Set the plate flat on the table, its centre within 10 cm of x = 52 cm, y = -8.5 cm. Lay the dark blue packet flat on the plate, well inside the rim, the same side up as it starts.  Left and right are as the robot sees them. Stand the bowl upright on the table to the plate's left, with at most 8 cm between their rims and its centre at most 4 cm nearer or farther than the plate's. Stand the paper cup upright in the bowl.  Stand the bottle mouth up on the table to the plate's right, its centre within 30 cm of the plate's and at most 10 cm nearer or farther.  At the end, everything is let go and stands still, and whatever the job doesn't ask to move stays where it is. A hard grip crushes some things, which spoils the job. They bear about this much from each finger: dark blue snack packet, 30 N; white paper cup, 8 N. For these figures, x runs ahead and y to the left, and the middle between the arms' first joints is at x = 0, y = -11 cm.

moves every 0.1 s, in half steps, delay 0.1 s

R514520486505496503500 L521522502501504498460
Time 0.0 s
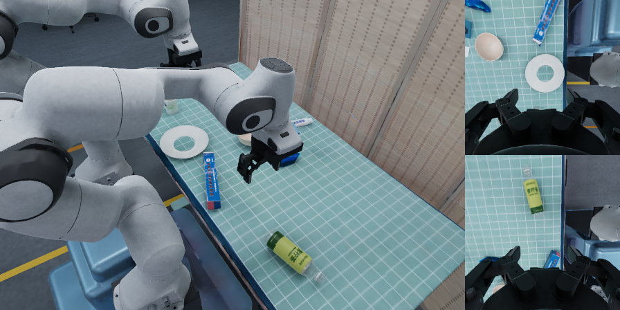C546 R517669395497600499414497449085e419583333 L454667499499600500414499449085e353583440

R531542470508494506500 L541544503502508494460
R545562458513490509500 L560564504503512492463
R555578450515488510500 L569582500502514494472
R557584446514488512500 L572588497502514494480
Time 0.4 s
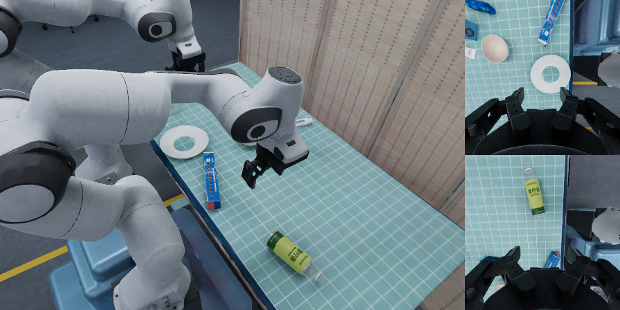C546 R521673391495600503415498447085e421582333 L459671501503600502413503451061e355581442

R557586449514488512500 L573590498500514493489
R558584452514488512500 L573588498500516493500
R557584454516488513500 L573586498498516492500
R556582455517488511500 L573584498498514492500
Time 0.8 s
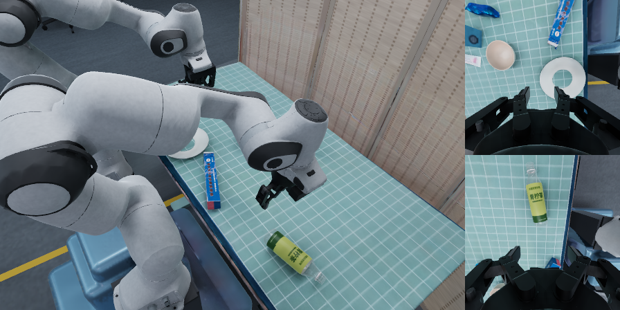C546 R529685382488599511419497442085e432578336 L471683501507600504410509458045e367577449

R561580454517486511500 L573584498498514492500
R564578454515486510500 L573584498500514493500
R566578455514486512500 L575584499501514491500
R569580454514488512500 L577584500501514491500
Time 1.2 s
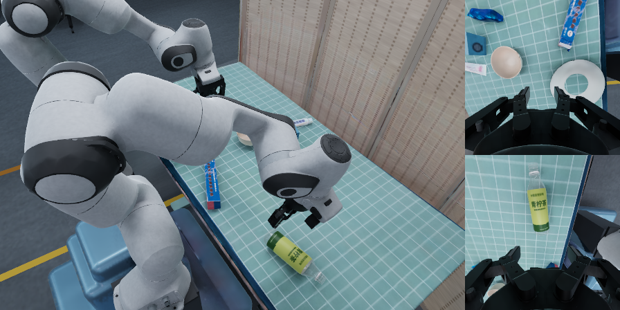C546 R535694376483597518422498438085e443576339 L479693502512599505408513463045e378575454

R569582454514488512500 L579582500500516493500
R566580457512488510500 L575578502500514493500
R554566469507488507500 L561562502499510494500
R548558474506488506500 L554556502498510496500
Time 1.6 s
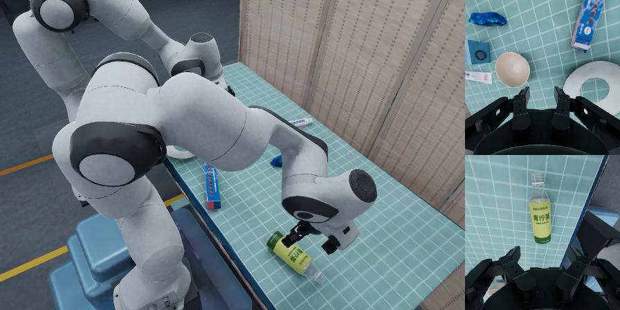C546 R543704368477594526425499434085e459576346 L490704502517598506406518470045e392576461

R542550480506490506500 L549548501498508496500
R537544481506492506500 L545542501499508494500
R529540481506492506500 L540538500501506496500
R524534482506492506500 L534534499499506497500
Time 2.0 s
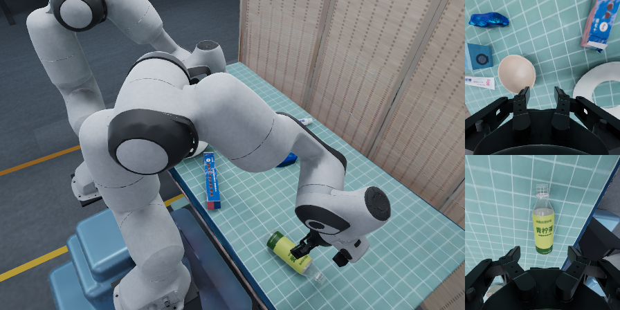C546 R547709366475593527427500432085e468577351 L494709502519598506406520473045e399577464

R519528486506494506500 L530530498499506497500
R516524487506494506500 L527528499499506497500
R514522486506494506500 L524526499
R513520484506496506500 L523526498
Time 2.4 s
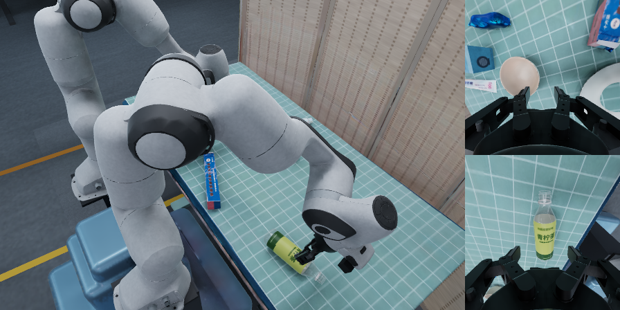C546 R550713364473592528429500430085e474579354 L498712503520598506405521475045e404578466

R513520484506496506500 L523524498499504497500
R509516489506496506500 L518520498
R506514492504496505500 L514516497
R503510495502496504500 L511512498
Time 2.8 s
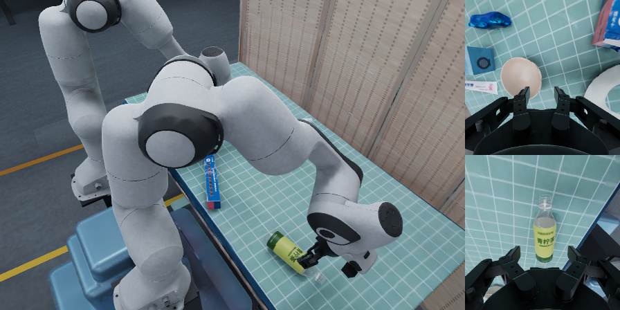C546 R551714362472592529429500429085e477580355 L500714503521598506405522476045e406579467

R502508497 L509510497
R502506497 L509510497
R499506497 L507510497
R501508496 L504508498
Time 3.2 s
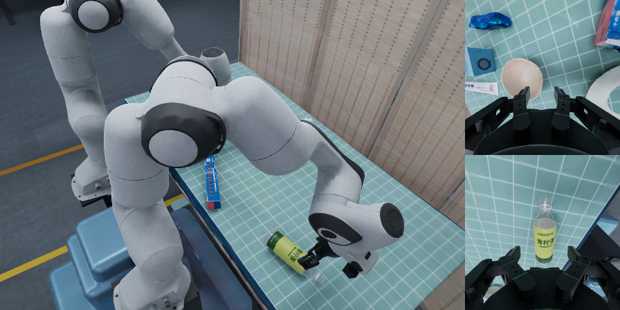C546 R551714362471591529430500429085e478581356 L500715502522597506405522477045e408580468

R501506496 L503504499
R502504497
hold
hold
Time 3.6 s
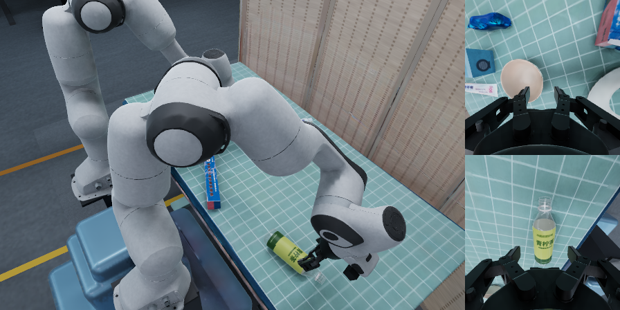C546 R552715362470591529430500428085e479581356 L501716502522597506405522477045e409580468

hold
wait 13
R485522512502504501500 L504524501
R473544523502506501500 L510550499
R464572529 L514568500
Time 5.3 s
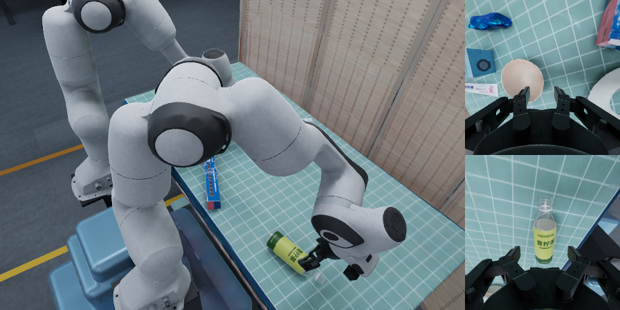C546 R551716363470590530429500429085e480582357 L501716502522597506405522477045e409580468

R466592530 L518580502
R470604528 L521580502
R477596521493498496500 L521566504
R482586512493498496500 L523550505
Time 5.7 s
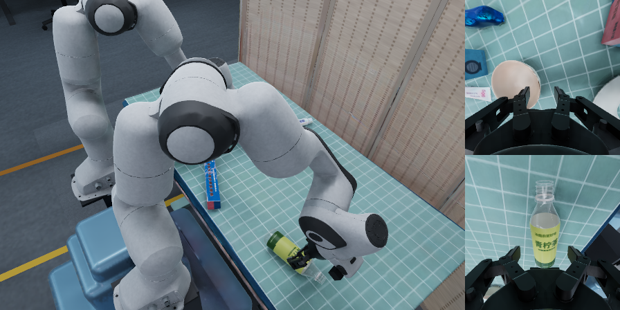C546 R545727369469589533428501431085e483583360 L501726502521598505405522477045e416584471

R491566506493498496500 L521532504500500500460
R495550504495498497500 L518520505500500500460
R500534500495498497460 L517512504500500500460
R502524497495498497460 L512510503500500500467
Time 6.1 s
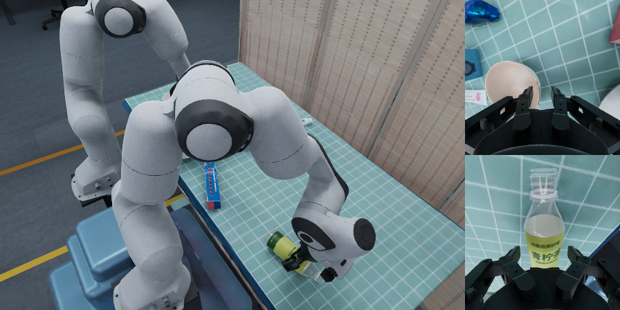C546 R543734370469589533428500431082e487586363 L503729502521598505405522477025e420586473

R505518496495498497460 L511510502500500500475
R506516494496498495460 L509510501500500500484
R506516494496498495460 L509510501500500500493
R506518494496498495460 L506510502
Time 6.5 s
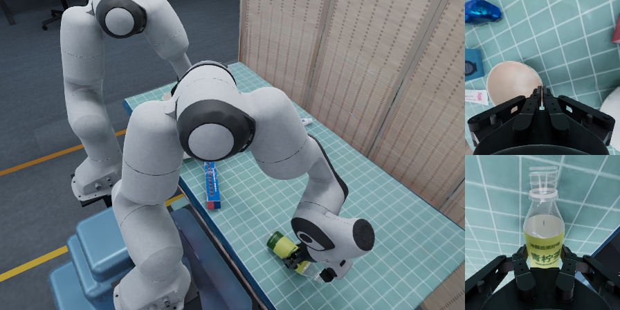C546 R543734370469589533428500431055e487586363 L504729503521598505405522477003e420586473

R506518494495498497460 L504498501
R506518494495500497460 L500488500
R506490494495500497490 L500464500
R506462494495500497490 L498442499
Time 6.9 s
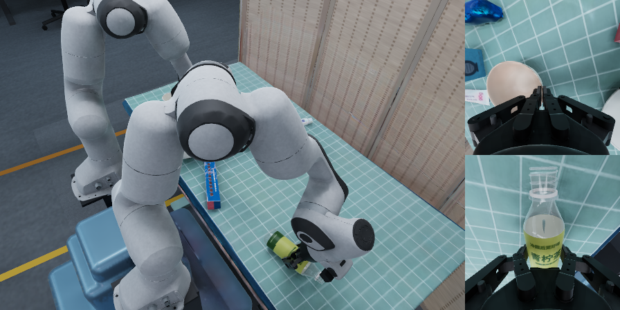C546 R543734370469589533428500431054e487586363 L504729503522597505405522477003e420586473

R504446493495500497490 L497436498
R502436494495500497490 L492438497
R496436499 L486446496
R487444501 L484458495
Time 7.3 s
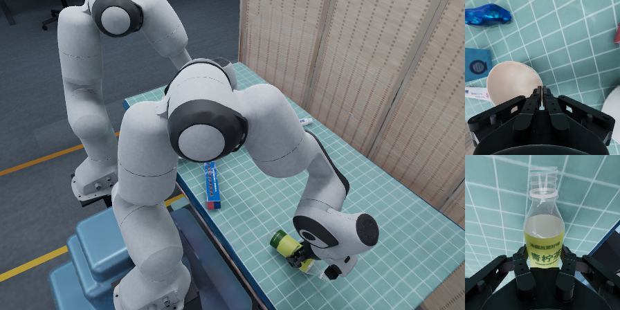C546 R546727369472591531429502430054e483583360 L506723503523597506405523477003e418584472

R482456502 L483466493
R482466502495502504490 L483472493
R483472501495502504490 L483476493
R483472501495502504490 L483478493
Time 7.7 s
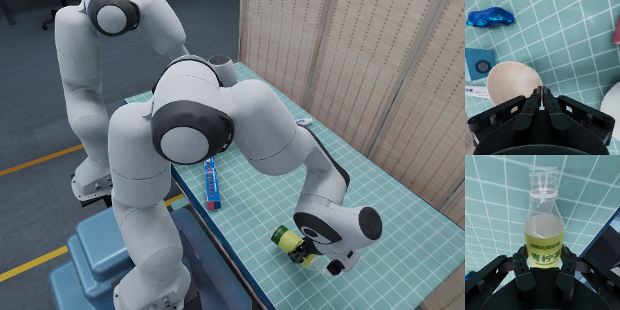C546 R546723370472591532429503430054e479581358 L506722503523597506405523477003e416584471

R484472499497502505490 L482478495
R484474499497502505490 L482478495
R484480499495502504490 L484478495
R486484500495502504490 L486484496
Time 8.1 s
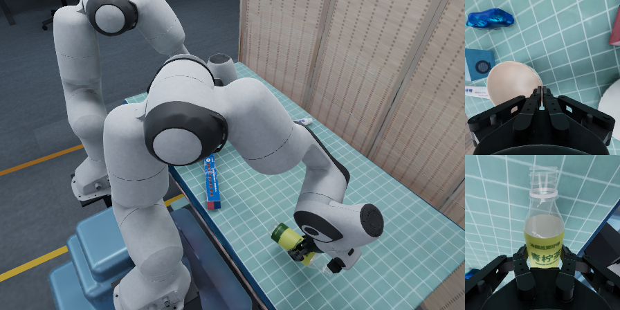C546 R545720370472591532429503430054e477580357 L506720503522597505405522477003e415583470

R486490500495502504490 L488492497
R486492500495502504490 L491500499
R486492500495502504490 L496504499
R487492498495502504490 L499506502
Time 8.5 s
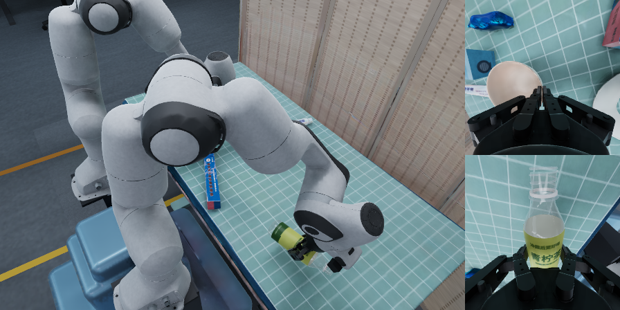C546 R545719370472591531429502430054e476580356 L504718502521598505405522477003e412582469

R488492500 L503504502
R493494500 L505502503
R496496499 L505502503
L505502503
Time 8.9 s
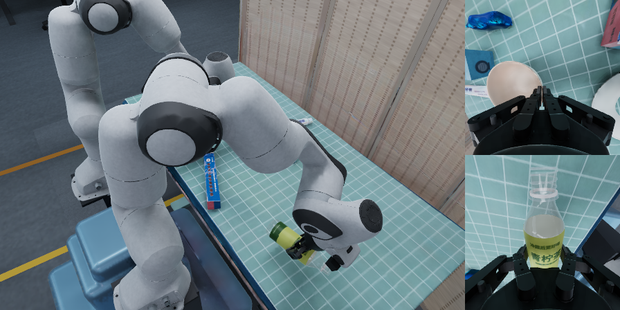C546 R544718370471591530428500430054e475580356 L503718502521598505405522477003e412582469

L505502503
L505502503
L505502503
L505502503
L505502503
L505502503
L505502503
L503502502
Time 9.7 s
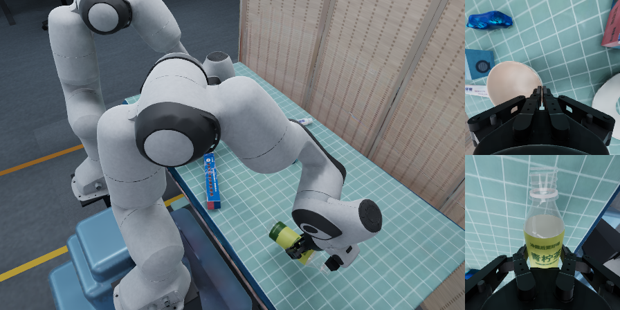C546 R543718370471591530428500431054e474579355 L504718502521598505405522477003e412582469

L503502502
hold
hold
hold
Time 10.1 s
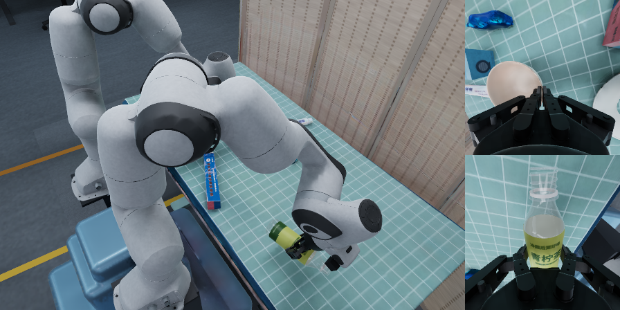C546 R543718370471591530428500431054e474579356 L504719503521598505405522477003e413582470

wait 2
R500498526490496486490 L476500518500484500497
R499494549482494473490 L452500536500468500497
R495488573473492461490 L432500549500454500497
R489480589470492454490 L418498549501448498497
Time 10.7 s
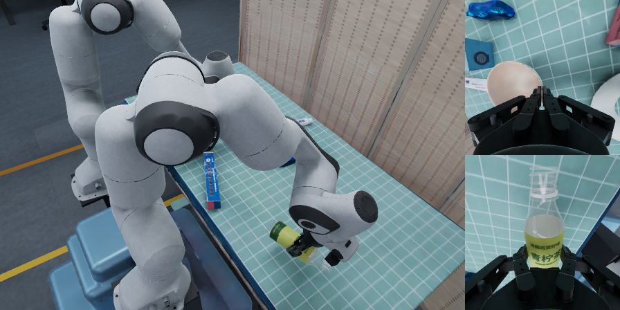C546 R544719374477595521431499428054e471579356 L501720508520598508409521465003e412582470

R485474588473494451490 L414494544501446498497
R485474584474494449490 L414488537499446497497
R487474575475494450490 L414488532499444497497
R488476573475494450490 L415488530498444496497
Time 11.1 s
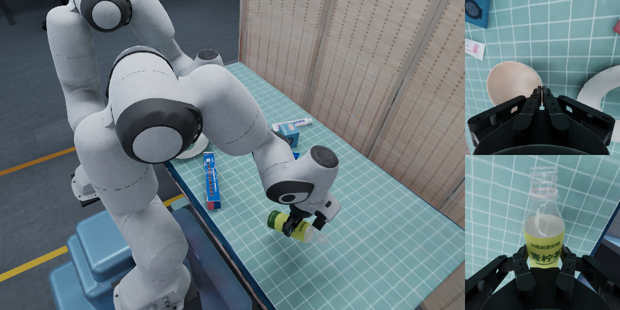C546 R543716387499600502436501423054e463576355 L489721518516598514422522442003e409581472

R490478573477494451490 L419504528498448496497
R492478571477494451490 L423518526498450496497
R495480569479494452490 L446534510499466497497
R498480568479494452490 L468544498498480499497
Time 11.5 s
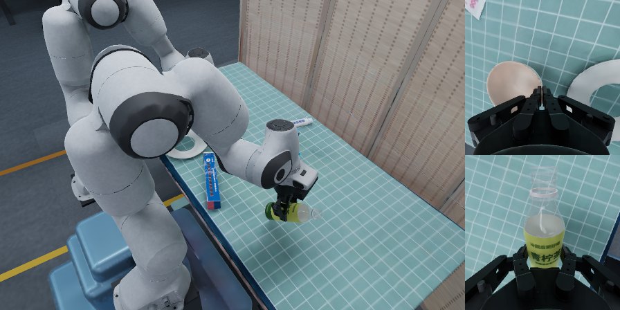C546 R541714398524596486441503419054e459576356 L478723525513597518439522424003e407580473

R500480569478496454490 L486542488498490499497
R505478568475496455490 L497538486
R510478572473496454490 L500526488
R510482579472494455490 L501514491
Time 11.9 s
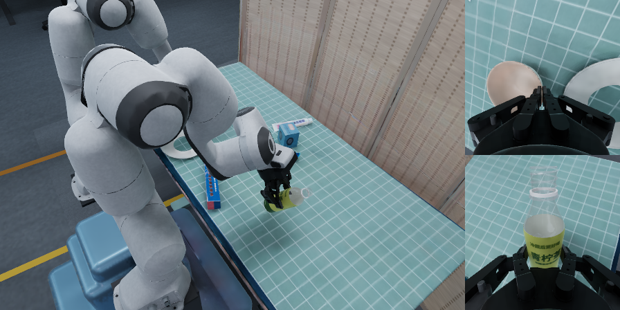C546 R540710408547585476446505416054e457576361 L476728525513598518442522422003e410582475

R507488584472494455490 L503504492
R504492589471494457490 L502500494
R503496590471494457490 L502500494
R503500593471494457490 L502500494
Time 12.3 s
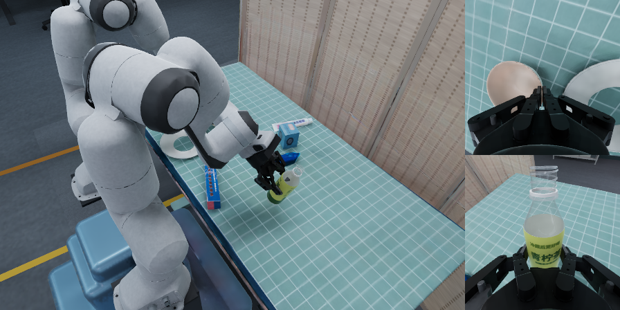C546 R540706419567566466452504412054e460578369 L476729524513598518442522422003e411582475

R505514587475494462490 L501500496
R504526577478496469490
R506534564482498473490
R506532545488500482490
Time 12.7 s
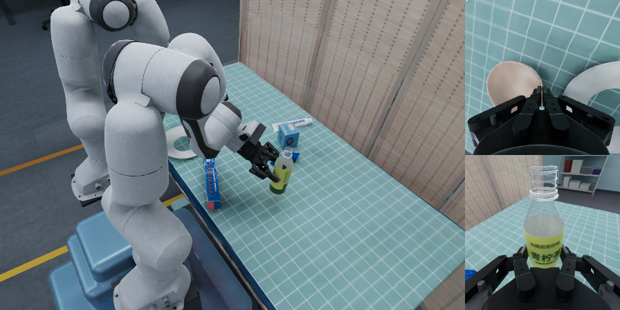C546 R539706429579548462456501410054e467583380 L477729524513597518442522421003e411582475

R506536530493502488490
R505534518497502493490
R505530511
R504528508
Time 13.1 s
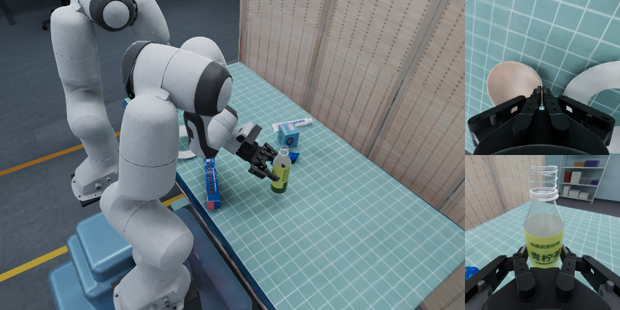C546 R539710433581543461456500410054e471587387 L477729524513597518442522421003e411582475

R503524507
R503524507
R501524506
R501522506
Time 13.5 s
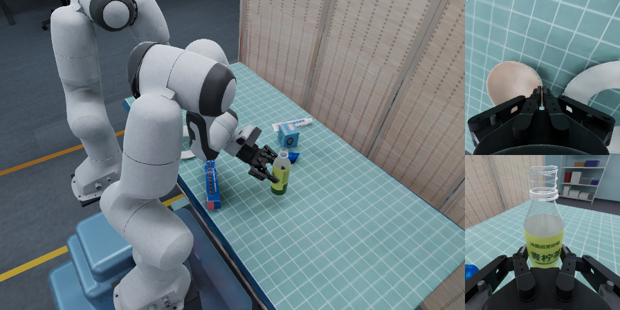C546 R540713433581543461456500410054e473589389 L477729524513597518442522421003e411582475

R502518504
R502512504
R502508504
R502506504
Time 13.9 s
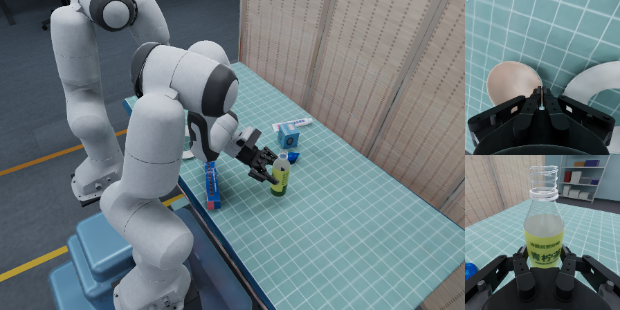C546 R539714433581543461456500410054e474589390 L477729524513597518442522421003e411582475

R502506504
R502506504
R501506503
hold
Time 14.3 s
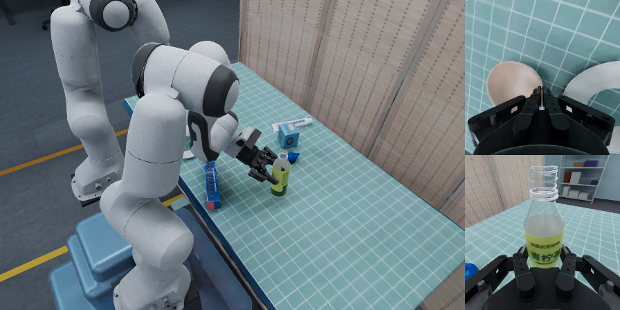C546 R540715433581542460456500410054e474590391 L477729524513597518442522421003e411582475

hold
hold
hold
hold
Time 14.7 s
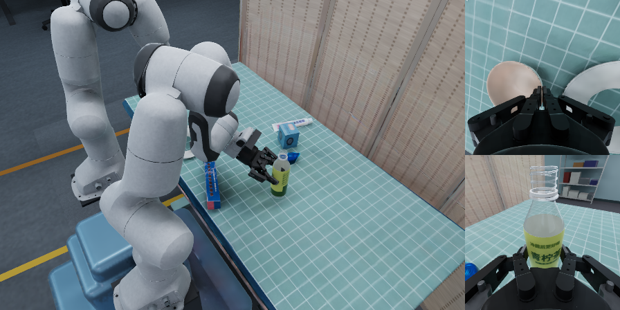C546 R540715434581542460456500410054e475591391 L477729524513597518442522421003e411582475

R501498498500500500531 L498500499500500500533
R501498498500500500531 L498500499500500500533
R501498498500500500531 L498500499500500500531
R500498500500500500524 L500498500500500500523
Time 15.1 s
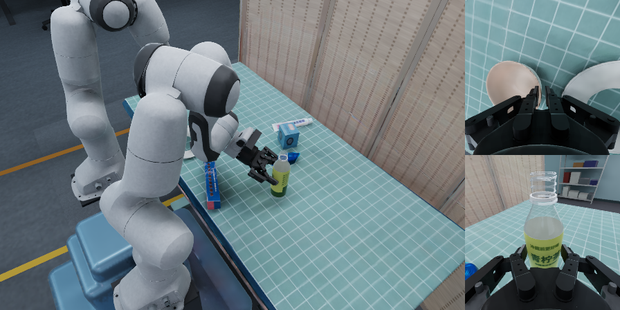C546 R540715433581542460456500410071e475591391 L476729524513598518442522421022e411582475

R500498500500500500515 L502498501500500500514
R498498499500500500506 L503496502500500500506
R475486512 L494470498494498501500
R450472525 L486444496491496503500
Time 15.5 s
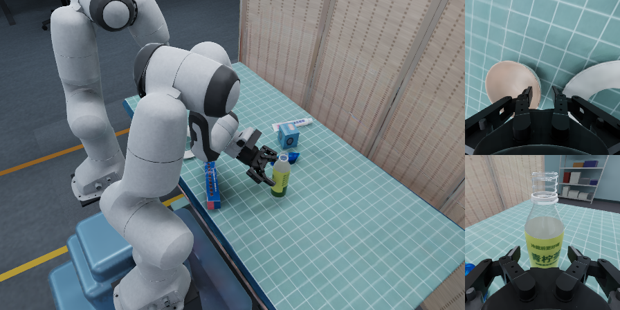C546 R540715434581542460456500410085e474590392 L476729524513598518443522421036e409581474

R428462534 L477422492487494506500
R418454541500498507500 L462424496475490512509
R419452547500496512500 L453438498465488517509
R447460551500488526500 L450460503456486519507
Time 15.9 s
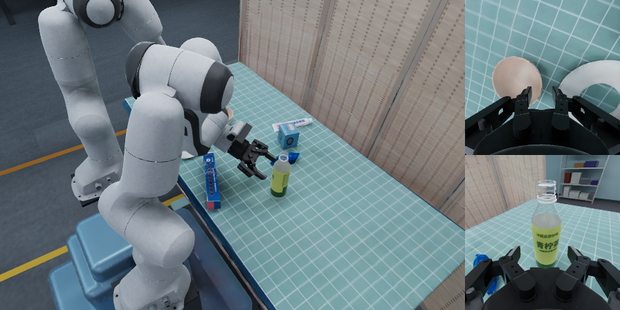C546 R529711441582543462457502410085e470589391 L472720523508599509447512416045e402579472

R475470553499480538500 L457476507451484520500
R506486549500476548471 L463490512451482520500
R526498544501474553471 L468498515450482522500
R540506538500472555474 L473506518448482521500
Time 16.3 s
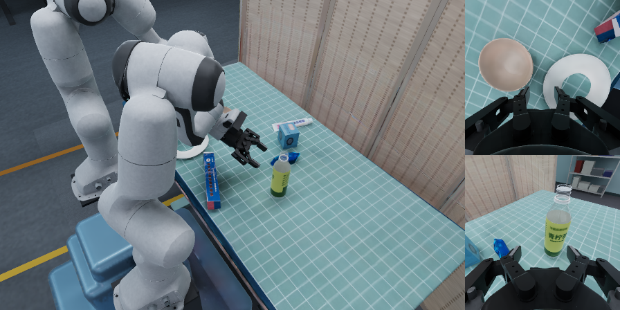C546 R527708450577557471467495406073e468586387 L464716524498599487456487411045e399578472

R543512536501470556484 L477512521448482521500
R542514537503470554493 L478514522448482521500
R540514541503470554500 L480516520446484520500
R538514544504468553500 L481516521446484520500
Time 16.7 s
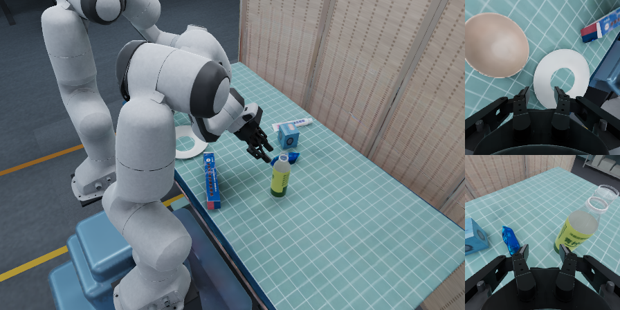C546 R534710455563575480482489402056e471584382 L457716526491592463468462413045e405581479

R539514547505466554500 L483514522446482520500
R541518551505466554500 L482514524445482519500
R541522554505466554500 L482512524445482519500
R544524557508466553500 L494512520459488511500
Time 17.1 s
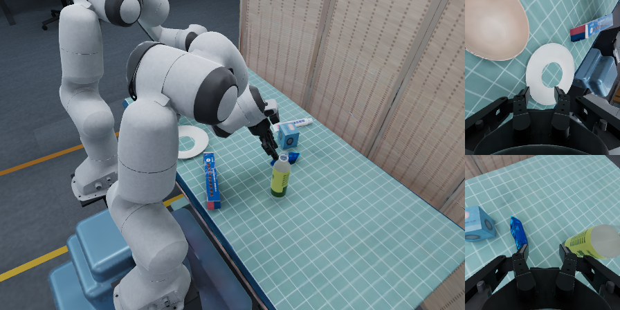C546 R539711459547587487497487401056e475585380 L452717528486581444481442421045e411586487

R545524563510466554500 L507510514473494504500
R544524565510468550500 L518506505483498501500
R542520564512470544500 L523498498488500500500
R537518556511474538500 L521494497489500498500
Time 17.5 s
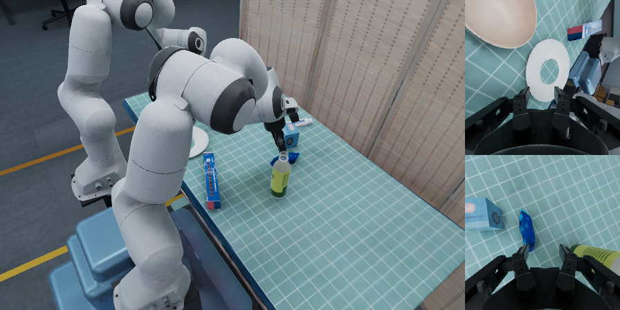C546 R546714465524597494515490402056e485590381 L450719531485574434487433427045e416592494

R523512541508482527500 L519494496491500496500
R519506537506484523500 L514498497492500497500
R515502532506486520500 L508502498
R515498532506486520500 L504504498
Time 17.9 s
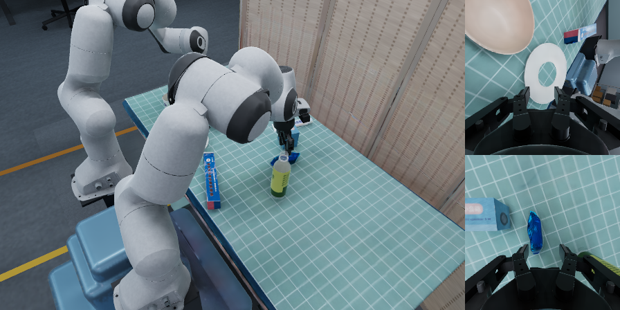C546 R548717469513599496523494403056e492595382 L452718531486572432486430429045e417593495

R519498529507486519500
R520498528507488519500
R521500526507488519500
R518498524507490519500
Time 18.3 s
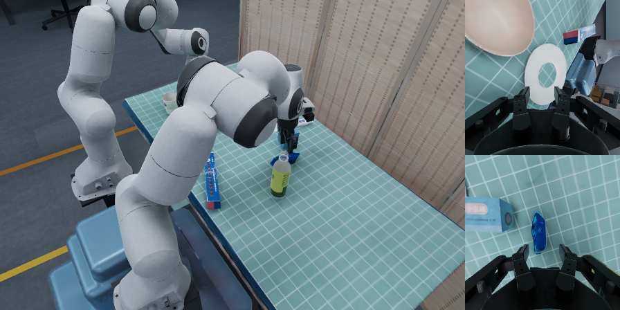C546 R550718471506600497528495404056e495598382 L452718530486571431486430430045e418593495

R515496522507492514500
R510494518508494510500
R507492514507494507500
R504490512507494507500
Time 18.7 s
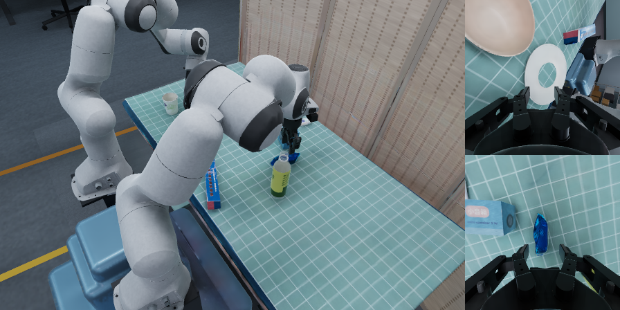C546 R551718472503600497529496404056e498600382 L452718530486571431486430430045e418593495

R505490511507494507500
R506492509506496506500
R507496504
hold
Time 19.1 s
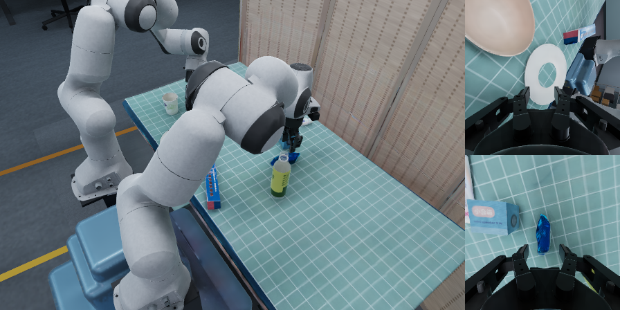C546 R552717474500600500531500405056e499600382 L452718531486571431486430430045e418593495

hold
R496502502
hold
hold
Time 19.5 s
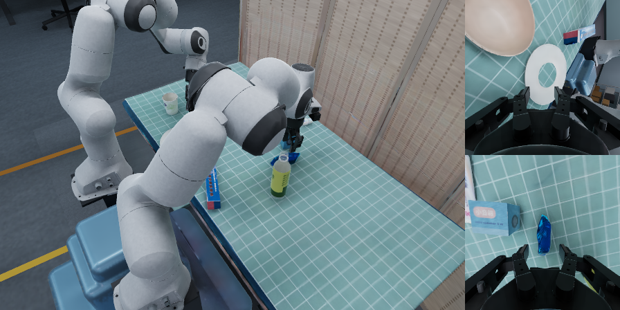C546 R552717474499600500532501405056e500601382 L452718531486571431486430430045e417593495

hold
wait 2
L501532496
L502560494
L503586495
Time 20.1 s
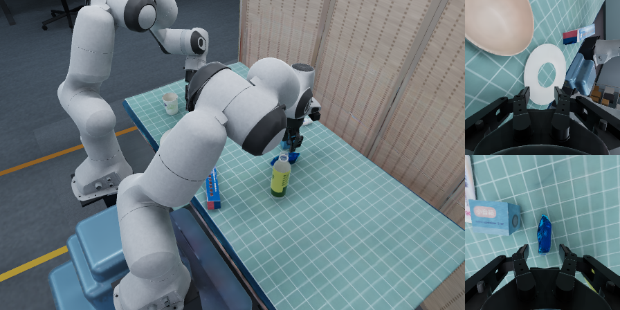C546 R552717474499600500532501405056e500601382 L452719530486571431486430430045e418594496

L506590499
L504584501
L504570501
L504558501
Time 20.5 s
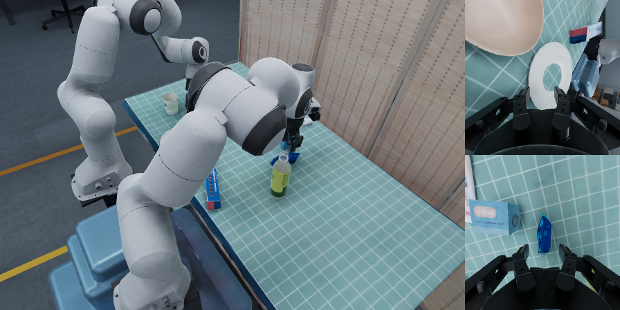C546 R552717474499600500532501405056e500601382 L452729527486570430487429431045e421597498

L503542492
L501530484506500499500
L498522477507500497500
L497518472507500497500
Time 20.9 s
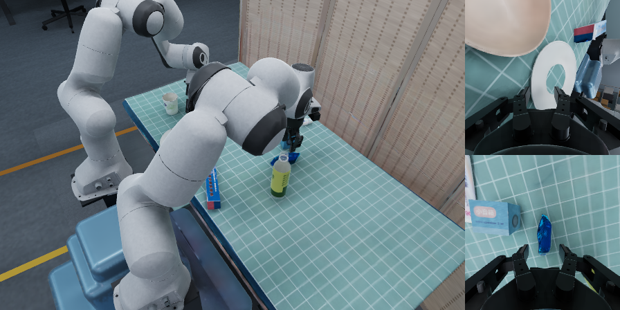C546 R552717474499600500532501405056e500601382 L451733525485570430487428431045e422598499

L496512473507500497500
L498508477507500497500
L502506487507500497500
L503506495507500497500
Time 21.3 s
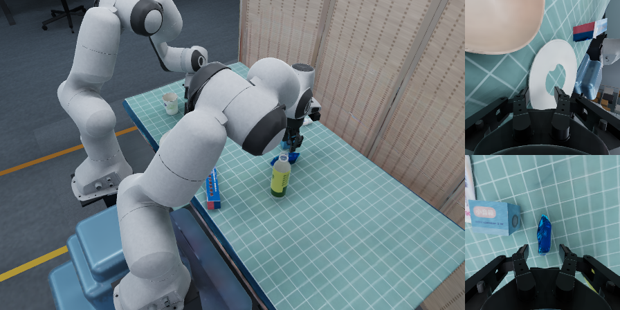C546 R552717474499600500532501405056e500601382 L450733521486570430487428431045e421597498

L504508501507502497460
L506508502506502499460
L504508501506502499460
L503506502503500499466
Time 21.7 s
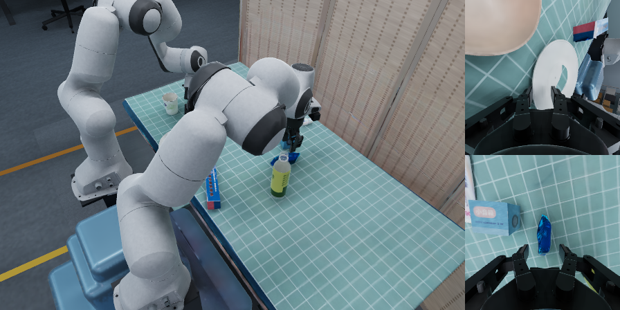C546 R552717474499600500532500405056e499601382 L451734520486571431486430430025e421596497

L501504503502500501475
L498500503500500500484
L498500503500500500493
L498500503500500500494
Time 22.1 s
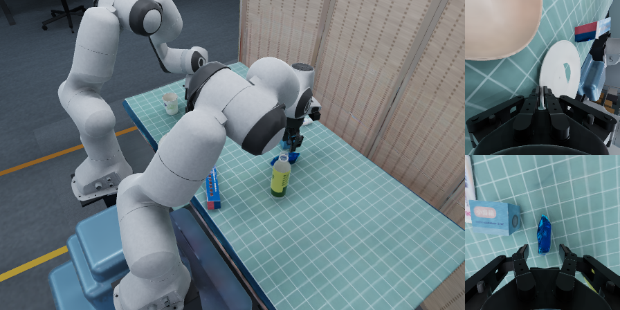C546 R552717474499600500532500405056e499601382 L451734520486572432486430430007e421596496

L498472503497500501494
L499444502493500503494
L499420502489500502494
L499402502488500504494
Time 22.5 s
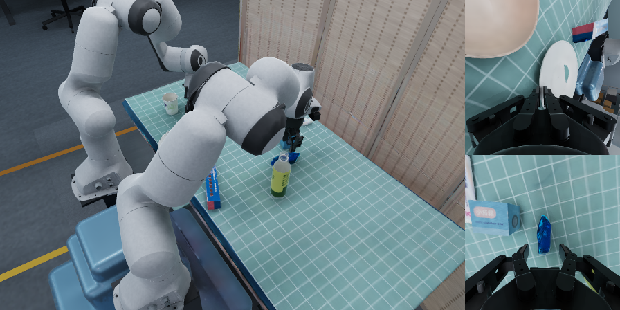C546 R552717474499600500532500405056e499601382 L451730520487570430486429431006e420594495

L499396504489502505494
L497396505488502507495
L494412506489502509496
L493428507491502511496
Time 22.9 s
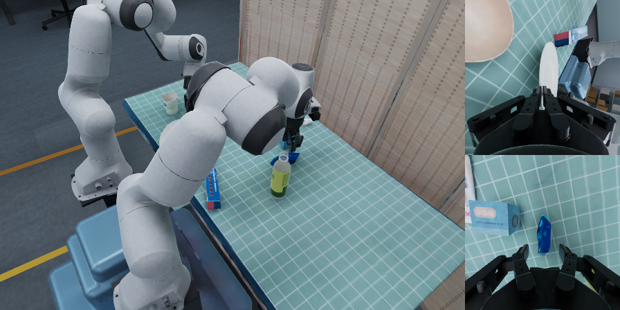C546 R552717474499600500532500405056e499601382 L452716520489567426485426435004e416591492

L490454508493502510496
L488474507495502511496
L487486506496502509496
L487490506496502509496
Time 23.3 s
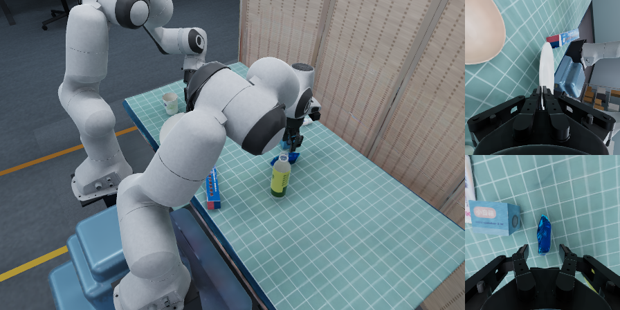C546 R552717474499600500532500405056e499601382 L453711520488566426485425436004e414589491

L487490506496502509496
L487490506496502509496
L491492506497502508496
L496494507
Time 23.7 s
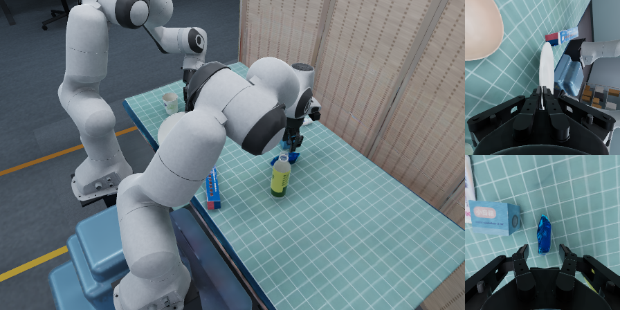C546 R552717474499600500532500405056e499601382 L451710520486565425487424437004e414589491

L499500504
L503502502
L503506499
L503506499
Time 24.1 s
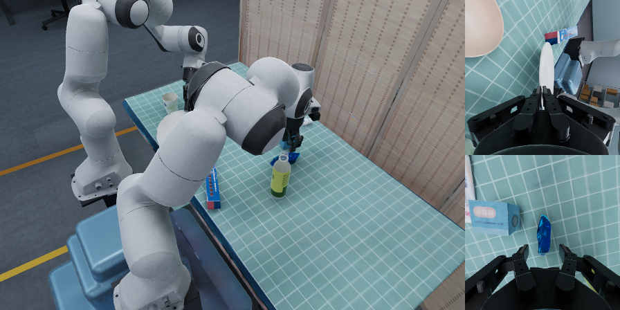C546 R552717474499600500532500405056e499601382 L451710521485564425488423437004e414589492

hold
hold
hold
hold
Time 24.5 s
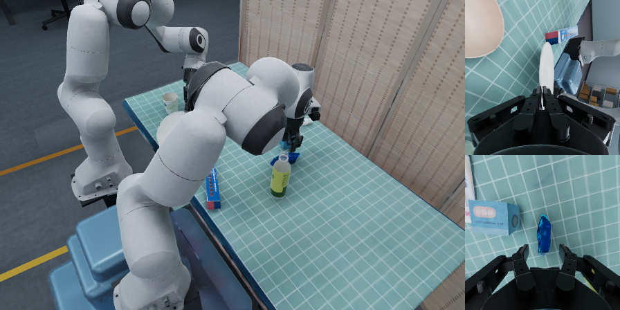C546 R552717474499600500532500405056e499601382 L451710521485564425488423437004e414590492

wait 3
L524462497500496500496
L550426493500490500496
L576416490501488498496
L591418486502486497496
L592432484502486497496
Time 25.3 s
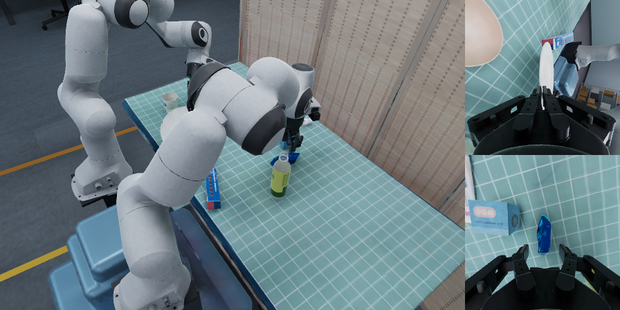C546 R552717474499600500532500405056e499601382 L459701521487564424490423437004e413589491

L594452481499486497496
L600468479498488499496
L600478479498488499496
L605490483497488501496
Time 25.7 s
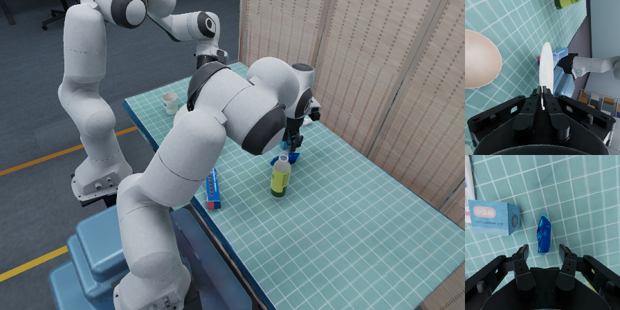C546 R552717474499600500532500405056e499601382 L472694519492565425493424435004e414588489

L606498484497488501496
L607506487497488501496
L608512489497488501496
L609518491497488501496
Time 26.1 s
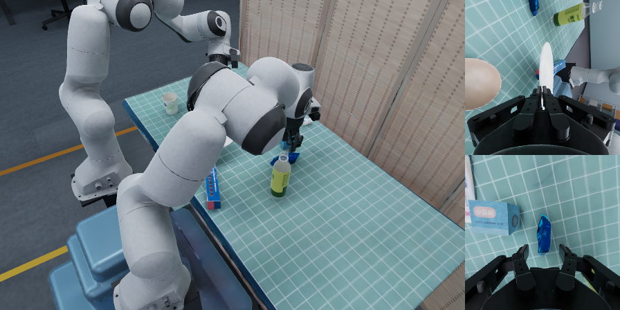C546 R552717474499600500532500405056e499601382 L486693516495564424497424436004e419591490

L611522492498486499496
L610532493500486500496
L609542495501486498496
L593564497503486499496
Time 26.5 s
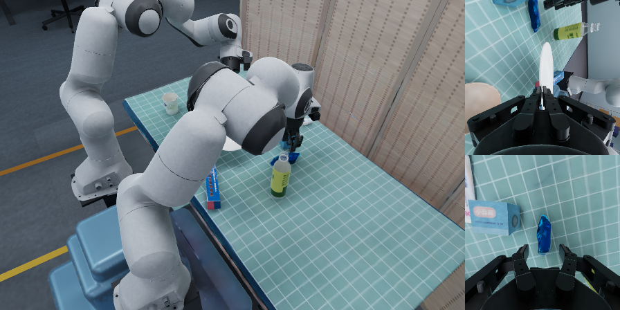C546 R552717474499600500532500405056e499601382 L499695514499563423500423437004e425596492

L580582498503486499496
L570590499501486498496
L555598500501488498496
L544600503501492498496
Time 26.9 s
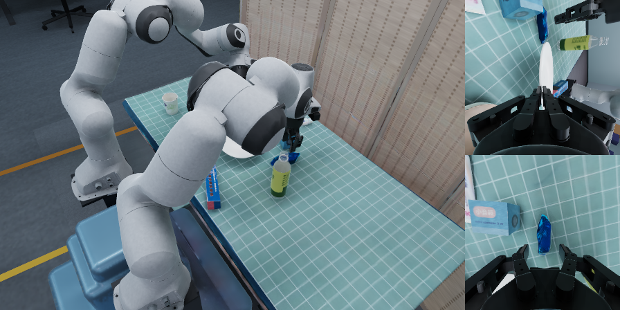C546 R552717474499600500532500405056e499601382 L507707514502563423503423437004e431603495

L533596508502494497496
L527588513502496497496
L523580515503496495496
L521570519503496495496
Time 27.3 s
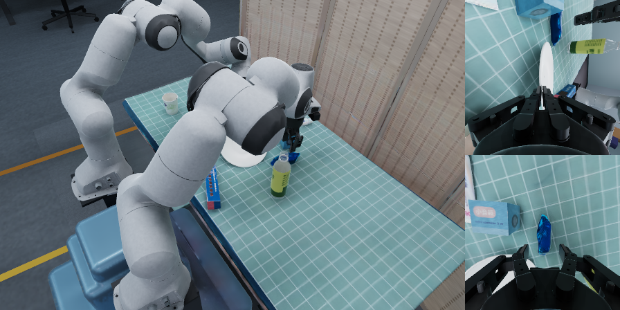C546 R552717474499600500532500405056e499601382 L509720514502563422506422437004e435609498

L520554518504496493496
L520548518504496493496
L521544516504498493496
L519544515504498493496
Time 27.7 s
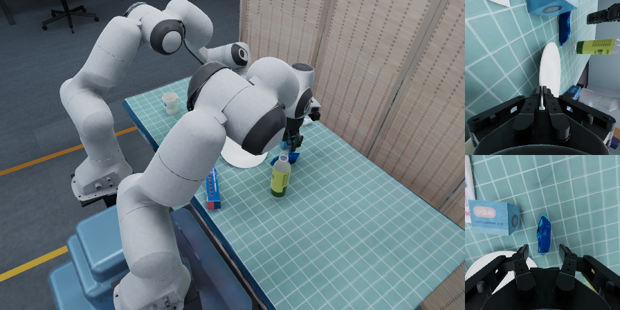C546 R552717474499600500532500405056e499601382 L509725516502563422506422437004e437613500

L519542515504496493496
L517540514504496493496
L517538514504496493496
L518536512504496493496
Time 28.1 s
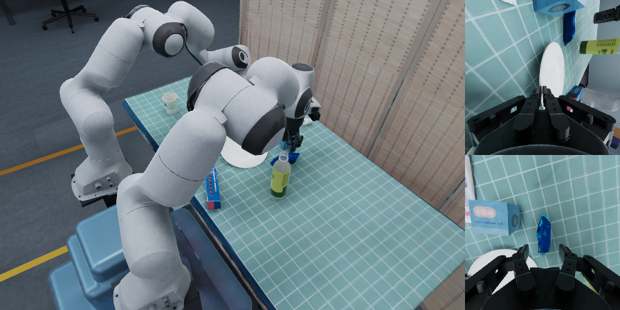C546 R552717474499600500532500405056e499601382 L509728517502563422506422438005e438616501

L518538512504496493496
L518534512504496493496
L519530510504496493496
L519526510504496493495
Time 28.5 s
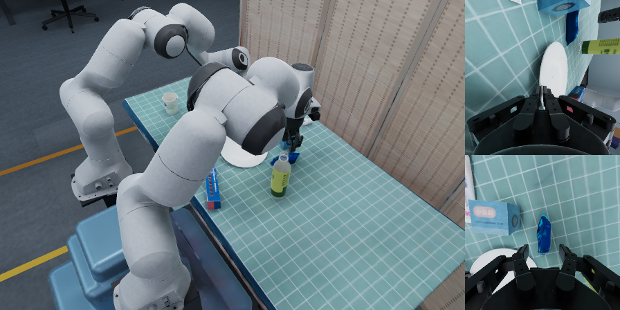C546 R552717474499600500532500405056e499601382 L509730517502562422506422438005e438617502

L519522508504496493495
L519520508506496494495
L519518508506496494495
L517516507505496496495
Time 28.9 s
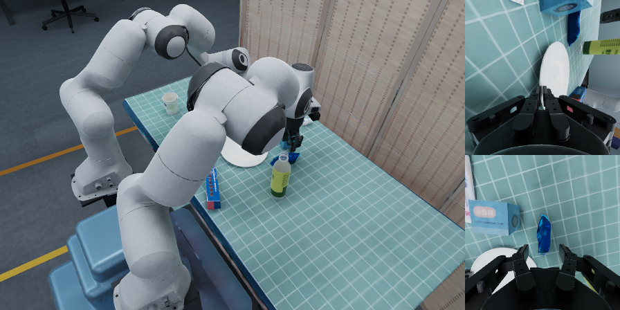C546 R552717474499600500532500405056e499601382 L510732518503563423505423437005e439618502

L512512503
L507506500
L503502499
hold
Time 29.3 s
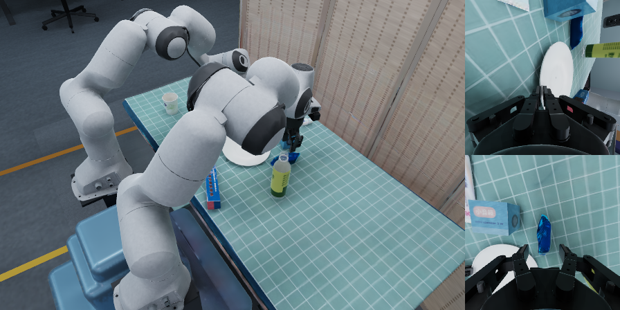C546 R552717474499600500532500405056e499601382 L511733519505564423505423436005e439619502

hold
hold
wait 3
R500526500501502498500 L497500498500500500523
R502554501501504498500 L497500498500502500523
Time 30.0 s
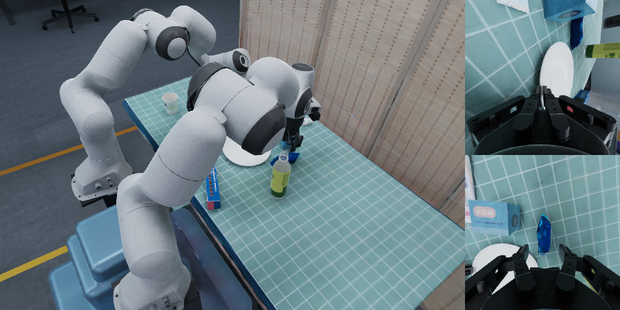C546 R552717474499600500531500405056e500601382 L512733518505564424505423436006e439619502

R503580502 L497498498500502500522
R508598506499504497500 L497498498498500499514
R507594512 L494492508498500499506
R507582514 L493488517
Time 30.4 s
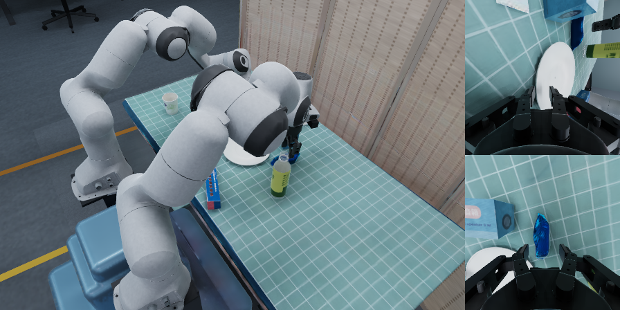C546 R552726472500600500529500404056e501603383 L512734518505565424505424435028e440619502

R508562517 L494476532
R511544517 L496464543
R512530518499500497476 L497438541496502499540
R514520519499500497476 L495416537496502499540
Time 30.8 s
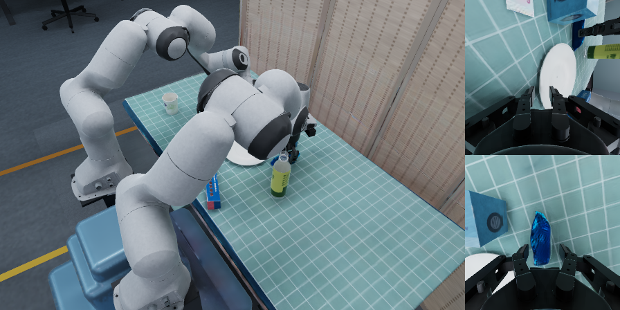C546 R551734472499600500528500404053e504607385 L512731523506566425505425434030e439618502

R514516519499500497479 L482402531499498504540
R514514519499498497488 L471392526503492509540
R515516517 L460388521507490512538
R515516517 L437396516512482515530
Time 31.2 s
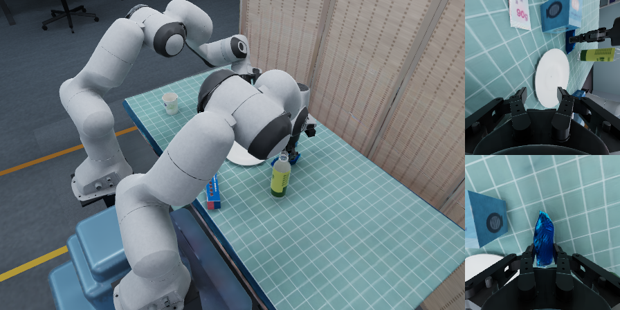C546 R551734472499600500528500404032e504607385 L512719529509567427507426433064e435613501

R512516515 L419408511516476520521
R508488510 L400430511519472522513
R504458505 L391448509523470523505
R502430501 L385466508523470520500
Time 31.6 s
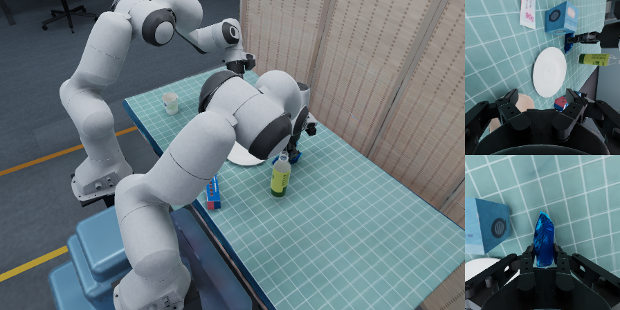C546 R553734475501600501529501404031e504608386 L503708535513574434522433429085e428602497

R498406496 L384476505523472520500
R491388489 L384480505521472519500
R487408484 L384484505521474519500
R485434478 L387486504522474517500
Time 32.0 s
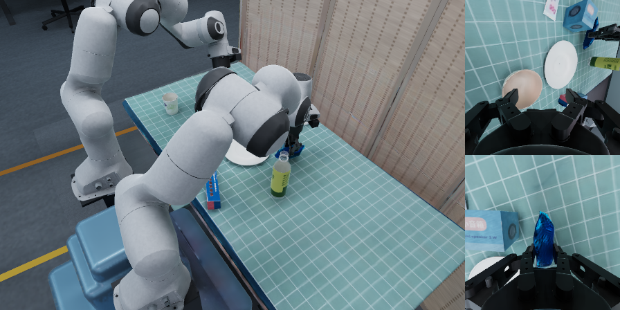C546 R555723477503600501527500404031e502606386 L488706540515582445538444427085e419592491

R482462476498496506500 L389488506521474516500
R480480475498496506500 L390488507521476516500
R480486475497496508500 L390490507521476516500
R484484477498496506500 L392490508521476516500
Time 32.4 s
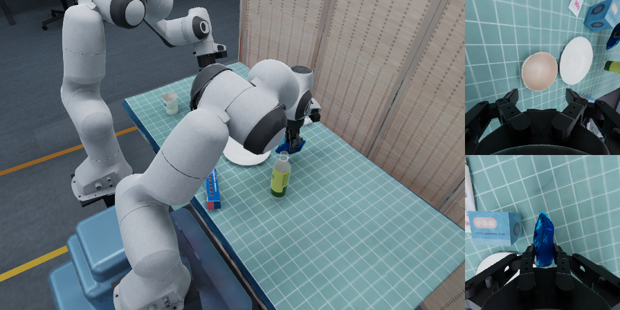C546 R554721476501600501527500404031e500603384 L473706545516588456551454427085e411586486

R488484482 L395490507521474516500
R492486490 L395490507521474516500
R496492495 L397492507521476516500
L397494507521474516500
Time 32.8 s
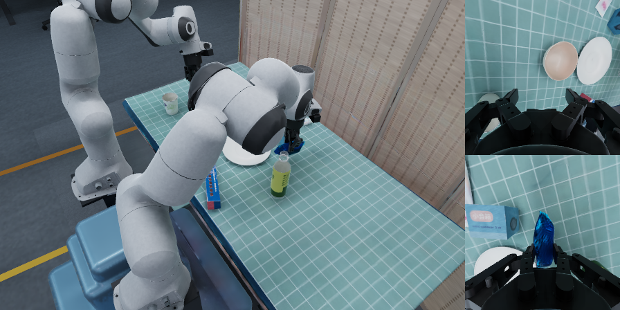C546 R553718474500600500529500404031e499601383 L458706549514593467564466431085e403581482

L399496508521474516500
R501504503 L400500511522472514500
R502504504 L399502512523472515500
R502504504 L426500504517480511500
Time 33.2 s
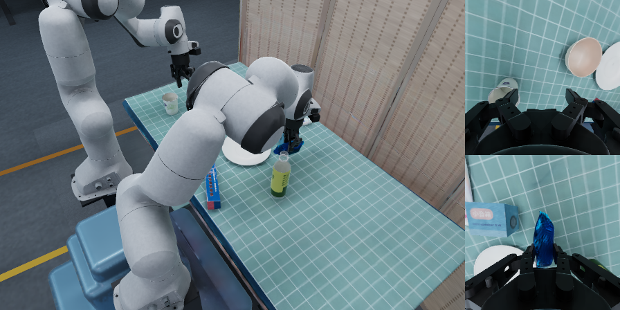C546 R552718474500600500529500404031e499601382 L444707553510597479575479437085e396579478

R502504504 L432504501517480511500
R502504504 L438506503517480511500
R504504505 L440508504517480511500
R504504505 L454504501513484509500
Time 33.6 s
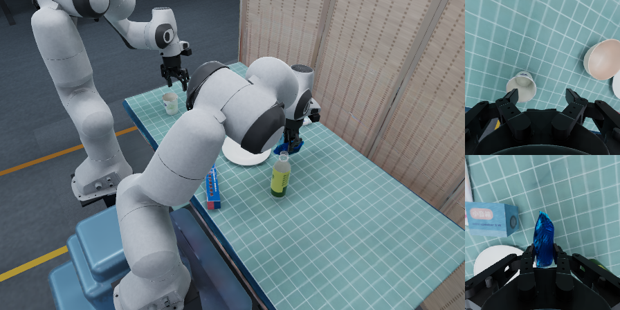C546 R552718474500600500529500404031e499601382 L436709556507599488582488444085e391578476

R502504504 L460504500512486508500
R504504505 L465504499512488508500
R504504505 L467506500512488508500
R504504505 L468506498510490507500
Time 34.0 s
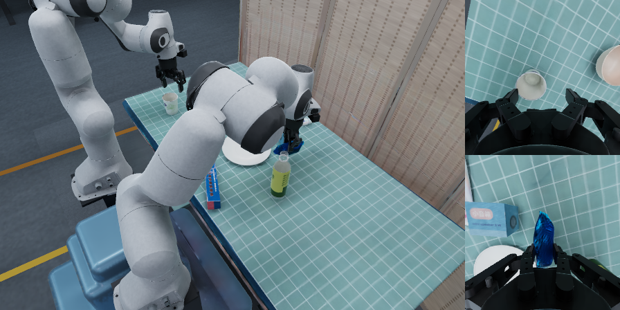C546 R552718474500600500529500404031e499601382 L431711557504600493586493450085e390577475

R504502505 L471504497508490506500
R504500505 L472502498508492506500
R504500505 L472502498508492506500
R502500504 L472502498508492506500
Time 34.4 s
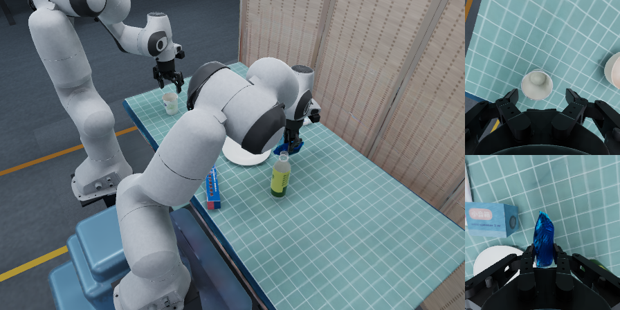C546 R552719474499600500529500404031e499601383 L428712558502600497588497453085e389577475

L478500497508494503500
L483496496506496502500
L487494494
L490494493
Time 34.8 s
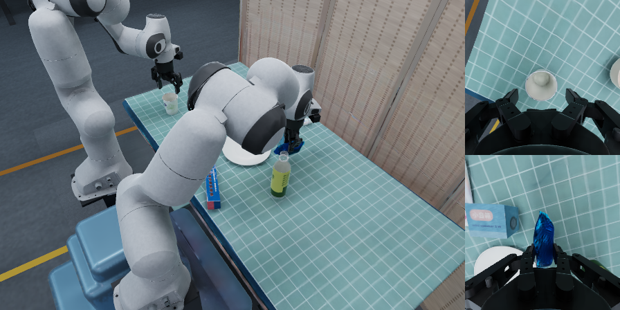C546 R552719474499600500528500404031e499601383 L427713558501600499590499456085e389577475

L490494493
L490494493
L492494494
L496494495
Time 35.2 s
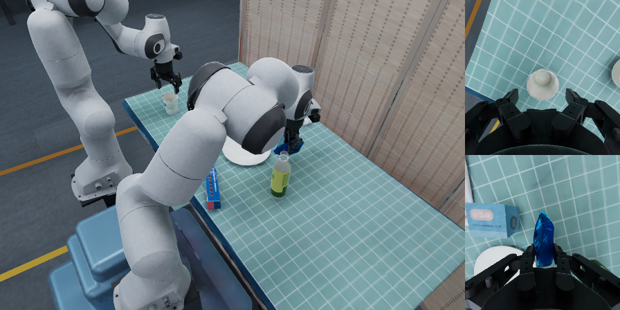C546 R552719474499600500529500404031e499601383 L426713558500600500590499456085e388577475

L499496497
hold
hold
hold
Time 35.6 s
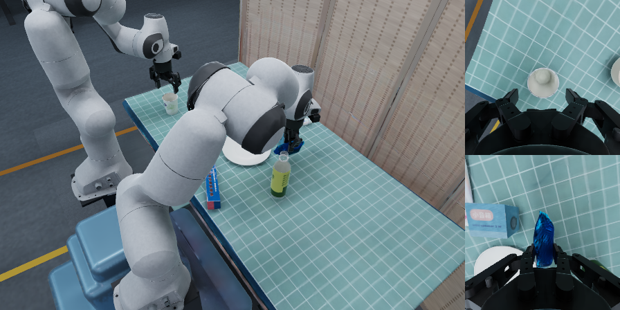C546 R552719474500600500529500404031e499601383 L425712557501600500590499456085e387577474

hold
hold
hold
hold
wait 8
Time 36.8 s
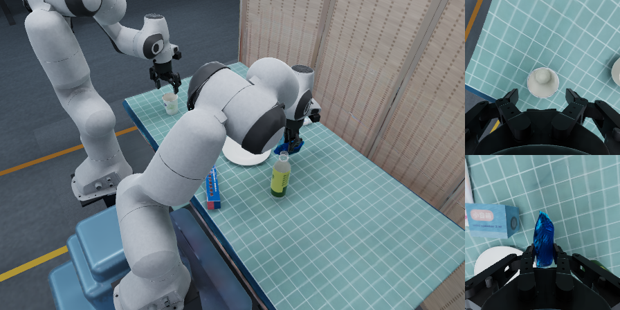C546 R552719474500600500529500404031e499601383 L425712557500600500590500456085e388577474

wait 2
R473500511498516499500 L506524506
R447502525498530499500 L508548510
R424502536500542500500 L509566508
R409502540500546500500 L509576504
R406500534500550500500 L508570503
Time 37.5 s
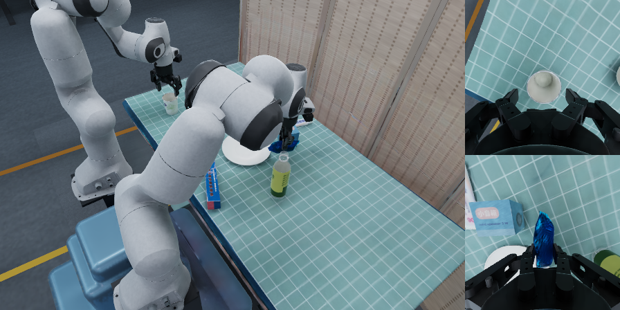C546 R544720480499600501512501401031e497601386 L426719558500600501590500457085e392578478

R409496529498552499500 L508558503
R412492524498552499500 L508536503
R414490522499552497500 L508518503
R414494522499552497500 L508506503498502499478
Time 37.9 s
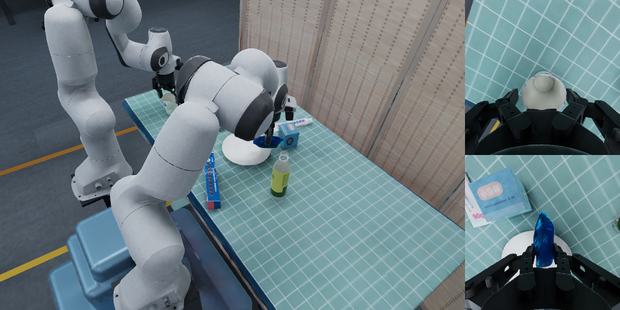C546 R530721488499600501486501401031e492600391 L426727558499600500590501457085e398581483

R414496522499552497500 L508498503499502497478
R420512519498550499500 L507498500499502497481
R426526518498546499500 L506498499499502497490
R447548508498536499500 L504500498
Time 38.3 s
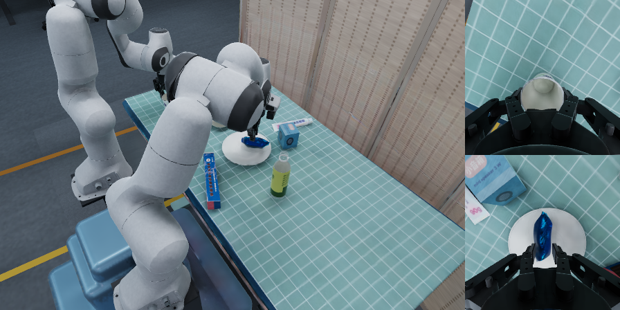C546 R517722493500600500462500408031e487600395 L426726559500600501590501456063e399581483

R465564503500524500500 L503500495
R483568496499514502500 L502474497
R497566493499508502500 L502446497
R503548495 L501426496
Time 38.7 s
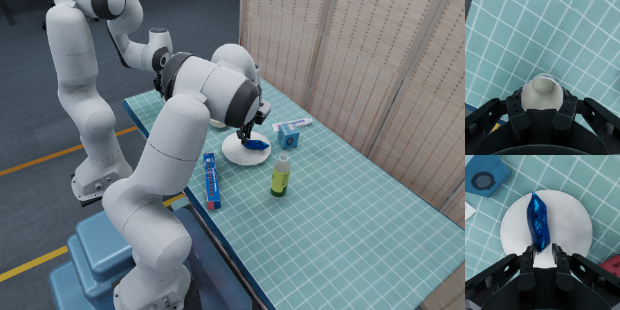C546 R512730494500600501453501412031e486602399 L427725559500600501589500455063e398580482

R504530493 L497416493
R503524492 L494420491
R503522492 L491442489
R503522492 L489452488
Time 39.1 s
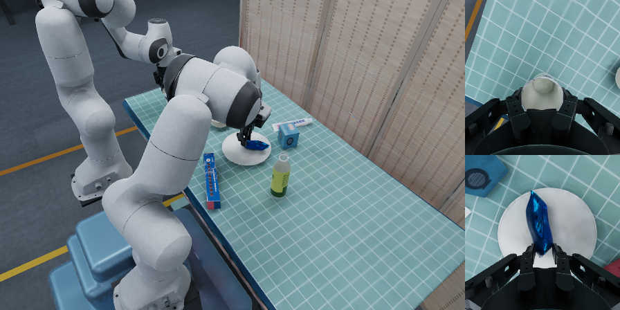C546 R512731495500600501453501412031e487603400 L428716560502600501589499454063e392578478

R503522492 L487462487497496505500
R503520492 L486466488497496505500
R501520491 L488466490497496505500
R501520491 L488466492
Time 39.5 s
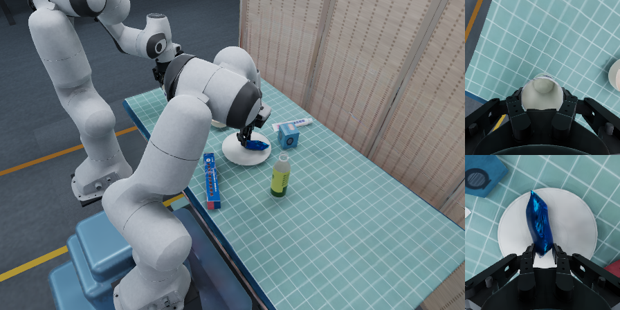C546 R512732495500600501452501412031e487603400 L428712559502600501589499455063e389577475

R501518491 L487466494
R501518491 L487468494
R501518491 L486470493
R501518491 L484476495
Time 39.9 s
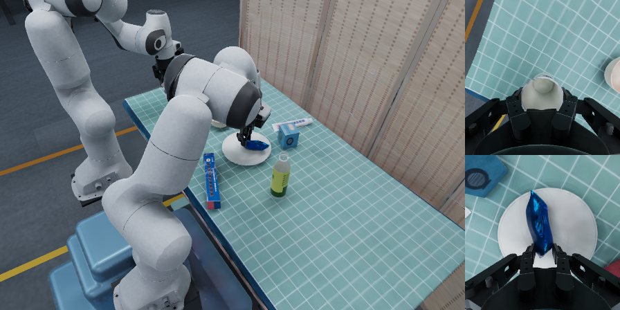C546 R512732495500600501452501412031e487603400 L429709559502600500589498455063e387577474

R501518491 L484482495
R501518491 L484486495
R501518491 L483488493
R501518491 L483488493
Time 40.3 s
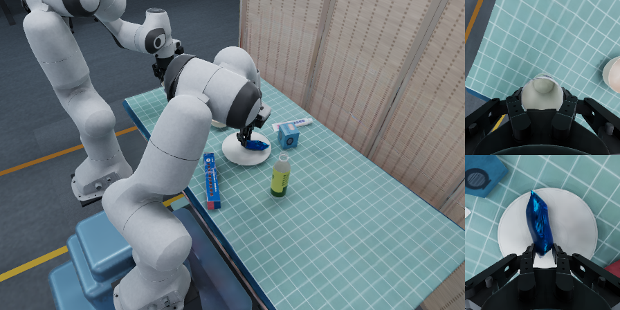C546 R513732495500600501452501412031e487603400 L428708559501600500589499455063e386576473

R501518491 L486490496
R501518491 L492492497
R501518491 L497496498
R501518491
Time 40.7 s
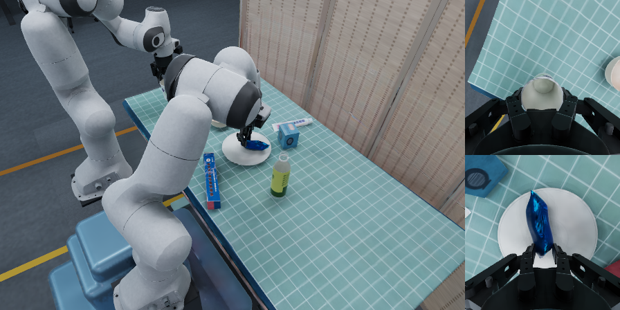C546 R513732495500600501452501412031e487603400 L427706559500600500590500456063e385576472

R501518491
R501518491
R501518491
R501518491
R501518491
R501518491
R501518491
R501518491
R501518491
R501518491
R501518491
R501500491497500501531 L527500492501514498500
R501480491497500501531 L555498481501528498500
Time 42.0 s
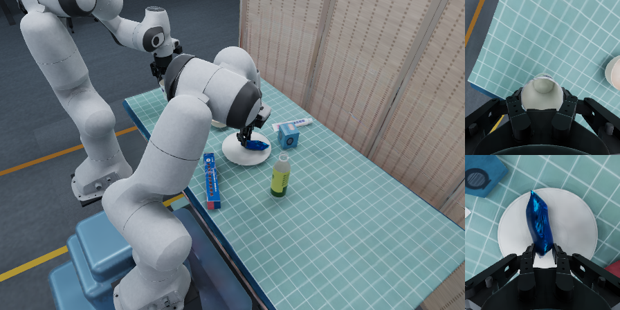C546 R513732495500600501452501412034e487603400 L427706558500600499590500455063e385576471

R507464490497496501528 L578496472501540498500
R511444491497492501519 L591494467501546498500
R533428483497480501510 L593492468501548498500
R550418475494468501500 L592492472501548498500
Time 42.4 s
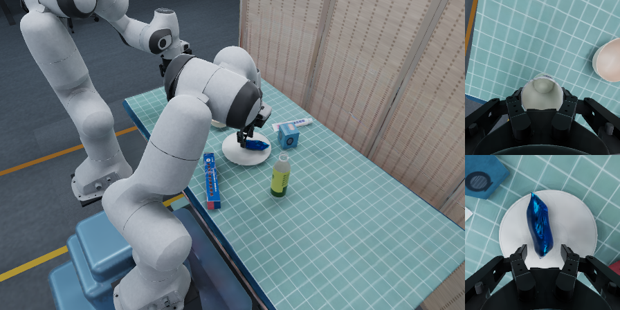C546 R514730495501600501454501411062e487602399 L439706552499600500578501438063e386576471

R552424472495466504500 L590492476498548499500
R546434473495470504500 L591492478498548499500
R523454479497478505500 L591494478498548499500
R503466488497484505500 L593494475496548499500
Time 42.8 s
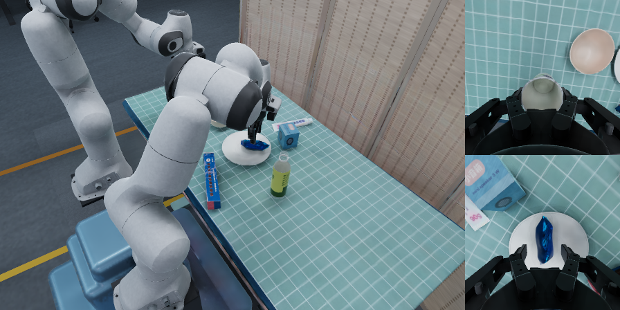C546 R524722492503600500466501406062e487600396 L452705547500600502561502421063e390576471

R489474491498490506500 L594496473496548499500
R486476493498492506500 L596496475496548499500
R488476492498494506500 L596496475494548501500
R489476491497494505500 L596496475494548501500
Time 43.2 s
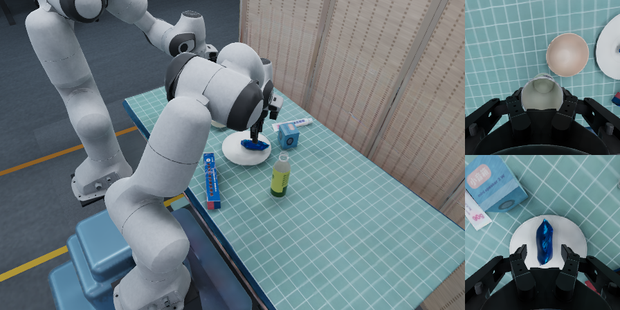C546 R523722492502600500468500405062e488600395 L465704541500600502540502408063e394577471

R494478491498496503500 L596504475494548501500
R497482493 L596512475496546499500
R499490494 L584536478494540501500
R498498496 L573556484494534501500
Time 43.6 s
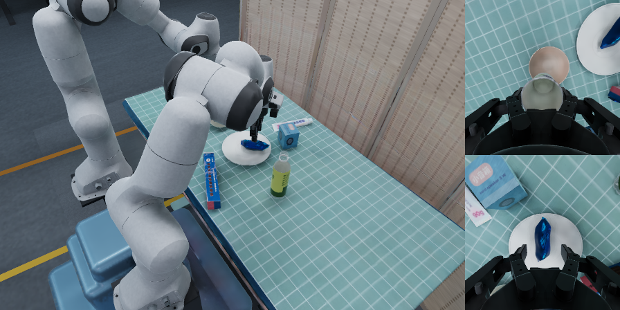C546 R523719491500600499470499405062e487599394 L478704536499600502517502402063e401579472

R498504496 L551552495496522499500
R497506498 L536558504497514498500
R498504499 L527556510498508496500
L521554512499506494500
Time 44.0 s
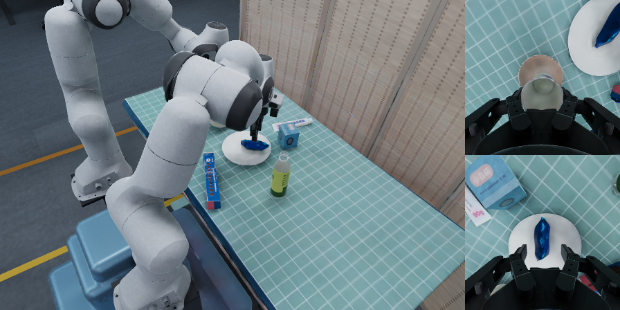C546 R522719491500600499470499405062e487598393 L482711534497600501509501400063e408581474

L519544510499504494500
L519538510
L518532509
L518528509
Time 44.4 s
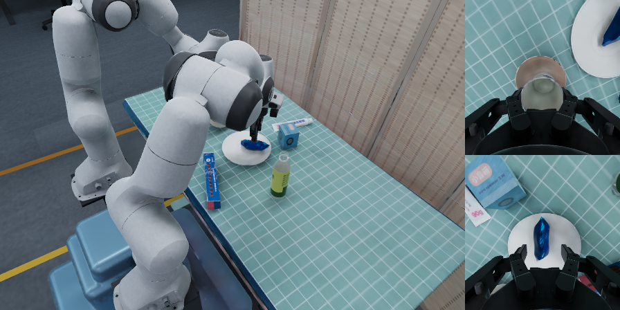C546 R522719490500600499470499405062e487598393 L483718534497600501507501400063e412583476

L518526509
L516522508
L516522508
L515522510
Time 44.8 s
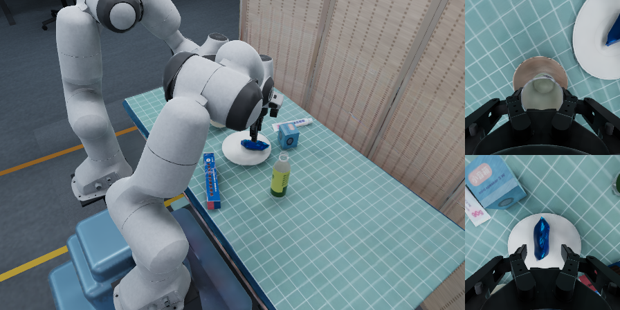C546 R522719490500600499470499405062e487598393 L483722534497600501507501400063e415584477

L515520510
L515514510
L515510510
L515506510
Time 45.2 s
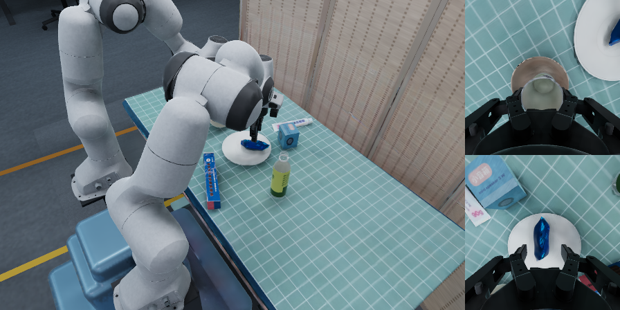C546 R522719490500600499470499405062e487598393 L483723534497600501507501400063e416585477

L515504510
L515504510
L511504509
L506504509
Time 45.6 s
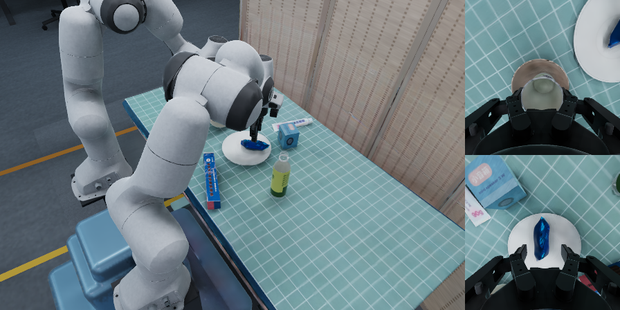C546 R522719490500600499470499405062e487598393 L484723534499600500507500400063e416585478

L504504505
hold
hold
hold
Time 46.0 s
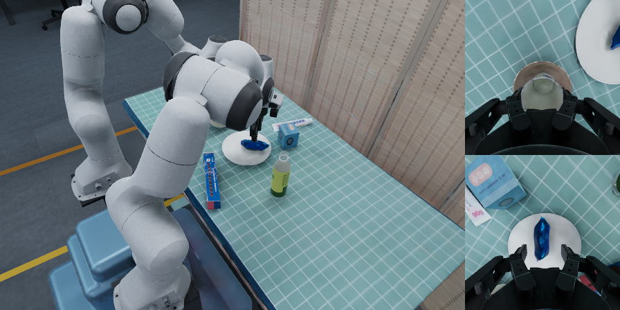C546 R522719491500600499470499405062e487598393 L485724535500600500506500400063e417586479

hold
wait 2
R498510496513498494500 L498498499500500500522
R496518492528496490500 L498498499500500500522
R492524483539496485500 L498498499500500500520
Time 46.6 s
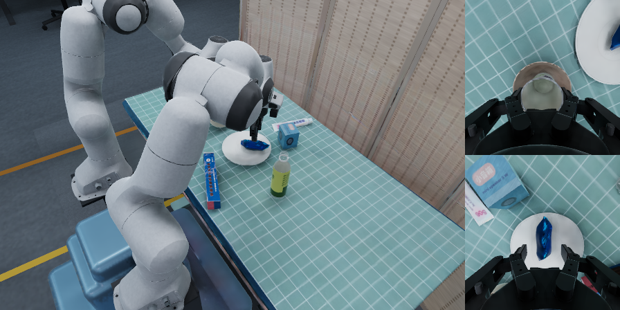C546 R522720493502600506470506405062e487598393 L485724535500600500506500400074e417586479

R492522468542494480500 L498498499500500500511
R493528467540494479500 L498482499
R491534470540496479500 L498468499
R492538483526496486500 L493438503
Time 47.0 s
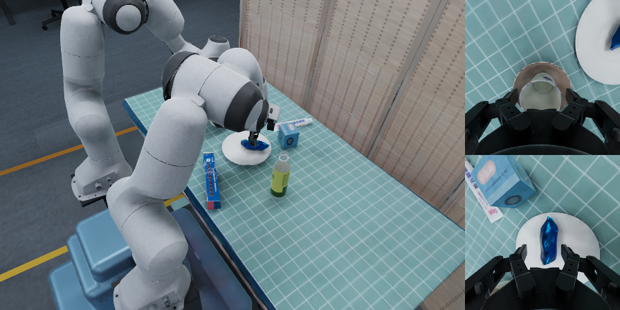C546 R523726491511595530474531409062e487597391 L486724535500600500506500400085e416585478

R493542496513498492500 L488414504
R497540512 L478398505
R500532522 L462394514
R502528523 L449398519
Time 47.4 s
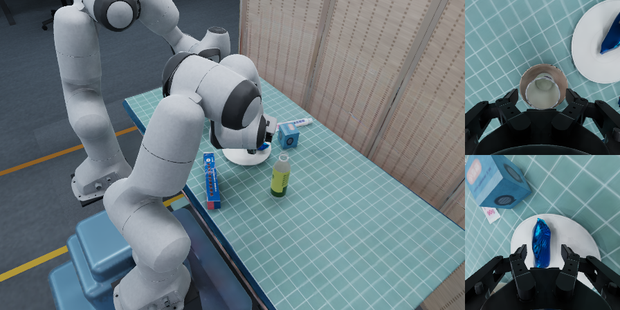C546 R521732489513593535475537410062e486598393 L486712537502600500506500400085e410582476

R506522520 L441410524498500506500
R507516519 L447436518500500507500
R508512517501498498470 L452450514500502507500
R506510516499498497470 L457462510500502507500
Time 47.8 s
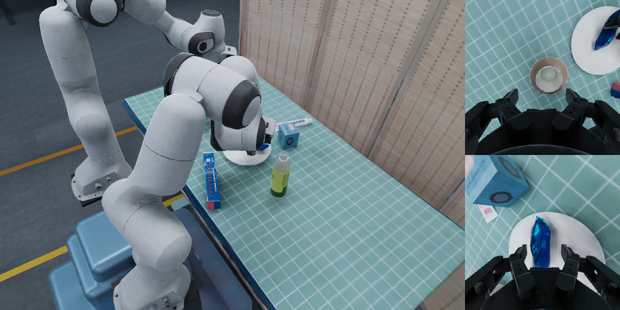C546 R521733490513593535475537411059e487599395 L481701541503600500508500400085e402579473

R506508513499498497473 L463474505500502507500
R506508513499498497483 L470484502500502507500
R503510509498498499492 L475490498500502507500
R501514503 L476494496500502507500
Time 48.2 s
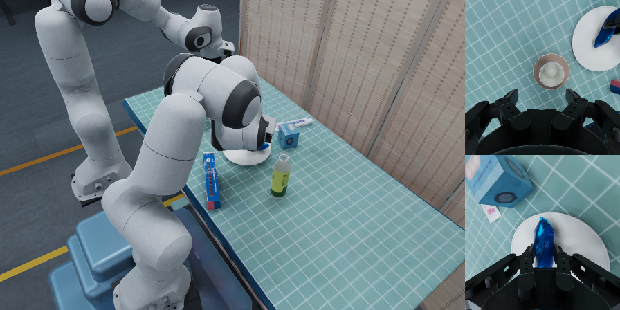C546 R522733492514592536476538411032e487600396 L479698542503600500508500400085e400578472

R502512501 L477494495500502507500
R500500500 L477494495500502507500
R500488500 L482494495
R501480498 L488496497
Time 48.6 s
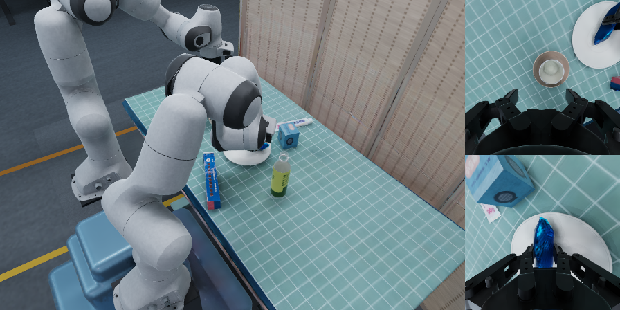C546 R522733492514592536477538411032e487600396 L477698542500600500506500400085e399578472

R501474498 L493498496
R499470497 L498500496
R501466496 L501502496
R500462493
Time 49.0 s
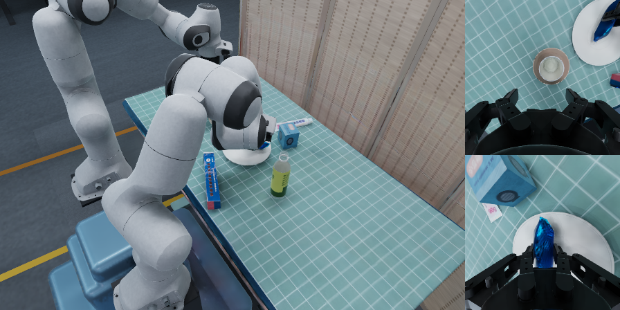C546 R522733493514592536477538411032e487600396 L476697542499600500506500400085e399578472

R502458489
R500460488
R500464486
R500470486
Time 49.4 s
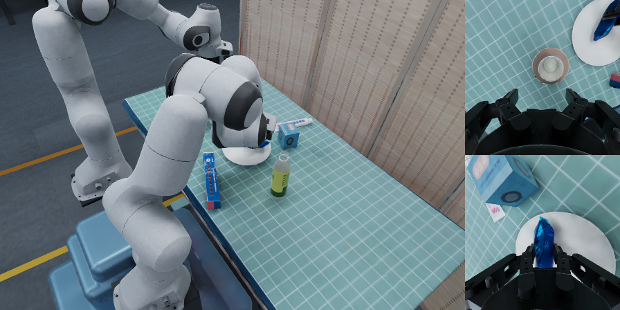C546 R522731494514592536476539411032e487600395 L476698541499600500507500400085e399578472

R498472484
R498474484
R498474484
R498476484
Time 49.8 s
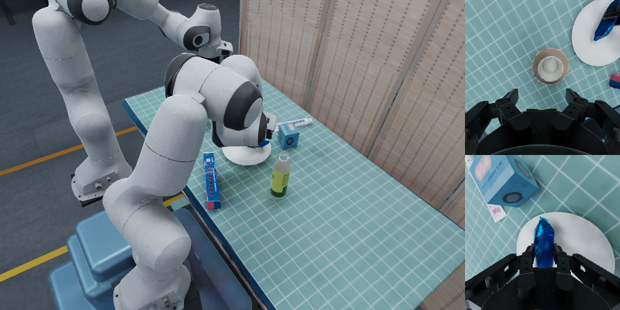C546 R523730494514592536476538411032e487599394 L476698541499600500507500400085e399578472

R497482486
R494492487
R495500489
R496504495
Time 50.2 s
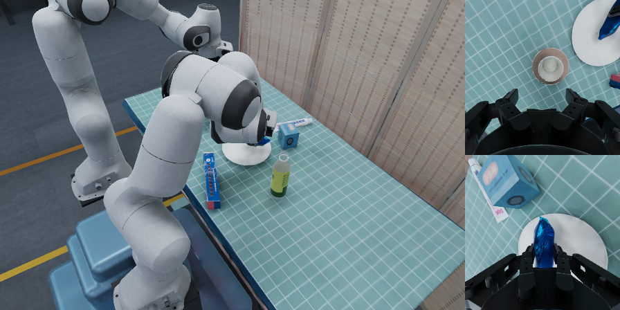C546 R522727492514593535477537410032e486597392 L476698541499600500507500400085e399578472

R500504500
R502502504
R503500507
R503500507
R503500507
R503500507
R503500507
R503500507
R501502506
R501502506
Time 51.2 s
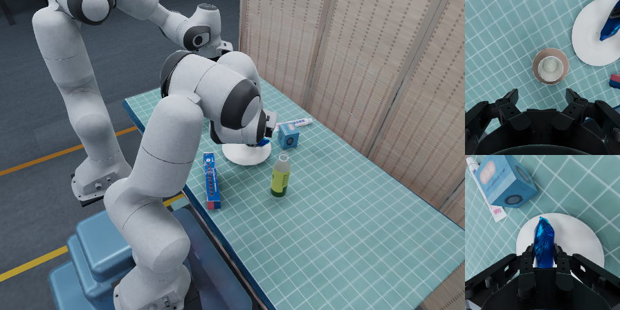C546 R522727491514593534477537410032e486597392 L476698541499600500507500400085e399578472

R501502503
R501504503
R501504503
R501504503
R492508504485500505500
R483510503469500511500
R478512505457500515500
R477508506451500516500
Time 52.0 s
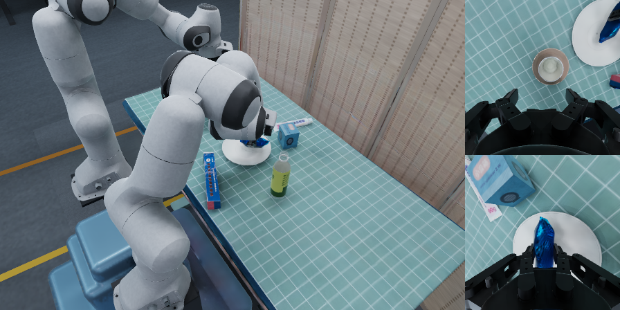C546 R520728491510597523475525406032e486598393 L476698541500600500507500400085e399578472

R478510507448500516500
R480514506447500515500
R480520508448500516500
R481524511452500514500
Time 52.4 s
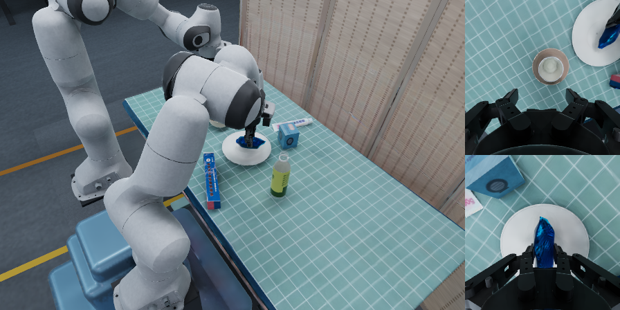C546 R516729491502600497474498403032e487601397 L476698541500600500507500400085e399578472

R487522513465500510500
R495524511477500506500
R500522507483500503500
R503520499484500502500
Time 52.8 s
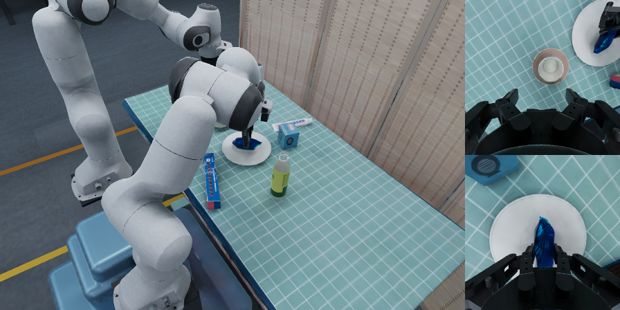C546 R514732492497599484475484404032e488608403 L476698541499600500507500400085e399578472

R504514498487500501500
R506510499491500499500
R506510499492500497500
R505506496492500497500
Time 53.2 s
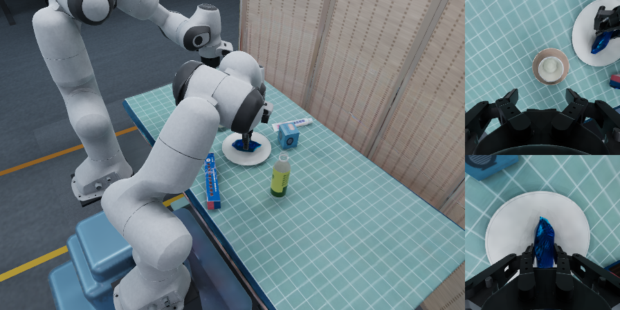C546 R513735493495598482475481405032e489611405 L476698541499600500507500400085e399578472

R505502496493500496500
R505498496493500496500
R505496496493500496500
R506496494493500496500
R504498493493500496500
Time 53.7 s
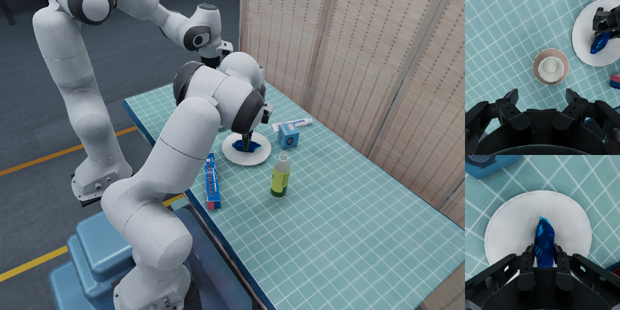C546 R514735493495598481475481405032e489612406 L477698541499600500507500400085e399578472

R503498495
R502498497
hold
hold
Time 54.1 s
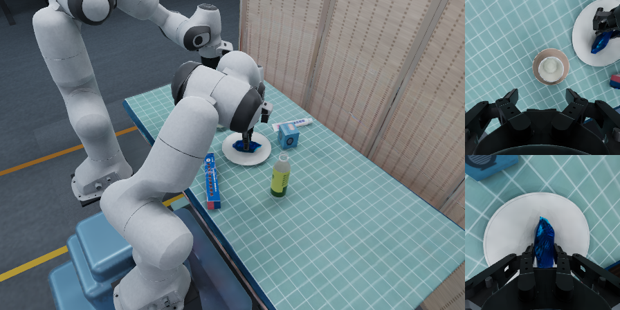C546 R514735492497598479476479405032e488612406 L477698541499600500507500400085e399578472

hold
hold
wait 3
R500500500500502500524
R500500500500502500524
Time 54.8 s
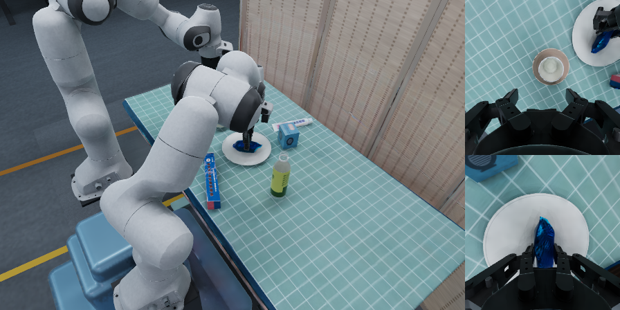C546 R514735492497598479475479405035e488612407 L477698541499600500507500400085e399578472

R500500500500502500522
R500500500500502500512
R499488502
R499474504
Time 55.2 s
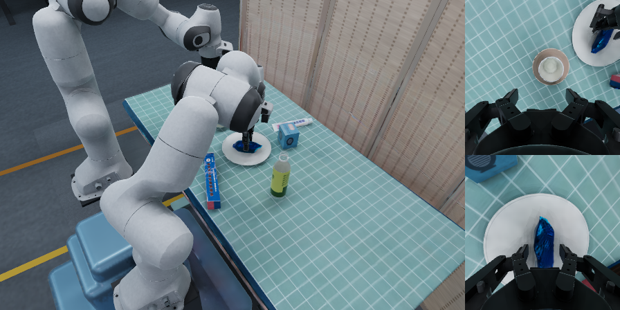C546 R514735492497598479475479406056e488612407 L477698541499600500507500400085e399578472

R501450510
R498426513502500501500
R497410505512500500500
R493400496520498499500
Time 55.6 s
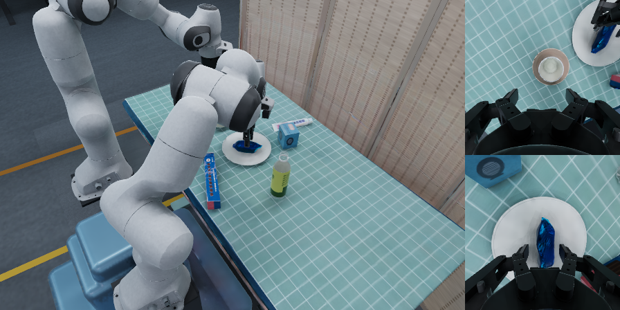C546 R515728495497598480473480406056e487609405 L477698541499600500507500400085e399578472

R492400476531498497500
R491404458542496494500
R491434451534494496500
R491462448521494497500
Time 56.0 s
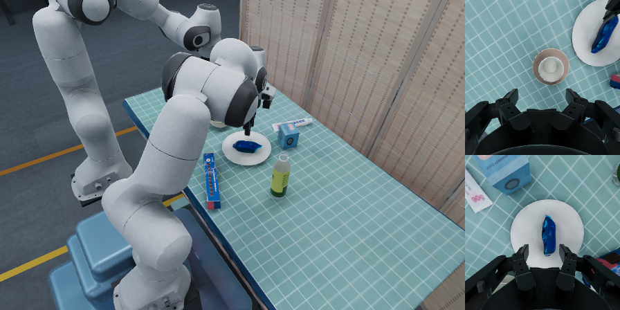C546 R516715496499600496472495404056e484600398 L477698541499600500507500400085e399578472

R489484459511494498500
R486498474507494500500
R487502484506494502500
R491500489506494502500
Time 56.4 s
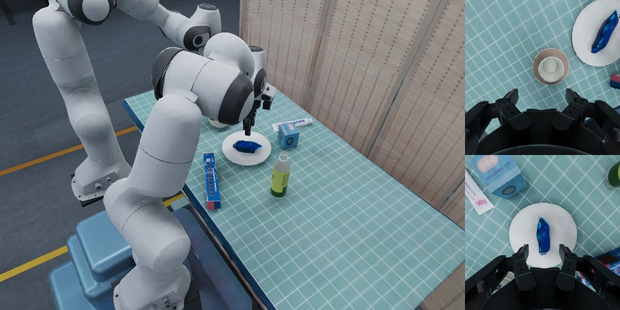C546 R515713492500600498472498404056e482595393 L477698541499600500507500400085e399578472

R495498489504494501500
R498496489
R497496493
R498498496
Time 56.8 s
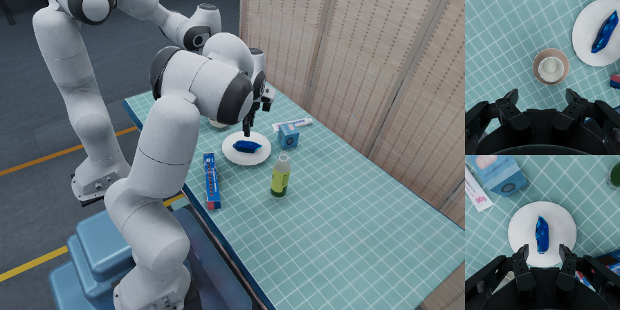C546 R515713491500600500474500403056e482594392 L477698541499600500507500400085e399578472

hold
hold
R501502503
R502502504
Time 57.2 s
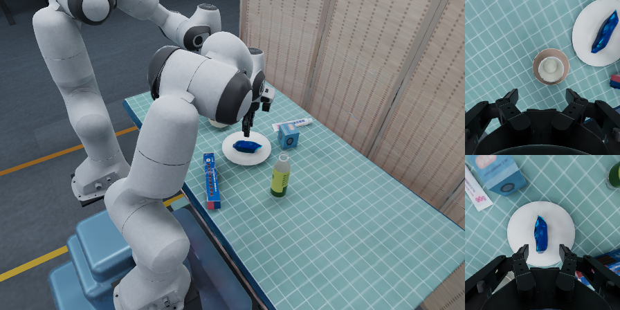C546 R514712490500600500474500403056e481593391 L477698541499600500507500400085e399578472

R502502504
R502502504
R502502504
R502502504
R502502504
R502502504
R502502504
R502502504
R502502504
R502502504
R501502503
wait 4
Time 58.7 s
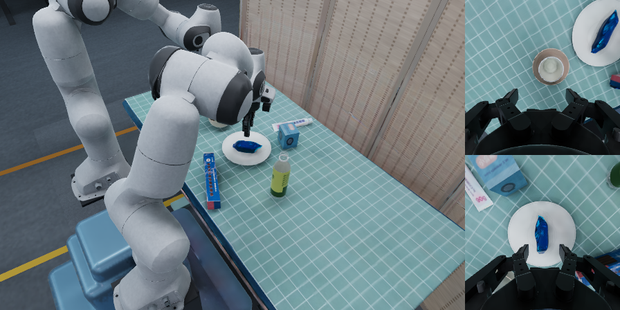C546 R514713491500600500474500403056e481594391 L477698541499600500507500400085e399578472

hold
hold
hold
hold
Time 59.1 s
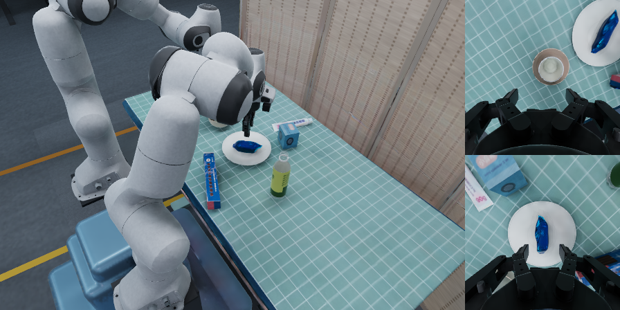C546 R514713491500600500474500403056e482594391 L477698541499600500507500400085e399578472

hold
hold
hold
hold
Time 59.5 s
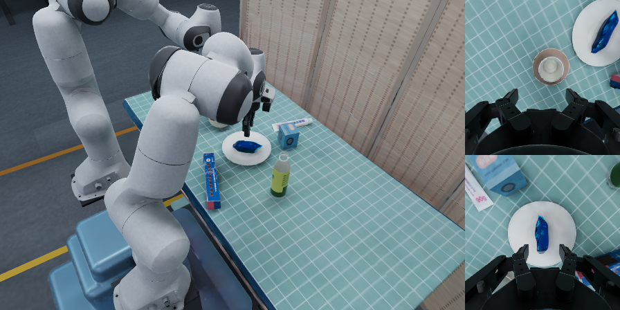C546 R514713491500600500474500403056e482594391 L477698541499600500507500400085e399578472

hold
hold
hold
hold
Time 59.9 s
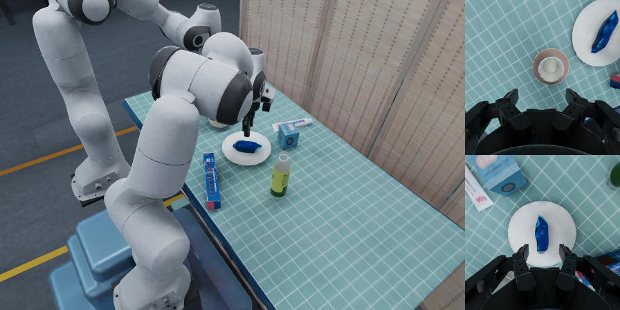C546 R514713491500600500474500403056e482594391 L477698541499600500507500400085e399578472

done
